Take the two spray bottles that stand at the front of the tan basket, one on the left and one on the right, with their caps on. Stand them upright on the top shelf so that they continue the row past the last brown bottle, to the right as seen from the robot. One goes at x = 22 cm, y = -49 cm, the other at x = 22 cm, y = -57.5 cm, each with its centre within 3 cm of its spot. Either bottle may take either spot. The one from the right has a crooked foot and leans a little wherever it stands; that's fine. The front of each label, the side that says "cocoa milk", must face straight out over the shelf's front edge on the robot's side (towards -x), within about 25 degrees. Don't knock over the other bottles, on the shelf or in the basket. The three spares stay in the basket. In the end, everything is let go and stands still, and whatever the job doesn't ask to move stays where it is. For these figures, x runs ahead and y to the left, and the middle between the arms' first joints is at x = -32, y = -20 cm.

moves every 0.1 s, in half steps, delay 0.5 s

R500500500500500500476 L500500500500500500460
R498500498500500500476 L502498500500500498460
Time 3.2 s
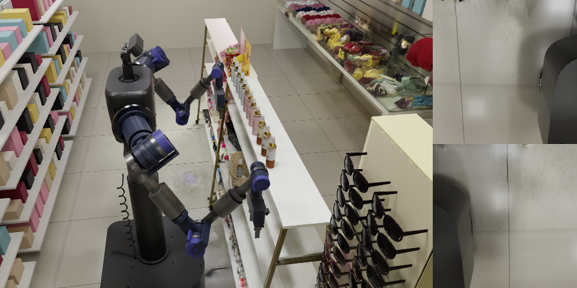C534 R538801533502600500513500401089e481786516 L505799769501600501516501401089e449786765

R498500498500500500493 L502498500500500498469
L500500500498498500486
L500500500498498500495
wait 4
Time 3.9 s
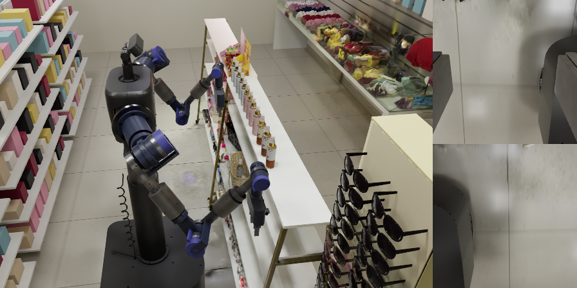C534 R538801533502600500513500401067e481786516 L505799769501600502516501401043e449786765

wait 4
L504504499e498500500
L513514496505498497500e490504499
L521528491509494491500e476510495
L530542484514492488500e465516493
L535552477516492484500e457518492
L541558467517494480500e449520489
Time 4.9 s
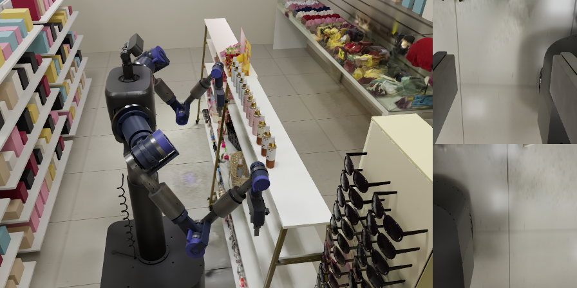C534 R538801533502600500513500401067e481786516 L505799769502600501516501401041e448787765

L542560457515496478500e443520488
L540560445514498474500e437518485
L538558430512504471500e431518485
L532554415510508469500e429516484
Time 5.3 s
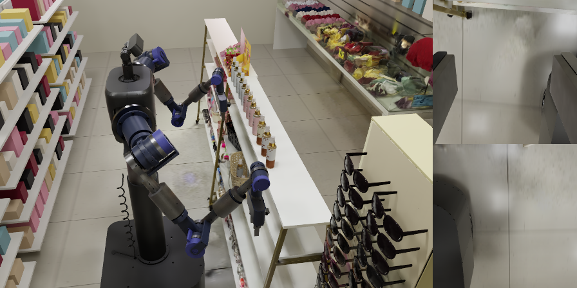C534 R538801533502600500513500401067e481786516 L512807766511599511522508403041e441789764

L522548400506512469500e427512484
L511540386500516470500e427510484
L502530379496518471500e434506483
L492522378493520475500e440504484
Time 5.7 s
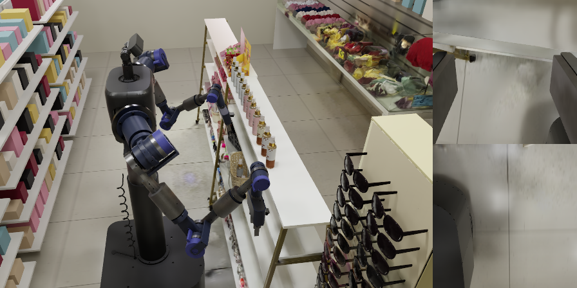C534 R538801533502600500513500401067e481786516 L521818756528594521526513404041e430793761

L485516387493518481500e447502487
L481510403492516485500e457500488
L482504425494512487500e467500491
L488504456497506494500e480500495
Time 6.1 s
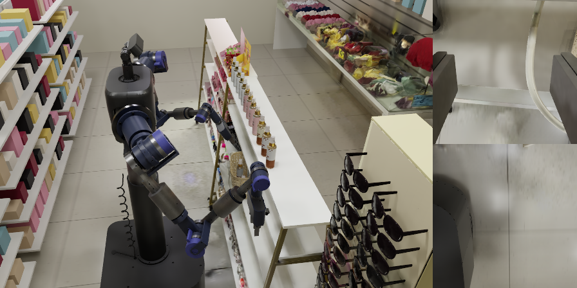C534 R538801533502600500513500401067e481786516 L526827730555582518518509402041e414795758

L494502485e494500499
hold
hold
hold
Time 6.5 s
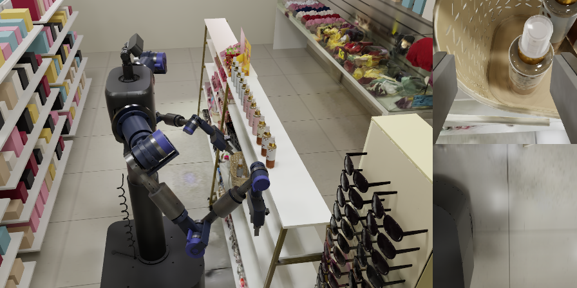C534 R538801533502600500513500401067e481786516 L522829709566575506507502400041e405796755

hold
L516516498e512500502
L548552500499502504500e538502501
L570576505499502506500e557500500
L559558508499500504500e547500498
L500500500500500500500
L500500500
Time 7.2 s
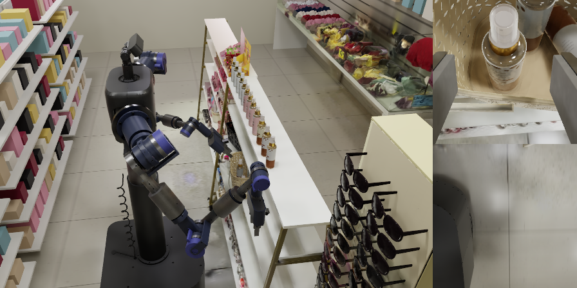C534 R538801533502600500513500401067e481786516 L523831706566575505506501400041e404796754

L517512496
L508502499
hold
hold
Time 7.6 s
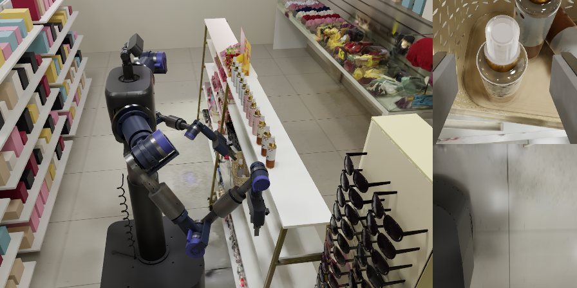C534 R538801533502600500513500401067e481786516 L526834706566575505506501400040e408796754

hold
hold
hold
hold
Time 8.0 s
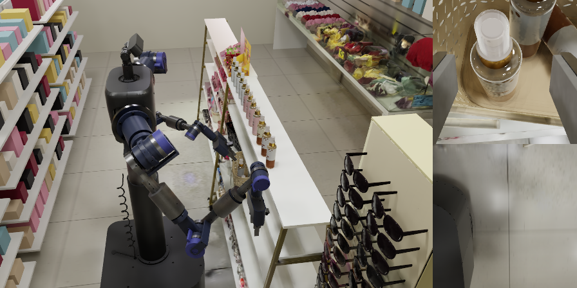C534 R538801533502600500513500401067e481786516 L528835706566575505505502400040e409796754

L508506501500504500500
L516512504500506500500
L517516506500506502500
L518516504500506502500
L516518504500506502500
Re504496486 L516520504499506504500
L500500500500500500500
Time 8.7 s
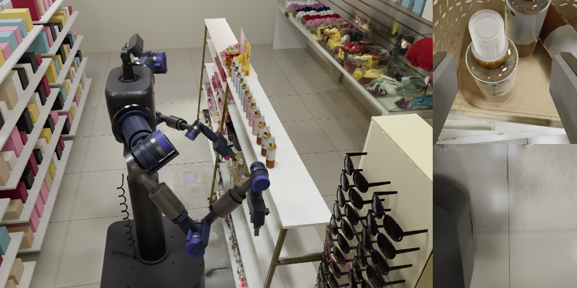C534 R538801533502600500513500401067e481786516 L529836705566575503503501400040e409796755

R500500500 L500500500500500500500
L502502498
hold
hold
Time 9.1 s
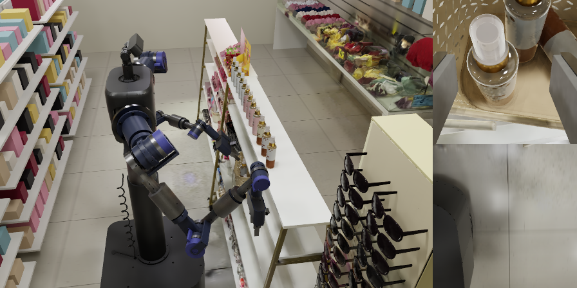C534 R538801533502600500513500401067e481786516 L533835706567574501499503400040e412796757

hold
hold
hold
hold
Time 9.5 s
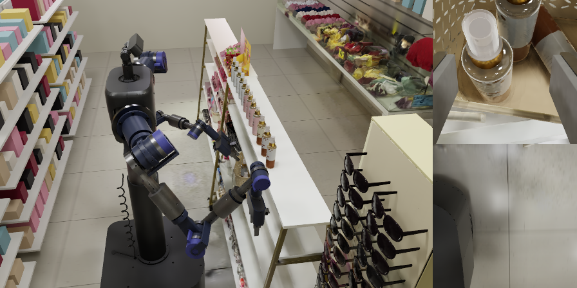C534 R538801533502600500513500401067e481786515 L532835705567574500498502400040e412796757

L504492503
L507482507
L511490510
L516502512498498500500
L518512513
L517516508
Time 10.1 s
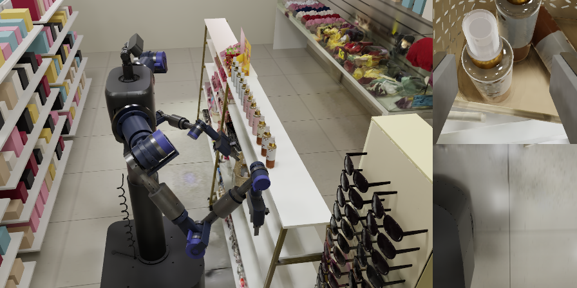C534 R538801534502600500513500401067e481786515 L533835705567574500498502400040e412796757

L510510503
L508508503498498502500
L510512503
L510510503
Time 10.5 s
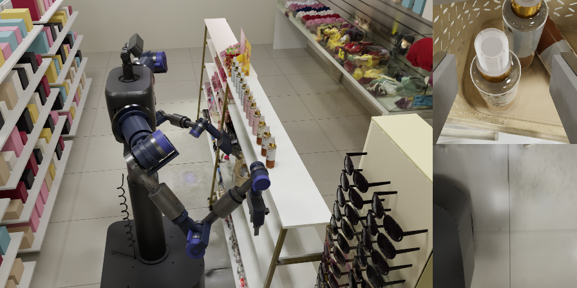C534 R538801534502600500513500401067e481786515 L536835707567574500498502400040e414795758

L508510501
L508512499
L506510501
L498504500
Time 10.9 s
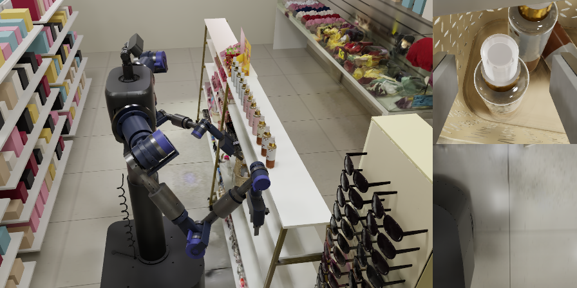C534 R538801534502600500513500401067e481786515 L538837708567575500499501400040e415795758

L492500499
L492498499
L492500501
L492500501
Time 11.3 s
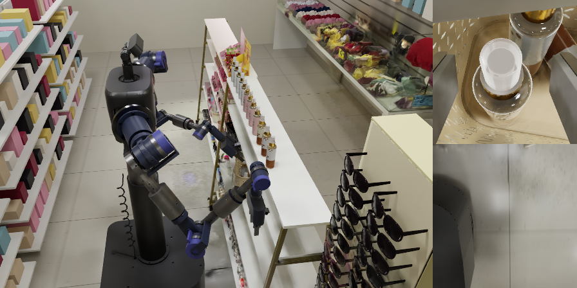C534 R538801534502600500513500401067e481786515 L539839708567575500499501400040e416795758

L490500501
L492500501
L494500499
L494500501
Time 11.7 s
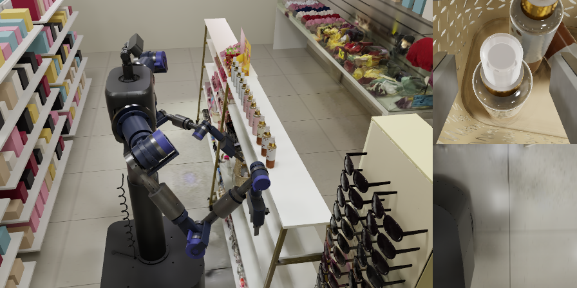C534 R538801534502600500513500401067e481786515 L539839708567575500499501400040e415795758

L494500501
L494500501
L494500499
L494502501
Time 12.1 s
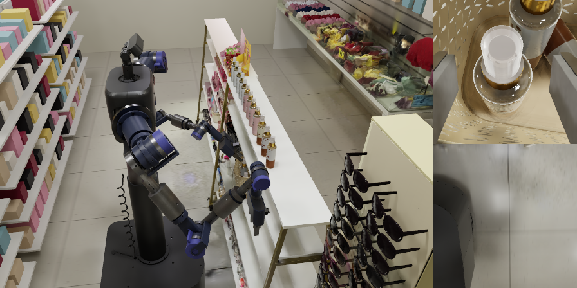C534 R538801534502600500513500401067e481786515 L537839708567574500499501400040e414795758

hold
L498500500
L496500499
L494500501
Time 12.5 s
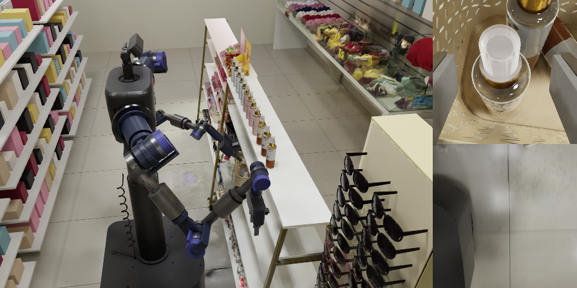C534 R538801534502600500513500401067e481786515 L536839708567574500499501400040e413795758

L494500501
L496500499
L496500499
L494500499
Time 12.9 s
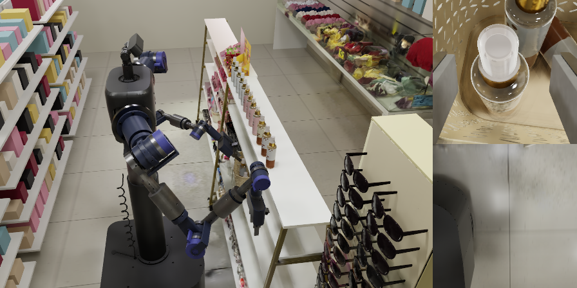C534 R538801534502600500513500401067e481786515 L535839708567574500499500400040e412795758

hold
hold
hold
hold
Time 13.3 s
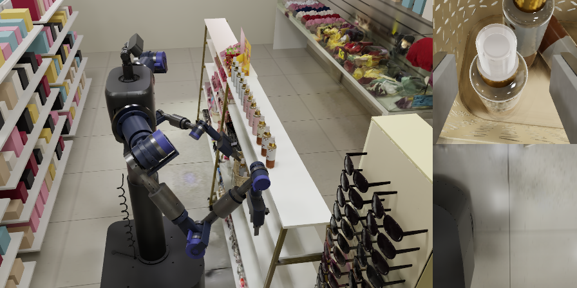C534 R538801534502600500513500401067e481786515 L534839708567574500499500400040e411795759

L499500492500502500516
L498500482500504500516
L498500488
L497500490500502500516
L498502486500504500516
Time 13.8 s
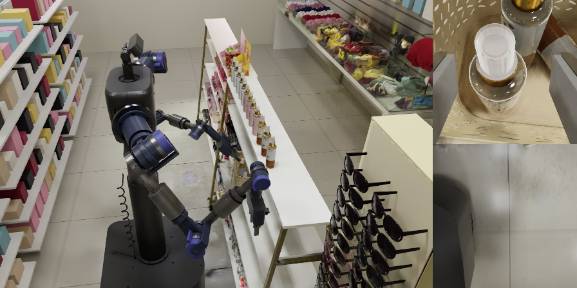C534 R538801534502600500513500401067e481786515 L534838708567574500499500400040e411795759

L498500488
L496500487500502500516
L496500487500502500516
L495500489
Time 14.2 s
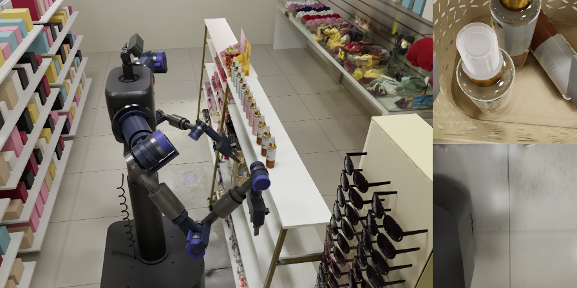C534 R538801534502600500513500401067e481786515 L533839706567574499497501400069e411795758

L497502494500502500500
L495500495
L492500497
L492500497
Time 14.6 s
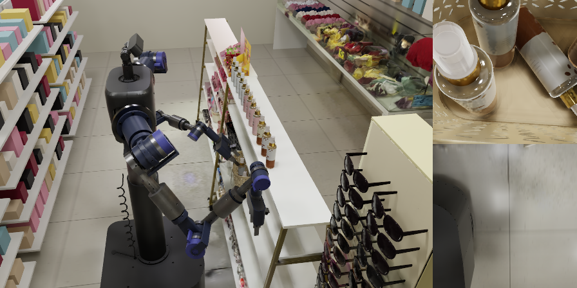C534 R538801534502600500513500401067e481786515 L533839703567574497495501400087e411796757

L492500497
L492500497
L494502499
L494500499
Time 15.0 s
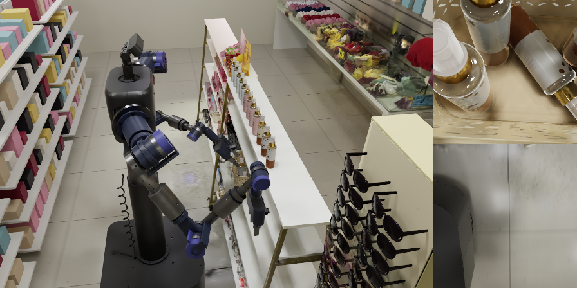C534 R538801534502600500513500401067e481786515 L532839702567574497494501400088e411796757

L494500499
L494502499
L496500499
L496500499
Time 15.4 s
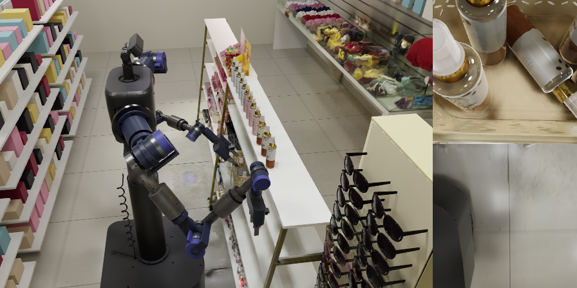C534 R538801534502600500513500401067e481786515 L530838701567574497494501400088e410796757

L494500499
L494500499
L494502499
L496502497
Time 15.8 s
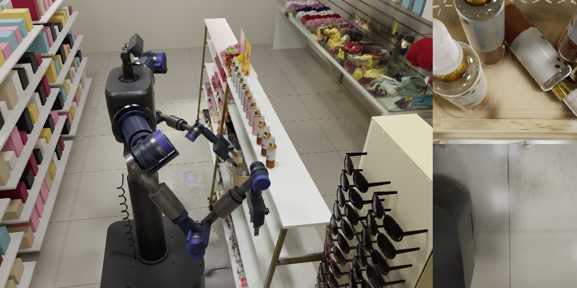C534 R538801534502600500513500401067e481786515 L529838701567574497494501400088e409796757

L496500499
L494500499
L494500499
hold
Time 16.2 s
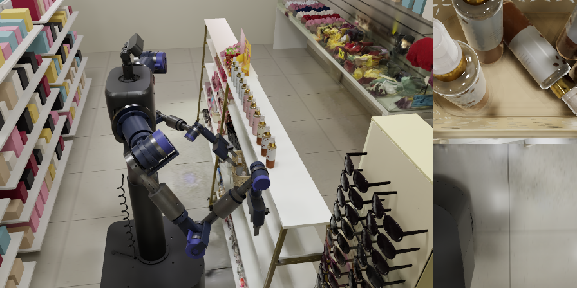C534 R538801534502600500513500401067e481786515 L528838701567574497494501400088e408796757

hold
hold
hold
L505500509500500500489
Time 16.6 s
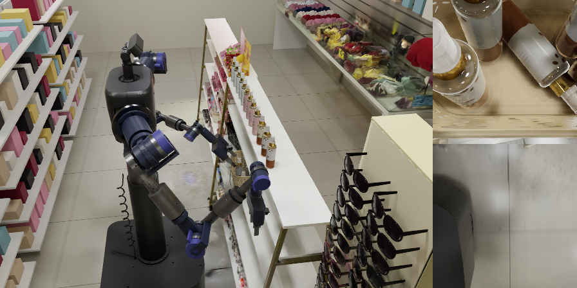C534 R538801534502600500513500401067e481786515 L527838701567574497495501400088e407796757

L510500517500500500489
L507498511
L502498512500500500486
L504498515500500500486
L504500515
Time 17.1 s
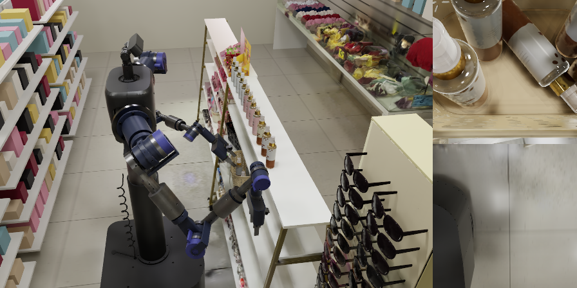C534 R538801534502600500513500401067e481786515 L527838701567574496494500400081e407795757

L504498513500502502485
L502498512500502502486
L502498512
L503498510
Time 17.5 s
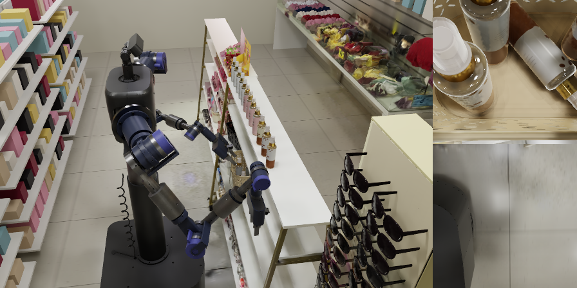C534 R538801534502600500513500401067e481786515 L528839704567575497494501400066e407795759

L503500510502500502485
L505500509501502504485
L505500507
L503500506500500502500
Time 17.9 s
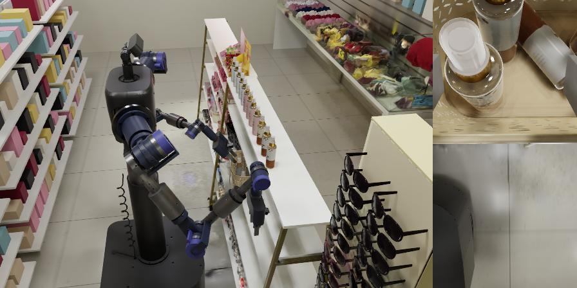C534 R538801534502600500513500401067e481786515 L528839706566575496494500400053e408795761

L503500506
L503500506500502502500
L501500504
L504500503
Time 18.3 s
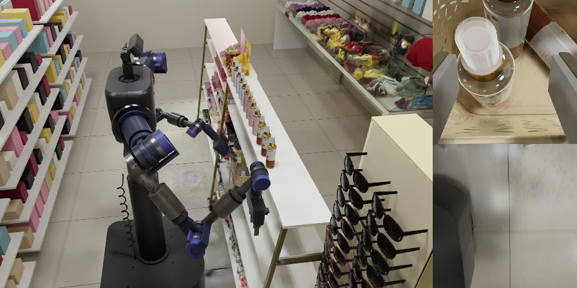C534 R538801534502600500513500401067e481786515 L529839709564577496493501400039e409795763

L504502501
L504504501e501502490
L504504501500500502500
L502502498
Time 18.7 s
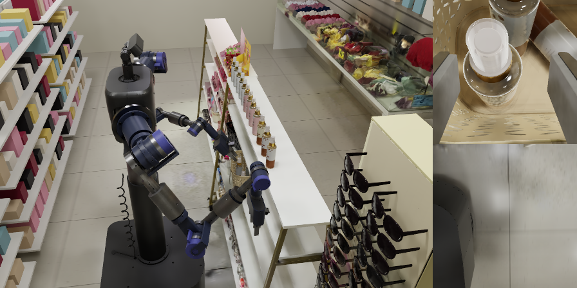C534 R538801534502600500513500401067e481786515 L529839710563578495492501400038e410794764

L504502499
L504504501
L504502501
L504502501500500502500
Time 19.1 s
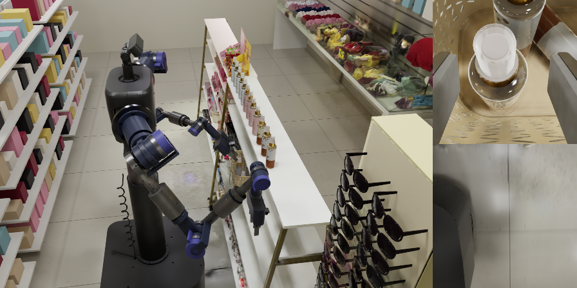C534 R538801534502600500513500401067e481786515 L530840710563578496492501400038e410794764

L504502501
hold
hold
hold
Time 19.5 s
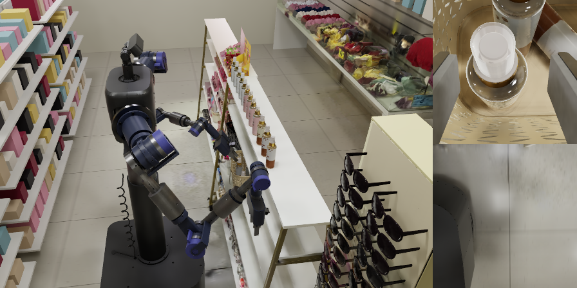C534 R538801534502600500513500401067e481786515 L531841710562578496492501400038e411795763

hold
hold
L508508501502502502500
L516514502501502504500
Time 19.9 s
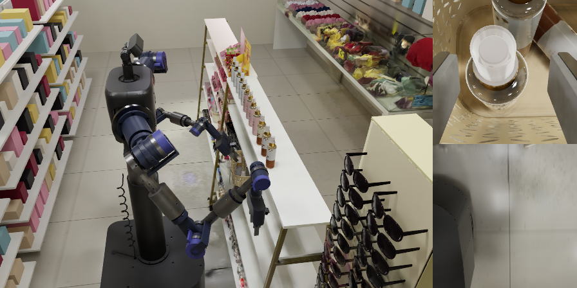C534 R538801534502600500513500401067e481786515 L531841710561579495492500400038e412794763

L516516502499502504500
L514518502499502504500
L510520501
Re502496484 L508520499
Re502496482 L504516499
L502512500500500502500
L502506502500500502491
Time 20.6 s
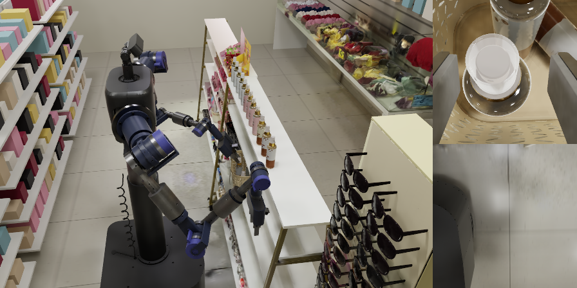C534 R538801534502600500513500401067e482786514 L534845710559581495490500400038e415794763

L502500502500500500491
L500500502500500500468
L500500500500500500469
L500500500500500500474
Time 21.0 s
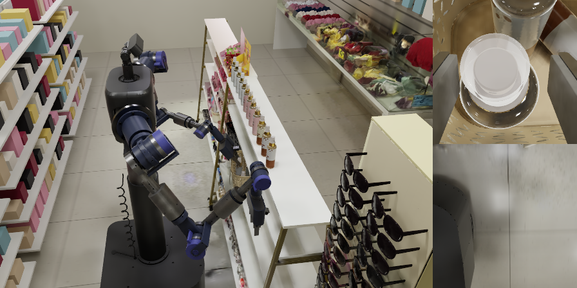C534 R538801533502600500513500401067e482785513 L535848711558581495490501401038e417794763

L500500500500500500474
L500500500500500500474
R499504508507488493500 L499494494
R496508518514474488500 L497488490
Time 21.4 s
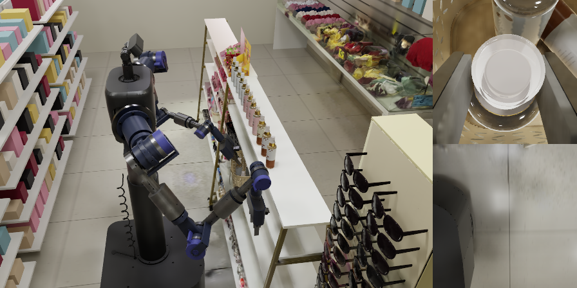C534 R538801534502600500513500401067e481786513 L535848711558581495490500400026e417794763

R493510519514472486500e456512468 L496484487
R493512521514472484500e452512465 L496480483500498498490
R491512519514472484500 L494480483
R491512521516474484500 L494480485
R491512523516474484500 L496480485500500498490
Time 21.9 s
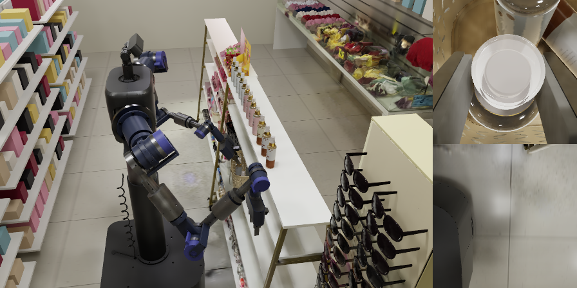C534 R538802535506600506523504403067e478787510 L535848711557582495491500400026e417794762

R491512523516474484500 L496480483
R491512523516476484500 L496478483
R489512523514480484500e435506475 L496478483498500498490
R489510525514480484500e435502475 L498478486
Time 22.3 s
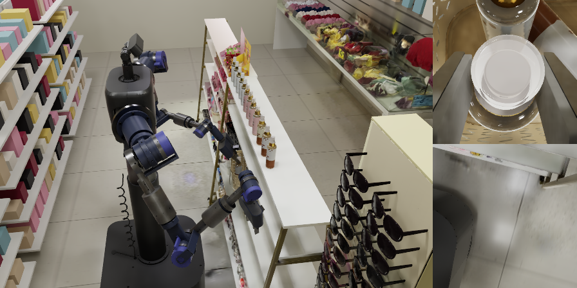C534 R537804540516597520544511411067e467790505 L534843707558581496491501400026e417795760

R489510525516480484500 L496480485
R489510523516484484500 L496480483
R489510523516484484500 L498478484500500498490
R489510525516486484500 L498478486
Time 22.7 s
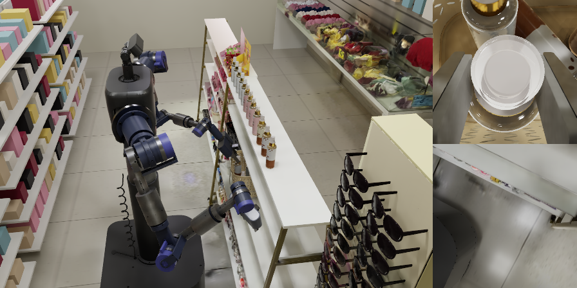C534 R536806545523592533559514421067e455792502 L533839704559580496491501400026e418795758

R489510525516488484500 L498478486
R489510525516488486500e446496495 L498478486500500498490
R489508525516488486500e450494495 L498478486
R489508525516488486500 L496478485
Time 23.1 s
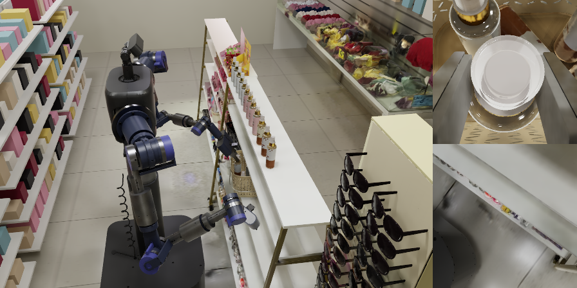C534 R533808551529582549574513434067e440792500 L532834700560580495491501400026e418795755

R489508525516490486500 L498478486
R491506525516492486500 L498478486500500498490
R489506525518494486500 L498478486
R489506525518494486500 L498478486498502498490
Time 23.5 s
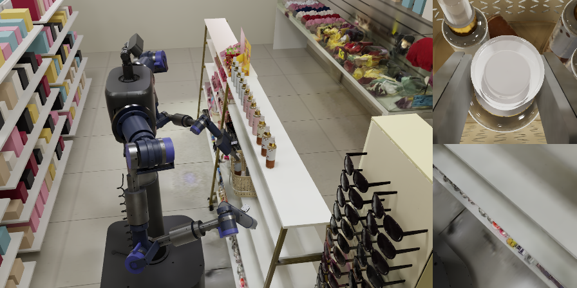C534 R532809556534571562581511443067e428792501 L532830697561579496491501400026e419796753

R489506525516494488500 L498476486
R491504525516496488500 L498478488e503502476
R491504525518496488500 L498478488e503500476
R488502527518498488500 L498476486
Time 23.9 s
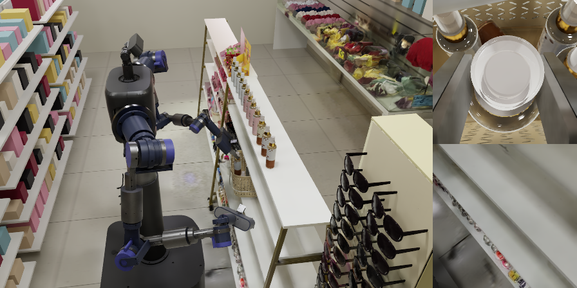C534 R530811561536561571586508450067e420792503 L531826695561579496491502400026e420796750

R488502527518498488500 L498476488
R489502525518498488500 L498476488
R491500525518500488500 L498478488500502500490
R489500525517500490500 L498476488
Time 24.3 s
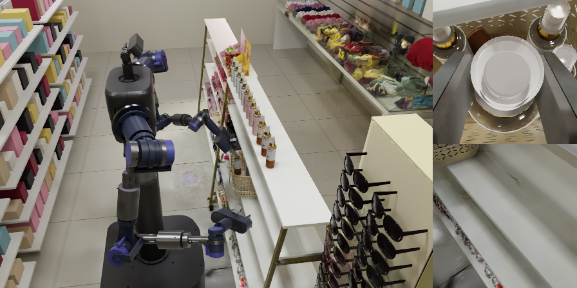C534 R527812567538546580589505455067e412791510 L530820691562578494490501400026e422796747

R491498525517500490500 L498478488
R494498515511500495500 L499486492
R494496513509500495500 L499488494502502502490e518496500
R494496515511502491500 L497484494e522496499
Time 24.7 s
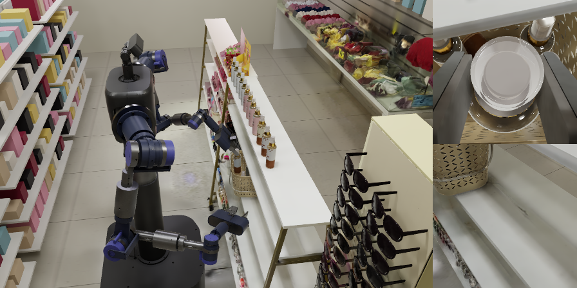C534 R525812573541531586590501457067e407791517 L530815689562578494490501401026e423796743

R494498515513502496500 L499484492
R494494513511500495500 L499486494
R494492513509500495500 L499486494
R494494513509502495500 L499488494
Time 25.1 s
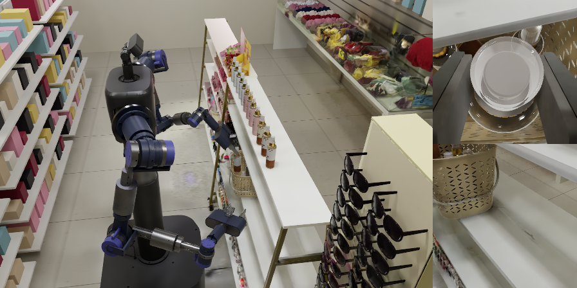C534 R524811576543520588590500456067e404791522 L529812687561579494489501401026e426795741

R494496511509502495500 L499490494
R494488513511502495500e491496505 L499484492500500502490e522494499
R494480515513502496500e487496504 L497476490e529492496
R494478511508502497500 L497474490500500502490
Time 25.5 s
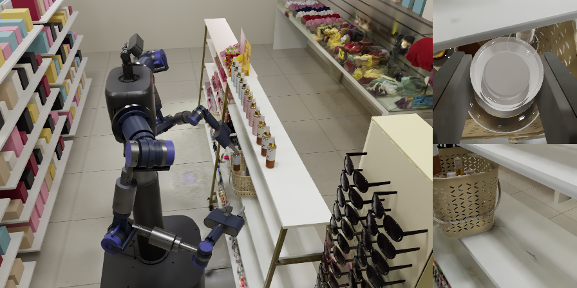C534 R522811579544512589590500456067e403790526 L529809686561579494489501401026e429795741

R497476508505502497500 L495476489
R497486504 L499486494
hold
hold
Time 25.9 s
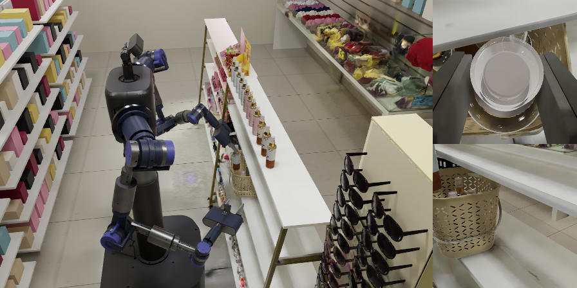C534 R521808582545503589589500455066e402790529 L528806684560580494489501401026e431794739

hold
R498498514e494498501
R491490551495500503500e479492507
R479476596493500505500e462482513
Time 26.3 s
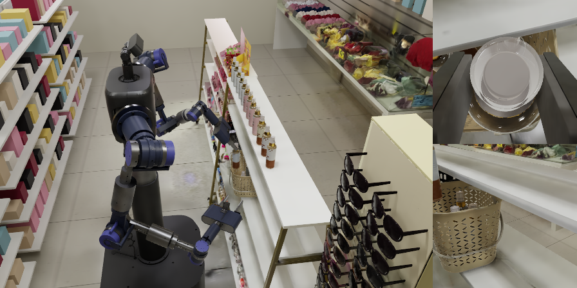C534 R520805583546500589589500454066e400789530 L528802682560580494489501401026e434793737

R467456627494502503500e447476517
R459430636496504501500e441470520
R457404627500508498500e443468519
R459392606507510495500e447468515
R465402576508508497500e460474513
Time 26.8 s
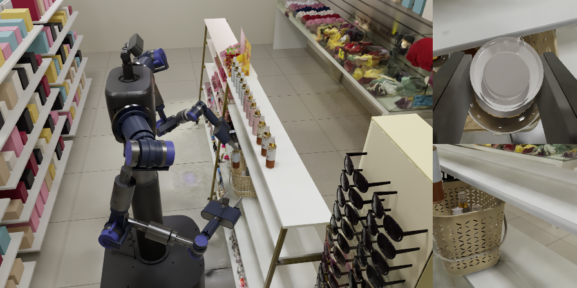C534 R519803591547502588588500453066e397788531 L528802682560580494489501401026e434793737

R478436541504506499500e477484509
R492476513e490494503
hold
hold
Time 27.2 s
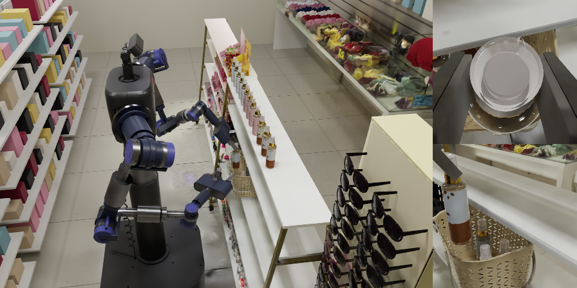C534 R511786619551503586586500449066e386782535 L528802682560580494489501401026e434793737

hold
hold
L499496490498502502490e510496497
L501482462494502503490e532490488
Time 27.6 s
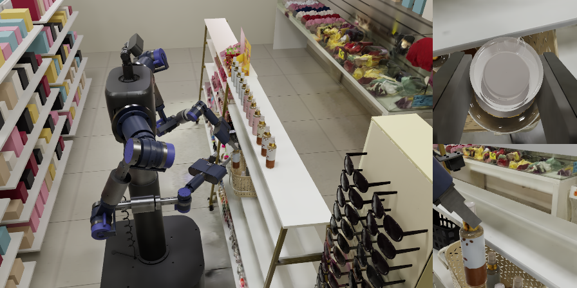C534 R507774627554500584584500446066e381779536 L528802682560580494489501401026e435793737

L503464430490502503490e558480478
L501446403485502504490e579466470
L493432388483504506490e598452463
L486424383487504504490e609438458
L479422388493502505490e613420453
L473420403497500506490e614406451
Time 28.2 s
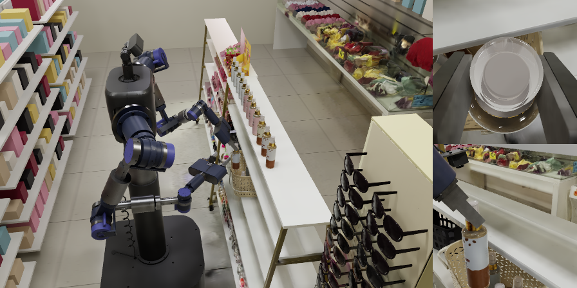C534 R507774627554500584584500446066e381779536 L528799677558581491488497401026e440791735

L470422421504496503490e605394452
L471428444508494499490e595386452
L475434464512490498490e581384456
L482442483515486494490e564386458
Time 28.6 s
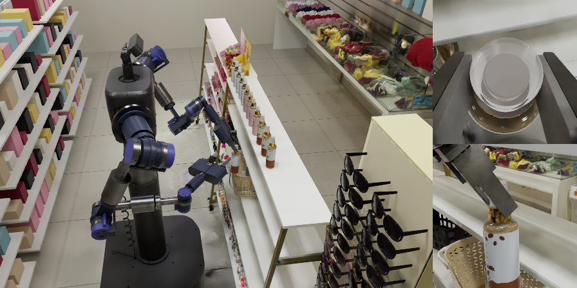C534 R507774627554500584584500446066e381779536 L525783650554582481488485402026e463777726

L488448496513486492490e549398466
L493456505513486492490e536414473
L497466506511488491490e523434479
L499480504505494495490e514462490
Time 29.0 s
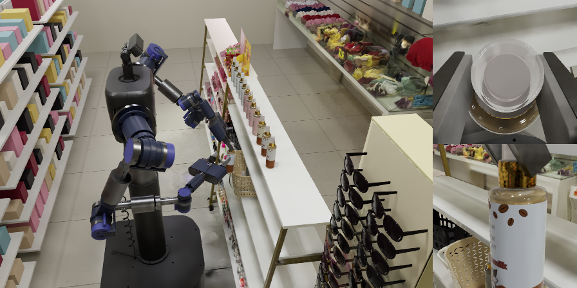C534 R507774627554500584584500446066e381779536 L518769637553584488494490401026e483755716

L500492502e504486499
hold
hold
hold
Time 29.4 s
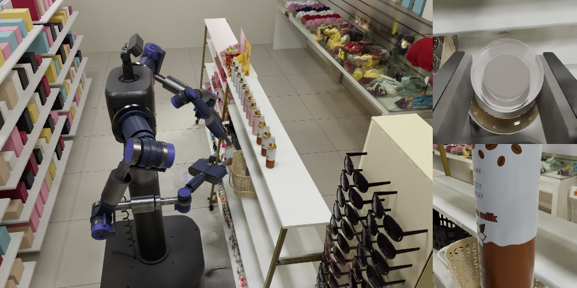C534 R507774627554500584584500446066e381779536 L516760637558581502505499400026e492738710

hold
R507502511
R511504520
R515502522e532526470
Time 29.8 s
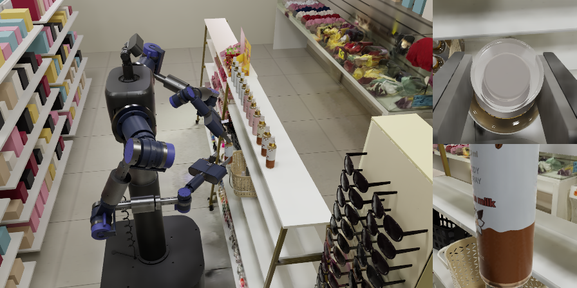C534 R507774627554500584584500446066e381779536 L515759637559581502505499400026e493734709

R515502522e538530457 Le511478506
R513504522 Le513474508
R513502522
R515502524e532520484
R515500524e537522477
R513500522 Le511474508
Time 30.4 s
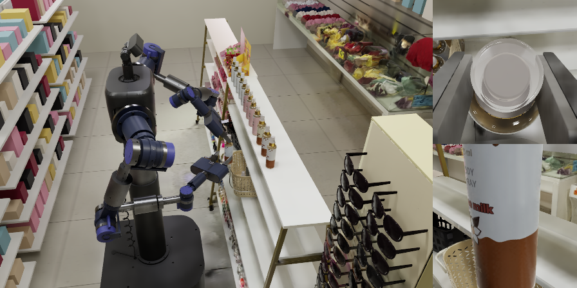C534 R510775630554500584584500446066e385782535 L515759637559581503506499400026e493734709

R515500520 Le513472508
R513500520e527514496
R510498517e528514486
R505500509500500498460
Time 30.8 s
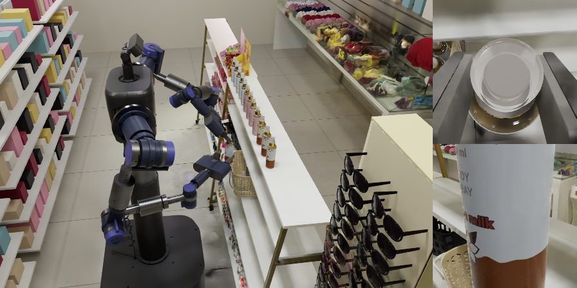C534 R513776635554500584584500446066e391786533 L516759637559581503506499400026e494731710

R502500500500500500460
R500500500500500500460
R500500500500500500460
R500500502500500500460
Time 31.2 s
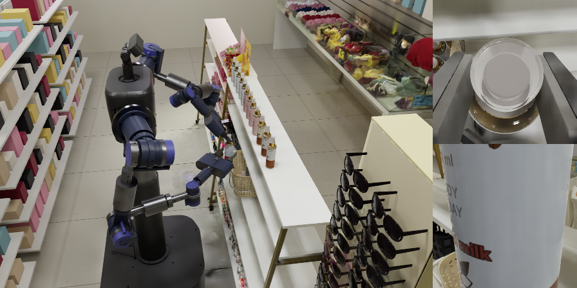C534 R516776640554500584584500446066e396788532 L516759637559581503505499400026e495729710

R500500500500500500460
L500500500500500500515
L500500500500500500515
L500500500500500500508
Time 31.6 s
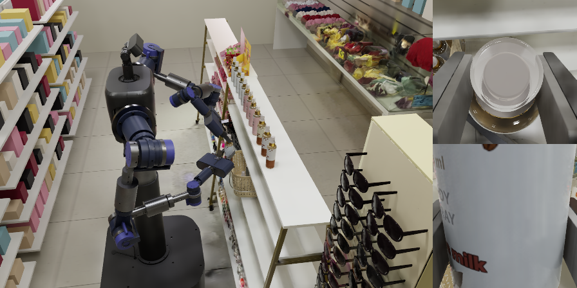C534 R516776640554500584584500446042e398789531 L516759637559581503506499400026e496728710

hold
hold
hold
L496490499
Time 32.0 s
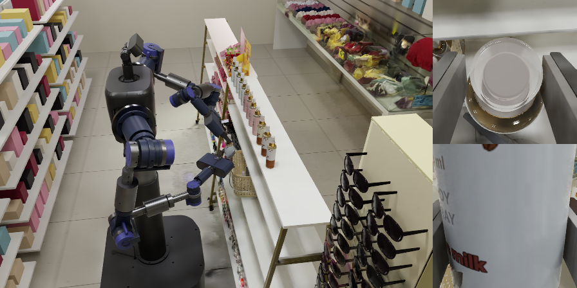C534 R516776640554500584584500446042e398789531 L516759637559581503506499400041e496728711

L492478501
L490474501e509466495
Re512506484 L492476499e510462497
Re515506480 L498484500
L498486500
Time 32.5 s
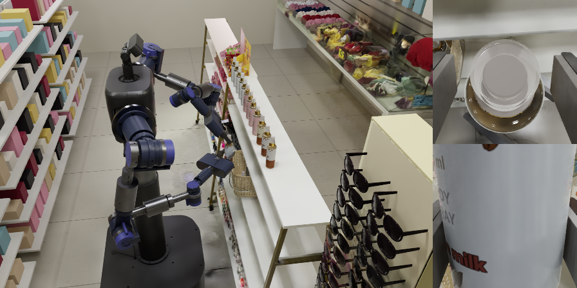C534 R516777640554500584584500446042e398789531 L516758637559581503506500400041e496727710

L498482500
L498482500e506472499
L498484500e508468501
Re512506484 L500484500
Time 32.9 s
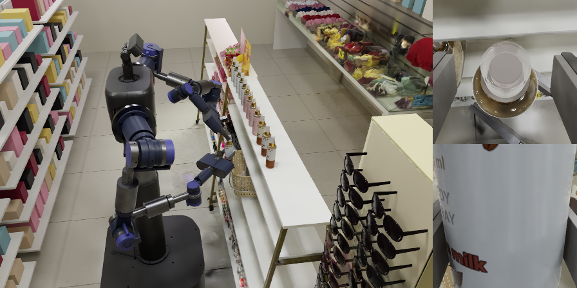C534 R516777640554501584584500446042e399790530 L514754637559581503505499400041e497722709

Re512506484 L498486500
L498488500
R500488500 L500482500e506468501
R500478500 L498476500e506460501
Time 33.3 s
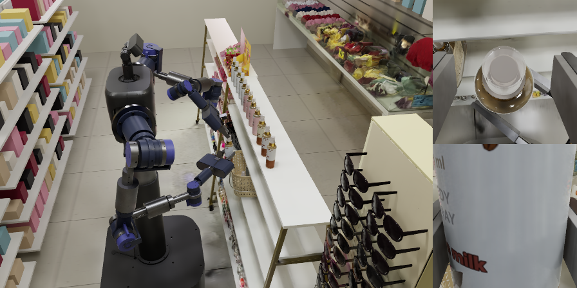C534 R516777640554500584584500446042e399790529 L513750637559581503505499400041e498718709

R500474502 L500470502502500498493
R500474500 L500472500500500500493
R500486500 L500484498
Re510504489 Le502488502
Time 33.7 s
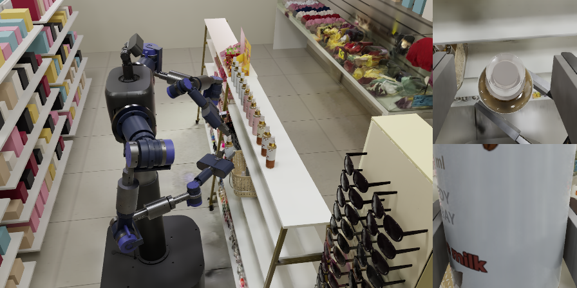C534 R516776640554500584584500446042e400790528 L513747637559581502505499400041e498714709

Re510504487 Le502490502
hold
hold
hold
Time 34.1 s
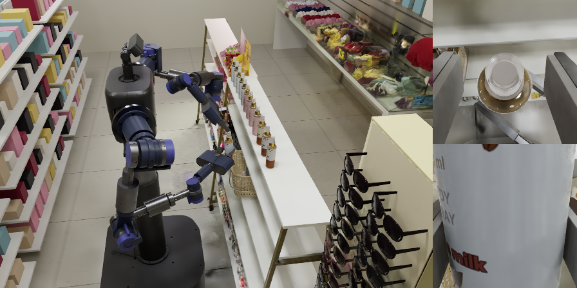C534 R516771640554500584584500446042e400790530 L513742637559581502506499400035e499709709

hold
hold
hold
hold
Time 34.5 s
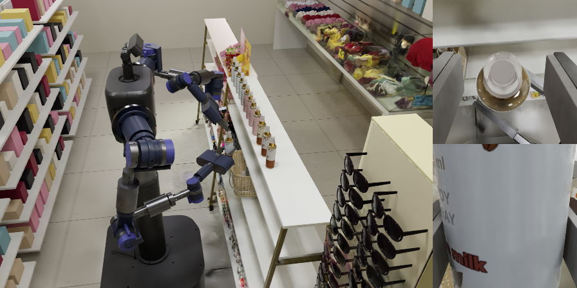C534 R516771640554500584584500446042e400790529 L513742637559581502505499400035e499708709

R508506487e510504489
R531518450499496504490e531510462
R558522403499490508490e562516428
R579508363497488506490e586516401
R588474338500488502490e601506382
R584434328500486500490e608492375
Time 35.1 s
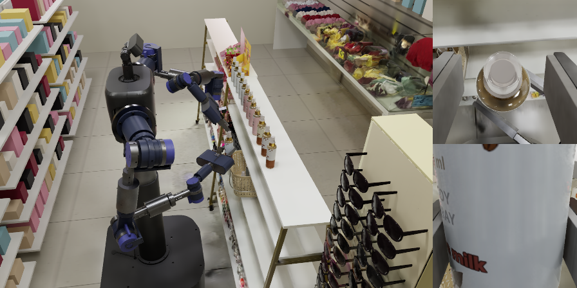C534 R516771640554500584584501446042e404791526 L513742637559581502505499400035e499708709

R567404333501484496490e607478379
R546388357501486490490e593468394
R524398394499488492490e572468419
R511434437499492494490e545478452
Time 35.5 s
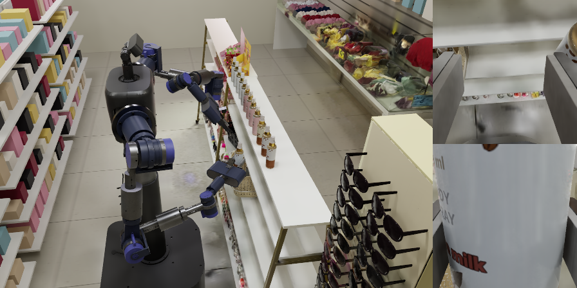C534 R532772612546502589588505453042e418792509 L513742637559581502505499400035e499708709

R503474476e517490482
R498496498
R500500500
hold
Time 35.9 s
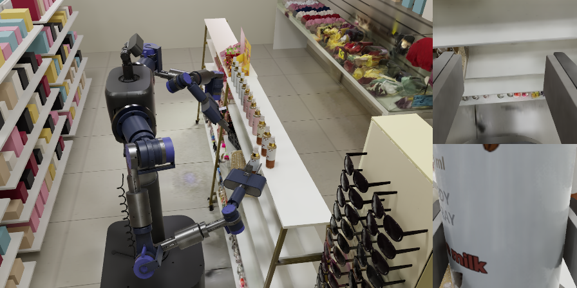C534 R543751581537500593593502463042e436789488 L513742637559581502505499400035e499708709

hold
L506508503e501508506
L524532505496502501500e505532525
L547562510492502503500e507564551
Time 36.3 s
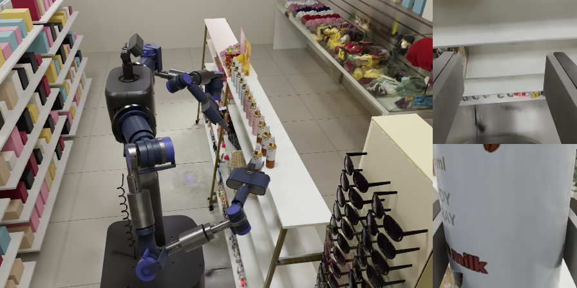C534 R543747579536500593593500464042e440787484 L513742637559581502505499400035e500710710

L564592523489502505500e504592577
L570620538488504502500e495614600
L569642556490506501500e480628618
L561658573494510499500e460634630
L544666589499512496500e439632639
L521666600503514492500e419620638
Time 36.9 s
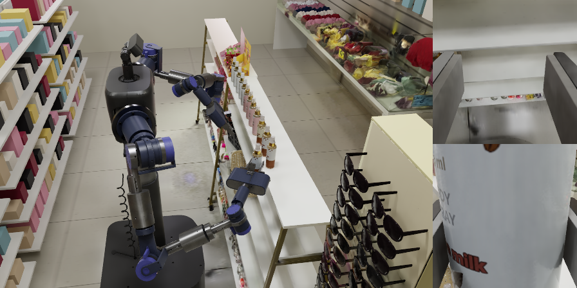C534 R543747579536500593593500464042e440787484 L522753639558582497504493400035e499721720

L496660604507516493500e407602637
L474646603509518493500e400580626
L459624593511520493500e402558614
L453600578513520494500e415538591
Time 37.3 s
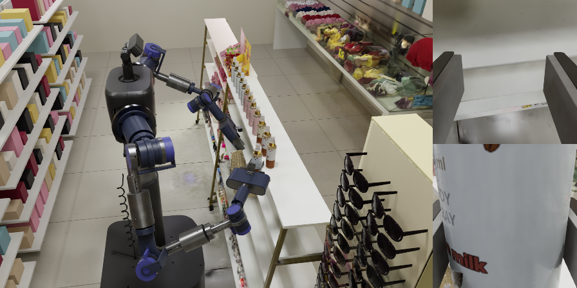C534 R543747579536500593593500464042e440787484 L535786653559580488495488401035e491747746

L458572559509516495500e434522568
L473542533504510499500e460512539
L490516515e486504512
hold
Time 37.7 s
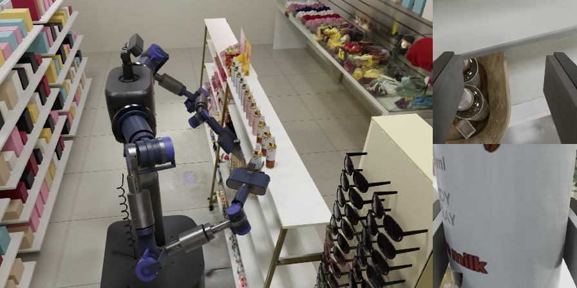C534 R543747579536500593593500464042e440787484 L533813672562577484482494402035e476764769

hold
hold
hold
R510500503500500500505 L505508497
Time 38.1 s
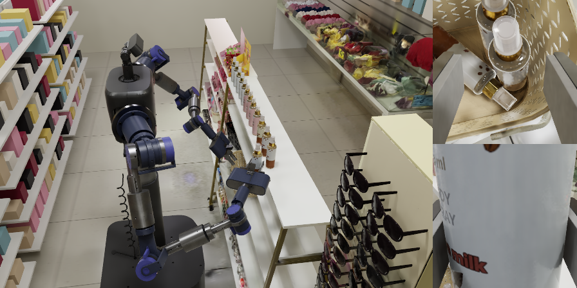C534 R543747579536500593593500464042e440787484 L525827682562577482472500404035e463769782

R520502505 L511518495498500502500
R524502505 L515522496
R524500505 L513522496497498504500
R524500505 L513522496
R525500505 L513522496498500502500e489512492
R525500505 L513522496e487514494
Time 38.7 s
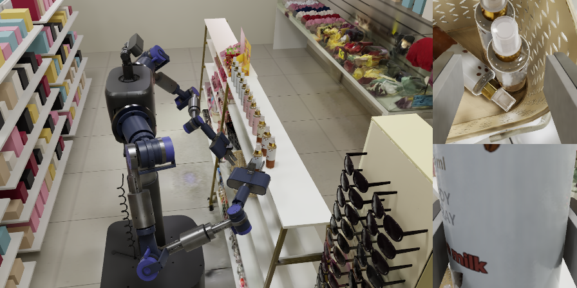C534 R544747579535499594594500465042e441787484 L526828682562577482472500404035e463769782

R524500505 L513522496497500504500
R524500505 L513522494
R524500505 L513522496498498502500
R524502505 L513520496
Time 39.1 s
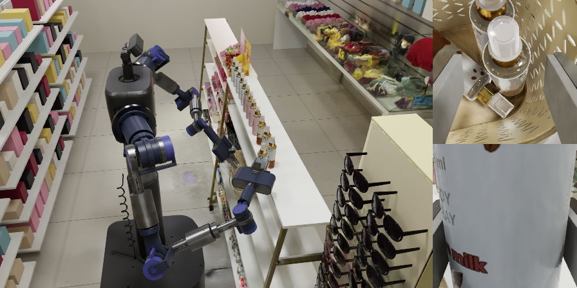C534 R550747581535499594594500465043e447787486 L530833681560577481472497404035e463770781

R524502503 L513522496498500502500
R524502505 L513522496
R524504505 L513522496500500502500
R522508505 L513522496498500502500
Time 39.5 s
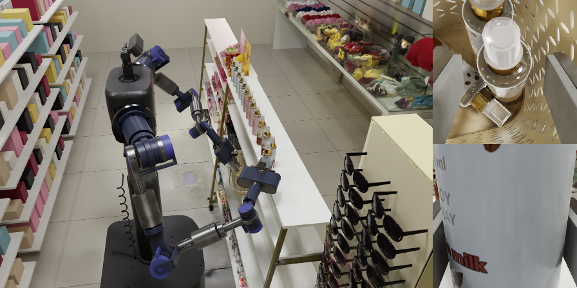C534 R554747582535499594594500465043e451787487 L532837680559578480472496404035e462771780

R522510505 L513520496
R514514504 L513520496500498502500
R506518503 L511520495
R502518502 L508516497
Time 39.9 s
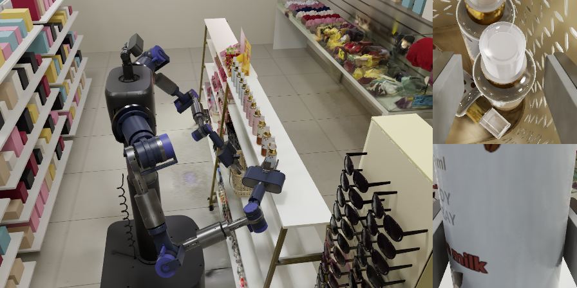C534 R560748583535500594594500465043e456787489 L535842679558579479473494404035e462772779

R502514502 L508514497
R500508502500500500524 L504508499500500500495
R500502500500500500524 L500500500500500500495
R500500500500500500508 L500500500500500500490
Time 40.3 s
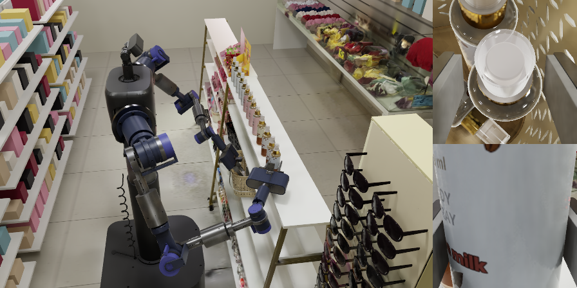C534 R563751583536500593593500464043e458788491 L538847678558579479474493404035e463772777

L500500500500500500490
L500500500500500500490
L500500502500500500495
L500500500500500500495
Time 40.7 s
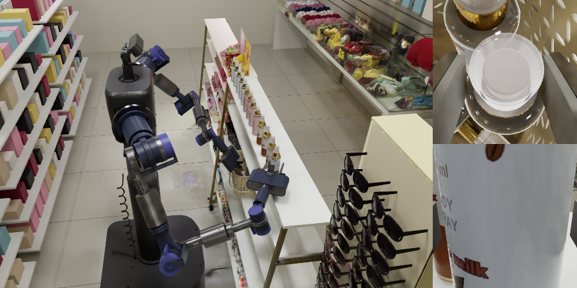C534 R563753584535500594594500465067e458788492 L539848678557579479474493404031e463772776

R497500490 L498492500498498500495
R493500481 L494484501498496500505
R491502479 L492480501500496498500
R489502478 L492476501501496496500
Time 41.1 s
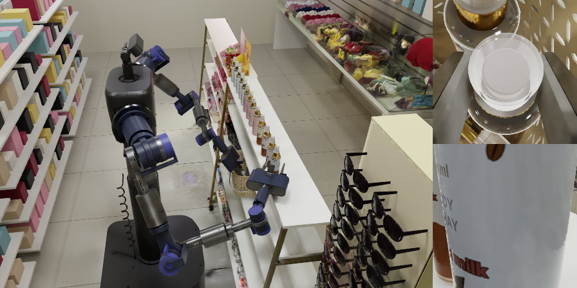C534 R563753584535500594594500465066e457788492 L539848678557579479474493404027e463772776

R489502478 L492474501
R489502480 L494474501500498498500
R486502482500498500500 L494476501498496498500
R487502480 L494474501499496496500
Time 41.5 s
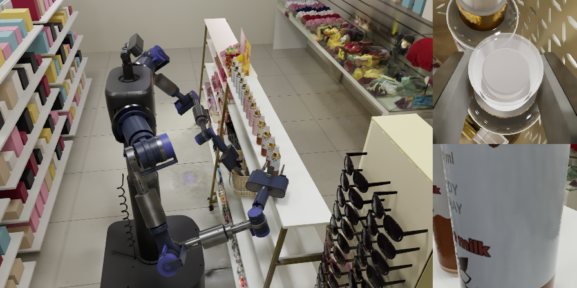C534 R562754581535499594594500465066e456788490 L538846678558578479475493403027e463772776

R484502482 L494474503
R484504484500498502500 L494476503500498498500
R482504483 L494474503
R482502485 L494474501500498498500
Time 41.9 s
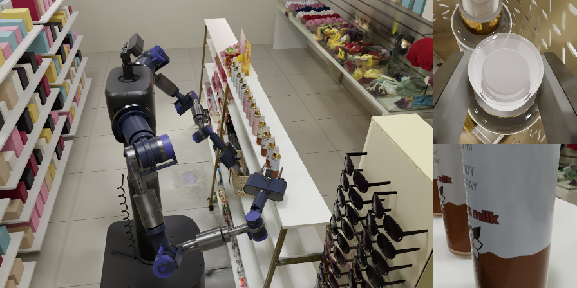C534 R560754577535499594594500465066e453787488 L536841677560577480477493403027e462773776

R480504487500498500500 L495474503e492506497
R479504489 L495474503500498498500
R479504491500496500500 L494476503
R477506493 L494474501500498500500
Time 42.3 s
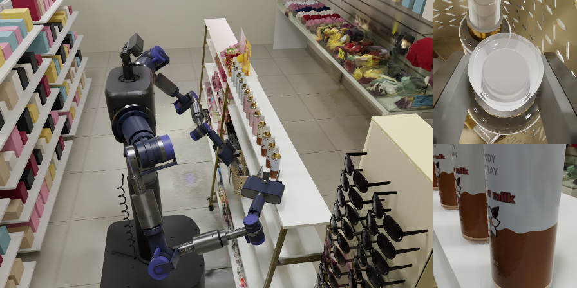C534 R557754573534500594594501466066e450787486 L535835678562576481479493402027e462773777

R476504495500496500500 L496474501
R476504497 L497474504
R478504499500498500500 L495474503500498500500
R476502501500496500500 L496474501e495506495
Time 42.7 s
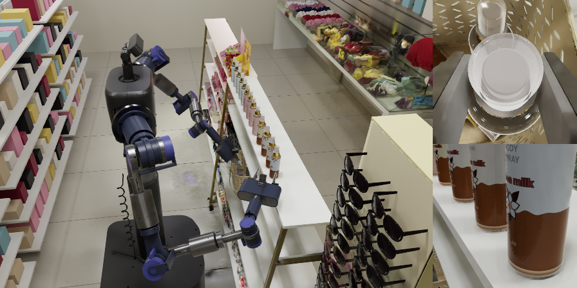C534 R552755571532500595595501468066e446786484 L534830679563575483481494402027e461773777

R476502501 L496474501e493508495
R477502503500496500500 L495474503500498502500
R477500505 L495474503
R477498507500496500500 L496474501
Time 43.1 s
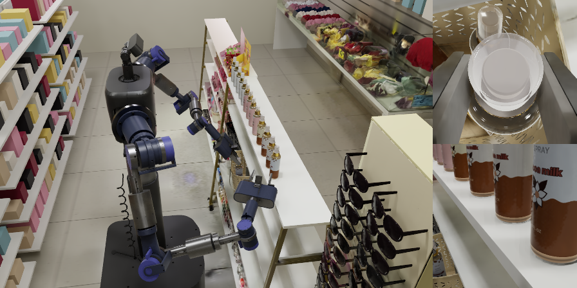C534 R547756569530500595595501470066e443786482 L532825679563576483482493402027e461773777

R477498507 L496474501500498502500
R479496507500496500500 L498474502
R487498506 L500484500e491510491
R491498507 L500486502500500502500e489512488
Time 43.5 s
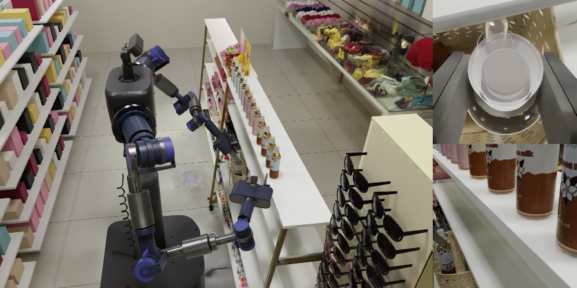C534 R542756570527500596596500473066e440785482 L531818680563576484484493402027e461773776

R487496506 L496484501
R487494506500498500500 L498484500500498502500
R487492506 L498480500501498504500
R485486508500496500500 L496474501
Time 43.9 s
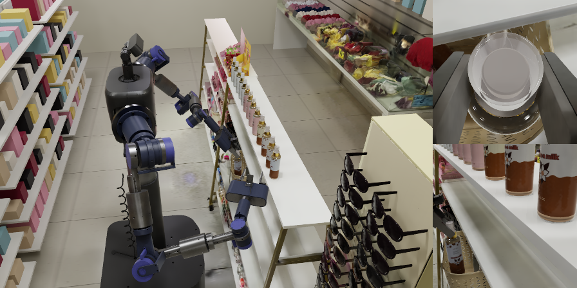C534 R538755571525500597597500475066e437785481 L531813680563576485485493401027e463773775

R489482509 L496472501499498504500e498508484
R491480507 L498474502499498506500e499510478
R494480503 L498474500499498506500
R496478501 L496474499501498506500
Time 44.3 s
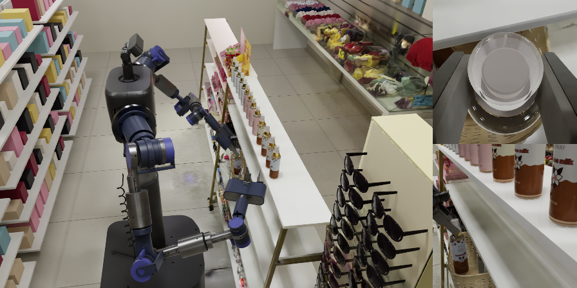C534 R535754573523500597597500477066e437785481 L530810681560579486486493401027e462774773

R498486502 L498484498
L500496498
hold
hold
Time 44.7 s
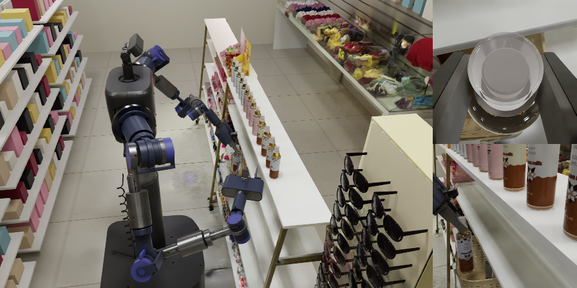C534 R532750575522500598598500478066e437785480 L529805681558580487488492401027e463775770

R498524516500494502500e506508513
R486582561500482502500e514526544
R462634618500468502500e522540580
R431648654500458502500e529544599
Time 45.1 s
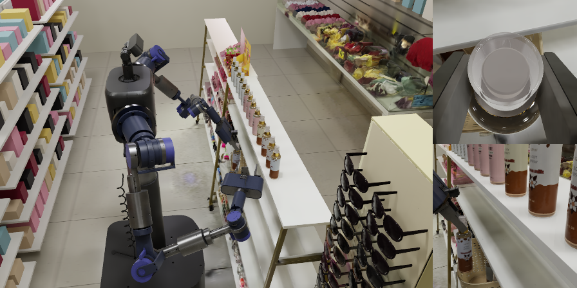C534 R532748575522500598598500478066e438785482 L529802681556582487488492401027e465774768

R413626648502458500500e528534593
R432576602502470500500e520520563
R472524541502488500500e510508528
R497502506
hold
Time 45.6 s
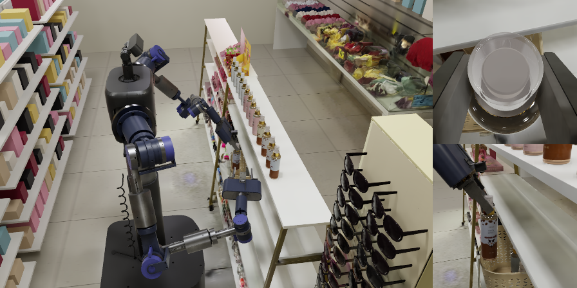C534 R524773597500501600600500500066e442790492 L529802681556582487488492401027e465774768

hold
hold
L501496490500504500500e505498497
L501484462500516500500e517492482
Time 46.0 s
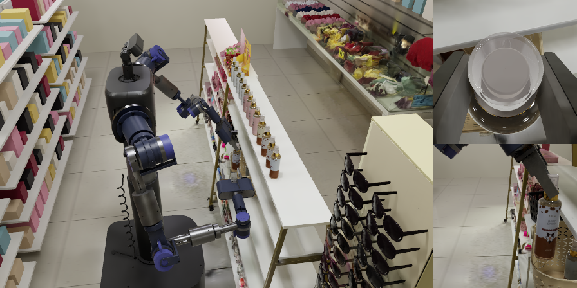C534 R515783610487500599599500513066e444794502 L529802681556582487488492401027e466774768

L500468425502530502500e533484464
L498452395502542500500e550474446
L491438374500552498500e557464437
L480426364502558498500e560456429
L470416361501562496500e559448423
L462410366499562492500e554444427
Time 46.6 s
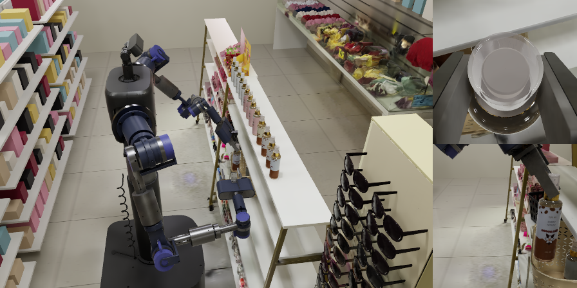C534 R515783610487500599599500513066e444794502 L529799673553582481476494403027e470771763

L456416381499556492500e548444432
L453426401499548492500e536450440
L460442426499536492500e527460453
L475466458501520496500e516474472
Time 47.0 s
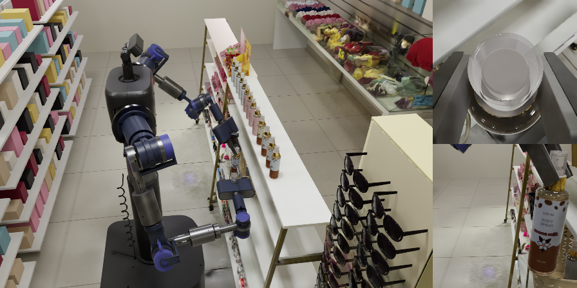C534 R515783610487500599599500513066e444794502 L526786648544582464441496419027e480765751

L492486485500508498500e506490489
L498496498
L500500500
hold
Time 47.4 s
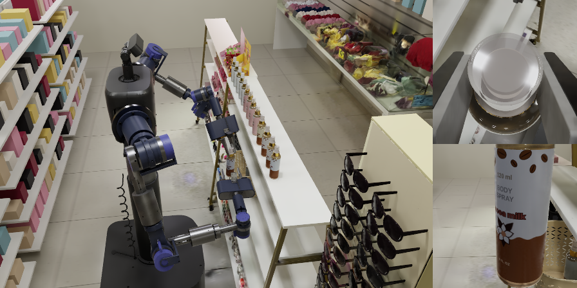C534 R515783610487500599599500513066e444794502 L516770624531580449414500449027e488755739

hold
R498502512 L500500500500500500490
R497504524
R496504528
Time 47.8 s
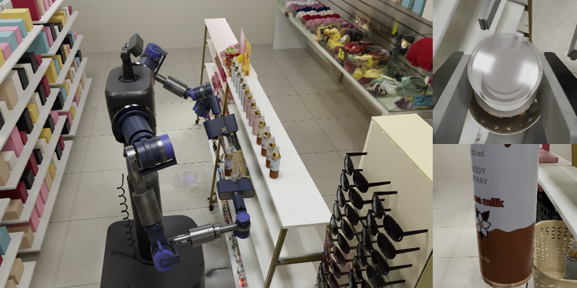C534 R515783610487500599599500513066e444794503 L514767621529580447411502455027e490752736

R496502528498500500500
R496502528
R498502526
R497502526
R496502528 Le493510493
R496500528 Le491512491
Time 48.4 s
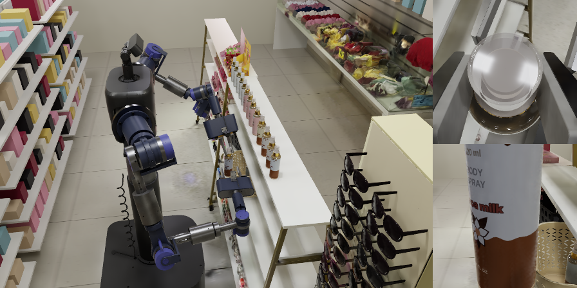C534 R515784615487500599599500513066e444795505 L514767621529580447411502455026e490752736

R497500526
R497500524
R497500520
R499500510498500500460
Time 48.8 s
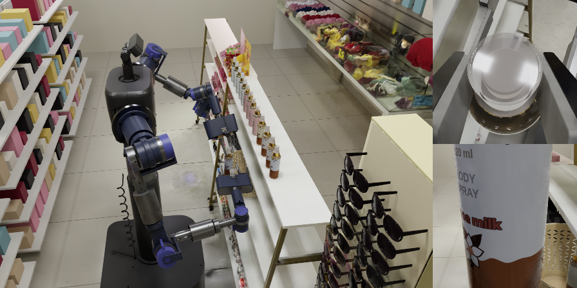C534 R514784620487500599599500513066e445795508 L515767620529579446411502455026e490752735

R500500502498500500460
R502502500500500500460
R500500502500500500460
R500500502500500500460
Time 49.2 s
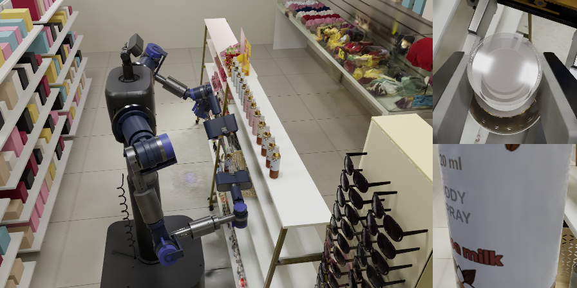C534 R513784625487500599599500513066e445796511 L514767620529579446411501455026e489753735

R500500500500500500460
L500500500500500500514
L500500500500500500514
hold
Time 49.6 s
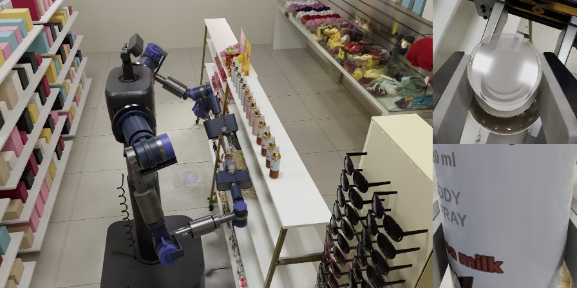C534 R513784626487501599599500513042e445796511 L514767620529579446411502455026e489753735

hold
hold
hold
L497490504
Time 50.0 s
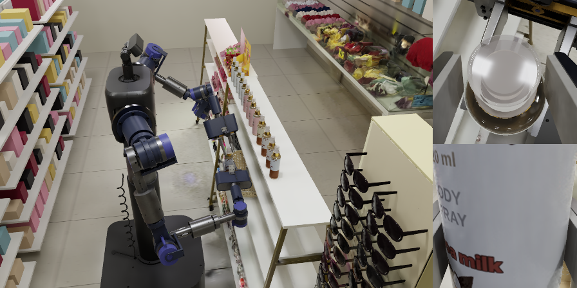C534 R513784626487501599599500513042e445796511 L514767621529579447411502455040e489753735

L495480509
L497474510
L497474506
L498486502
L498486502e497502490
L497482504e500500488
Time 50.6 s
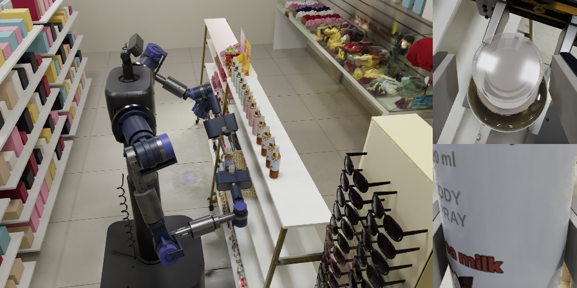C534 R513784626487501599599500513042e445796511 L514766621529580447411502455040e489753734

L498484502
L500486502
L500486502
L498486502
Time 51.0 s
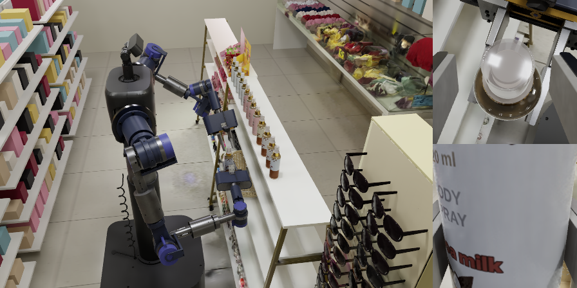C534 R513784626487501599599500513042e445796511 L514761622529580447411502454040e491751734

L498488500
R500488500 L500482500
R500478500 L500474502
R500476500 L500472502
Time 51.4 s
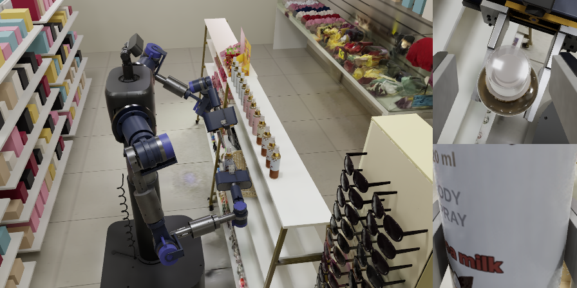C534 R513784626487501599599500513042e445796511 L514758623529580447411502455040e491750732

R502476500 L500472500
R502486500 L500484500
R500496500
hold
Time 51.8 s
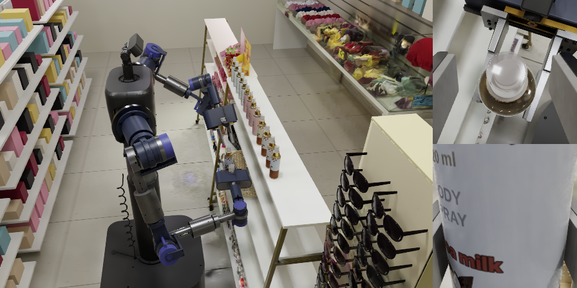C534 R513783626487501599599501513042e446796511 L513754623529580447411502455040e492748731

hold
hold
R512494487500504500490e495500495
R543476453502518500490e482498483
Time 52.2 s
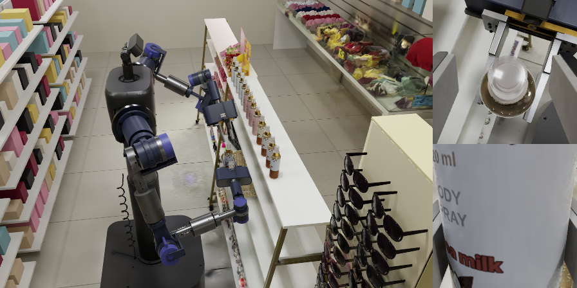C534 R513779626487501599599500513042e446796511 L513750623529579446411502455040e494745730

R577456406506532499490e466494469
R597440362506544497490e455490458
R600430330505550497490e446486448
R590424312503552494490e445482446
R572422312499550492490e447478446
R549426333497542490490e454478451
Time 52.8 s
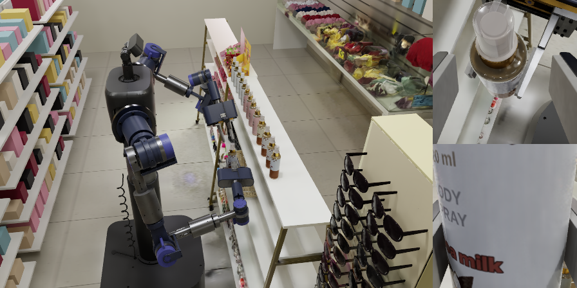C534 R522773616500499600600500500042e442795507 L513750623529579446411502455040e494745730

R528438371497532492490e465480461
R512462423497518495490e479488475
R504488472498506498490e493494491
R501498496
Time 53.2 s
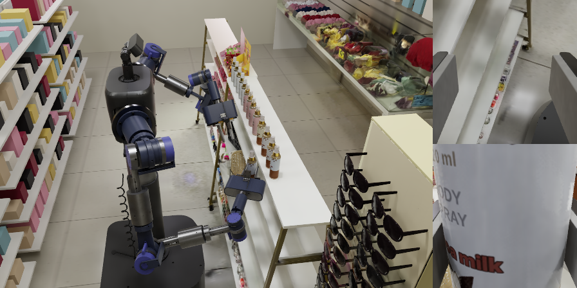C534 R542757577538496593592496462042e432792497 L513750623529579446411502455040e494745730

hold
hold
hold
R510500503500500500507
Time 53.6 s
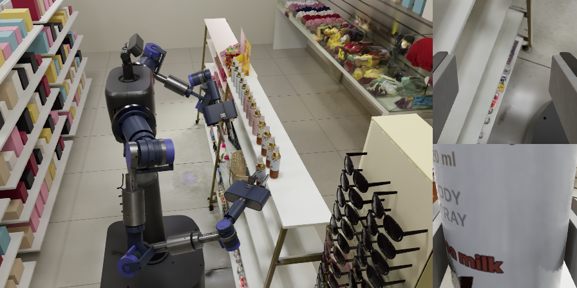C534 R546748558552495586585491448042e427789491 L513750623529579446411502455040e494745730

R520502505
R524500505
R525500505
R525500505
R524500505
R524500505
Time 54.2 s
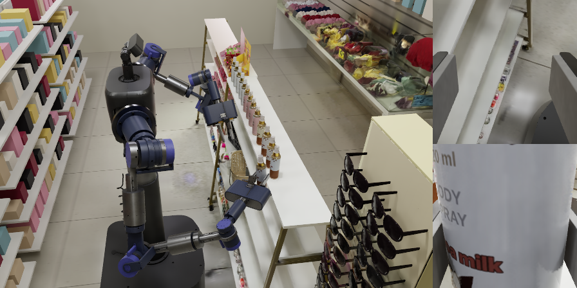C534 R548748559551495586585491448043e429789491 L513750623529579446411502455040e494745730

R525500505
R525500505
R524502505
R524502505
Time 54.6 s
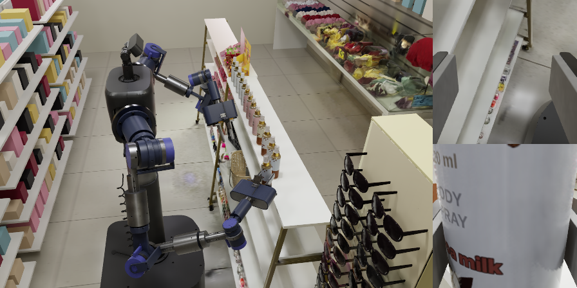C534 R553748560551495586585491448043e434790492 L513750623529579446411502455040e494745730

R525502505
R524502505
R524504505
R522508505
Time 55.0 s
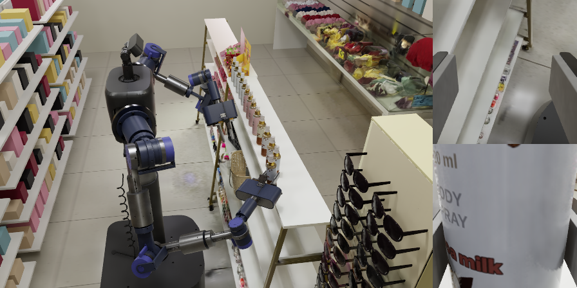C534 R558748561551495586585491448043e439790492 L513750623529579446411502455040e494745730

R520512505
R512516504
R505518505
R502516502
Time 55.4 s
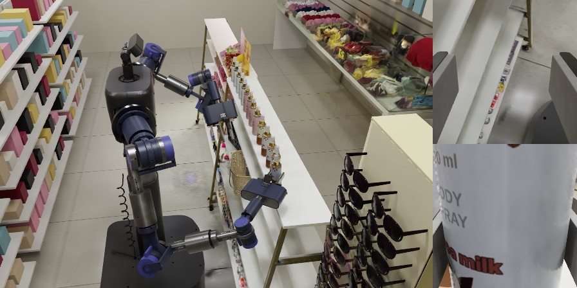C534 R563749562551495586585492448043e444790493 L513750623529579446411502455040e494745730

R500512502
R500506500
hold
R500500500500500500523
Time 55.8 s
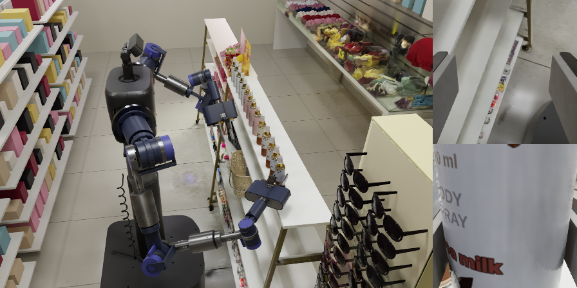C534 R567752563552495586585491448043e446791495 L513750623529579446411502455040e494745730

R500500502500500500523
R500500500500500500508
hold
hold
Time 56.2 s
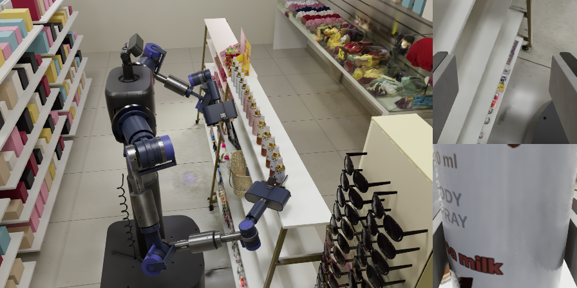C534 R567753563551495586585491448043e446791495 L513750623529579446411502455040e494745730

hold
R495500491
R488498482
R487496478
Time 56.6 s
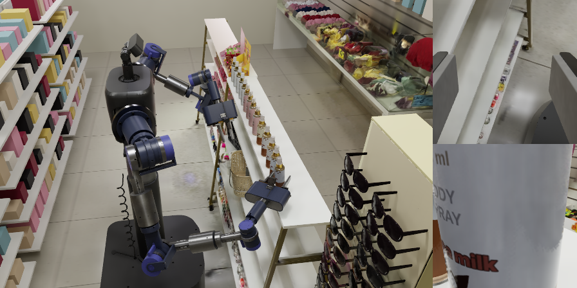C534 R567753563551495586585491448066e446791495 L513750623529579446411502455040e494745730

R487496478
R489496478
R489494480
R491496489
R493494491
R494492487
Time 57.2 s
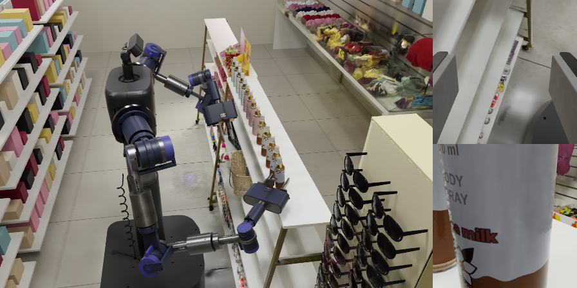C534 R565753560552495586585492448066e444791494 L513750623529579446411502455040e494745730

R494492487
R492488487
R492484487
R494482487
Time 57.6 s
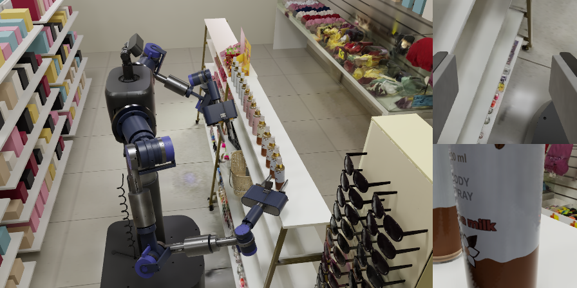C534 R562752556552495586585491448066e442790492 L513750623529579446411502455040e494745730

R493480489
R495476493
R498474498
R500486498
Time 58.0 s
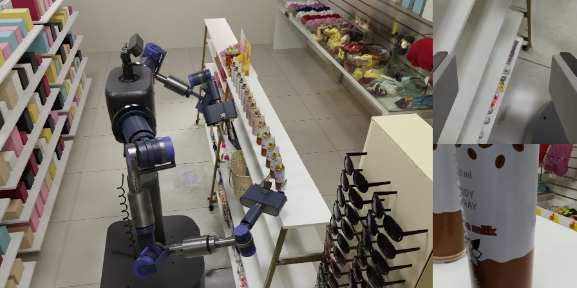C534 R561750553552495585585492448066e441789490 L513750623529579446411502455040e494745730

hold
hold
hold
L508512503500494502500e496508501
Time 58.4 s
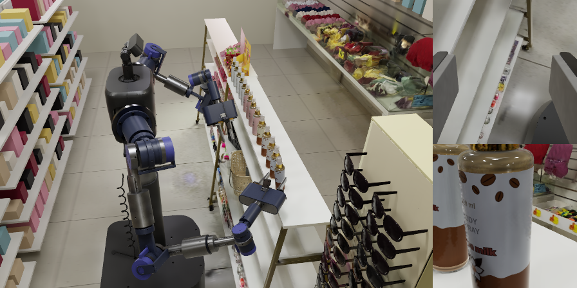C534 R560745552551495586585492448066e441788487 L513750623529579446411502455040e494745730

L530540516499480506500e486526512
L554578534499464508500e474550527
L567616554499452508500e458570541
L571646574499444508500e443584551
L562666593501438506500e430590557
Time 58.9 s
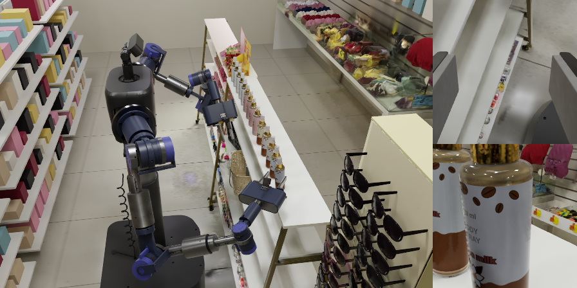C534 R560744552551495586585492448066e442787486 L514750623529579447412501453040e492747731

L544676609504438503500e419588560
L523674614504444499500e411582563
L501662613505452497500e407572560
L482640605505460495500e412558555
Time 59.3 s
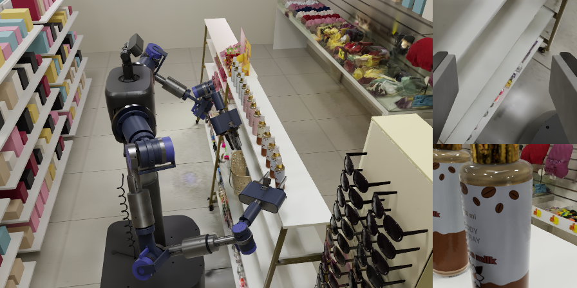C534 R560744552551495586585492448066e442787486 L526769632540580456429496429040e486757737

L472612587505470493500e423544546
L473582563505480495500e441530534
L481548536502490498500e465516519
L492518513e487506508
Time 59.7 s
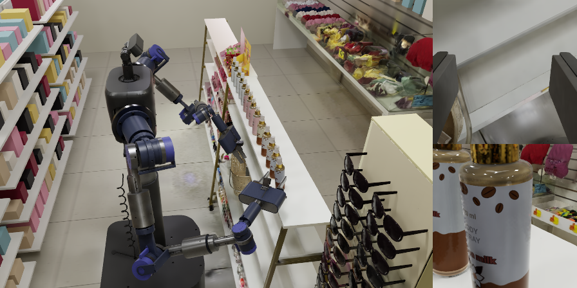C534 R560744552551495586585492448066e442787486 L534809658556581481472497404040e468775750

L498504502
hold
hold
hold
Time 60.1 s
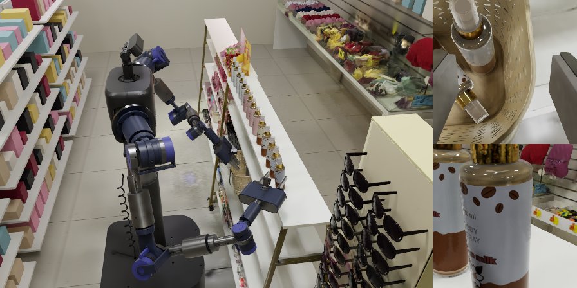C534 R560744552551495586585492448066e442787486 L529828672561579493488501401040e455783758

L508506499500498500467
L516514500500498500467
L518516500500498498486
L516516498
L516518498
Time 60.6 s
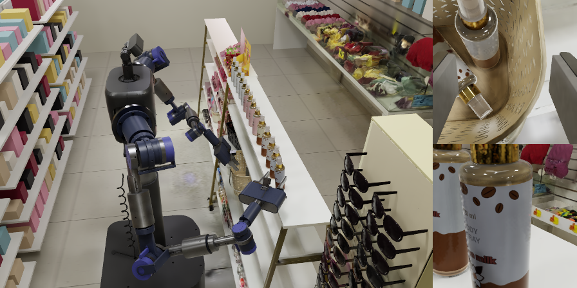C534 R560744552551495586585492448066e442787486 L529828673561579493489501401040e454784759

L516518498500498500500
L516516498
L516516498
L516518498500498500500
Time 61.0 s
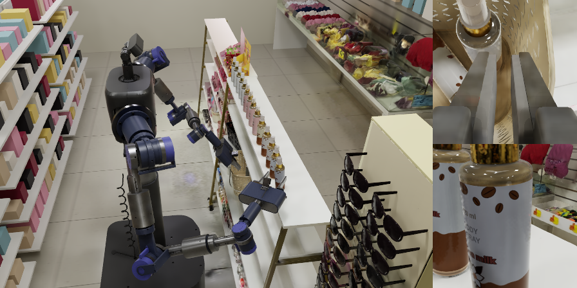C534 R560744552551495586585492448066e442787486 L532831673562579494490501400006e454784758

L514518498
L515516496
L515518496
L514518498
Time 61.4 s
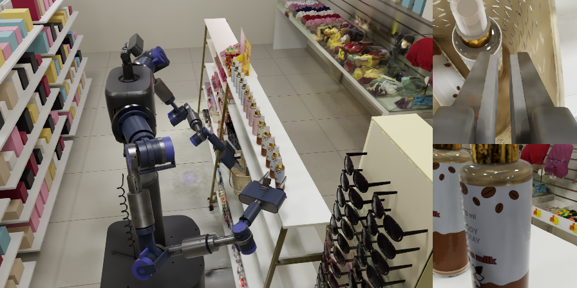C534 R560744552551495586585492448066e442787486 L536834673562578495491501400005e455783757

L512516498
L506508489
L498500482
L497498479
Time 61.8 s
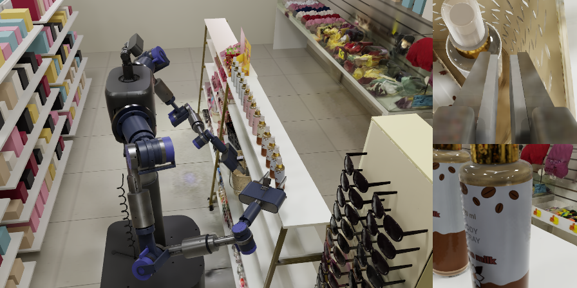C534 R560744552551495586585492448066e442787486 L540839672562578496492501400005e456783755

L496500481
L498500484
L498500482
L495492495
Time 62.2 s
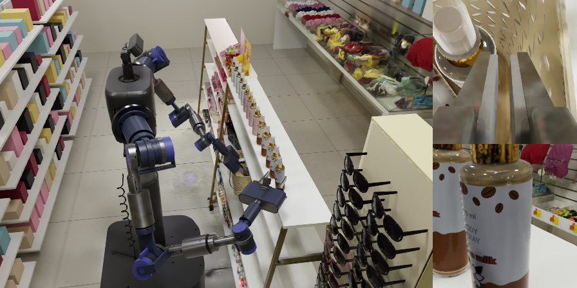C534 R560744552551495586585492448066e442787486 L541841670562578495492500400005e457783753

L491484509
L488482511
L487482506
L485480504
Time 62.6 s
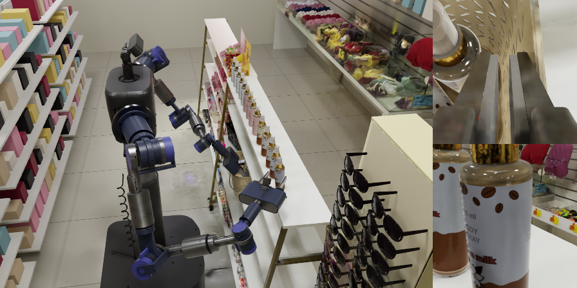C534 R560744552551495586585492448066e442787486 L541841667562578496492501400004e457783751

L485480504
L486480500
L486480500
L486480500
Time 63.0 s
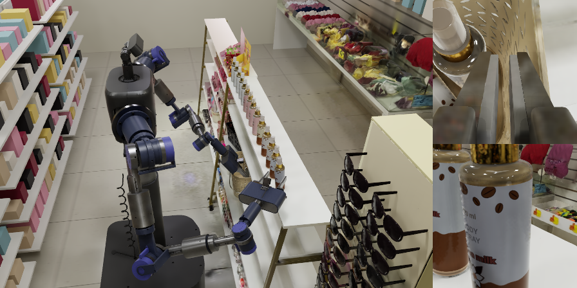C534 R560744552551495586585492448066e442787486 L539837667562578495492500400004e457783751

L484480498
L484480498
L486480498
L486480498
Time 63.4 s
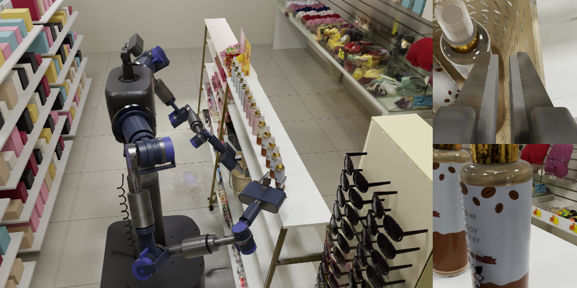C534 R560744552551495586585492448066e442787486 L536833668562578495492500400004e456783752

L484480498
L492488499
hold
hold
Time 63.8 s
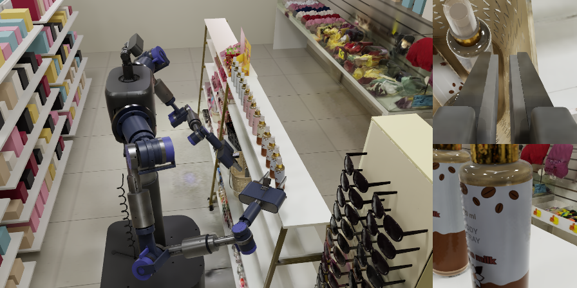C534 R560744551551495586585492448066e442787486 L532828668562578495492500400004e456783752

hold
L492492499500500500514
L484482498500500500514
L490488497
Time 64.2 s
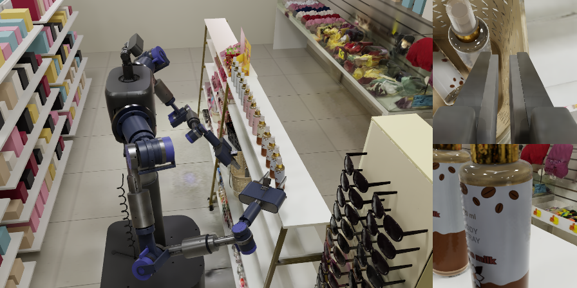C534 R560744551551495586585492448066e442787486 L531825667562578495492500400004e456784752

L490488499500500500515
L484482498500500500515
L488490498
L488488498500500500515
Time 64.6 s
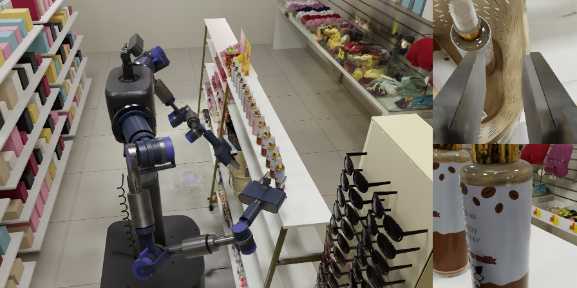C534 R560744551551495586585492448066e442787486 L529823667562578495492500400018e456784752

L484482498502500500515
L490490497
L490488499500500500514
L484482498500500500514
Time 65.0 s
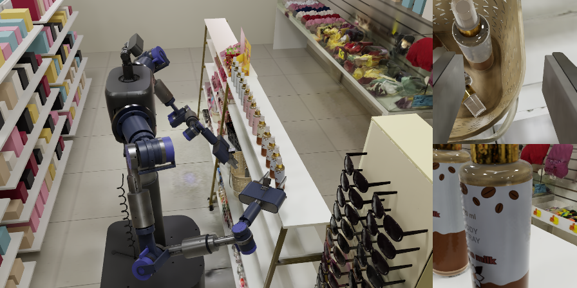C534 R560744551551495586585492448066e442787486 L527821667562578495492500400034e455784751

L490488497
Le491506495
Le490506497
hold
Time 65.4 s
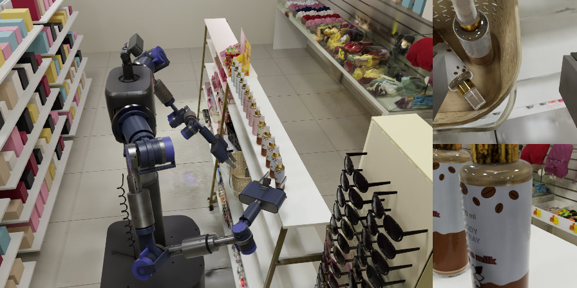C534 R560744551551495586585492448066e442787486 L524818667562579496493501400060e455784750

hold
hold
hold
hold
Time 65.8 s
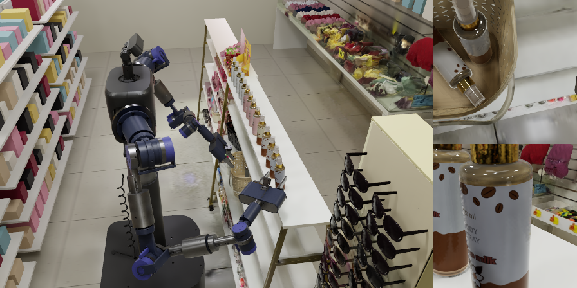C534 R560744551551495586585492448066e442787486 L523816666562578496492501400063e454785749

hold
hold
hold
hold
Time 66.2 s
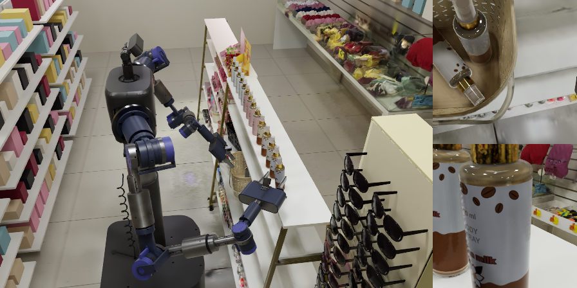C534 R560744551551495586585492448066e442787486 L523816666562578496492501400063e454785748

hold
hold
hold
hold
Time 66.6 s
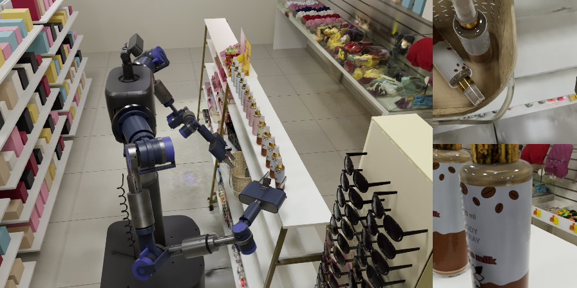C534 R560744551551495586585492448066e442787486 L523816666562578496492501400063e454785748

done
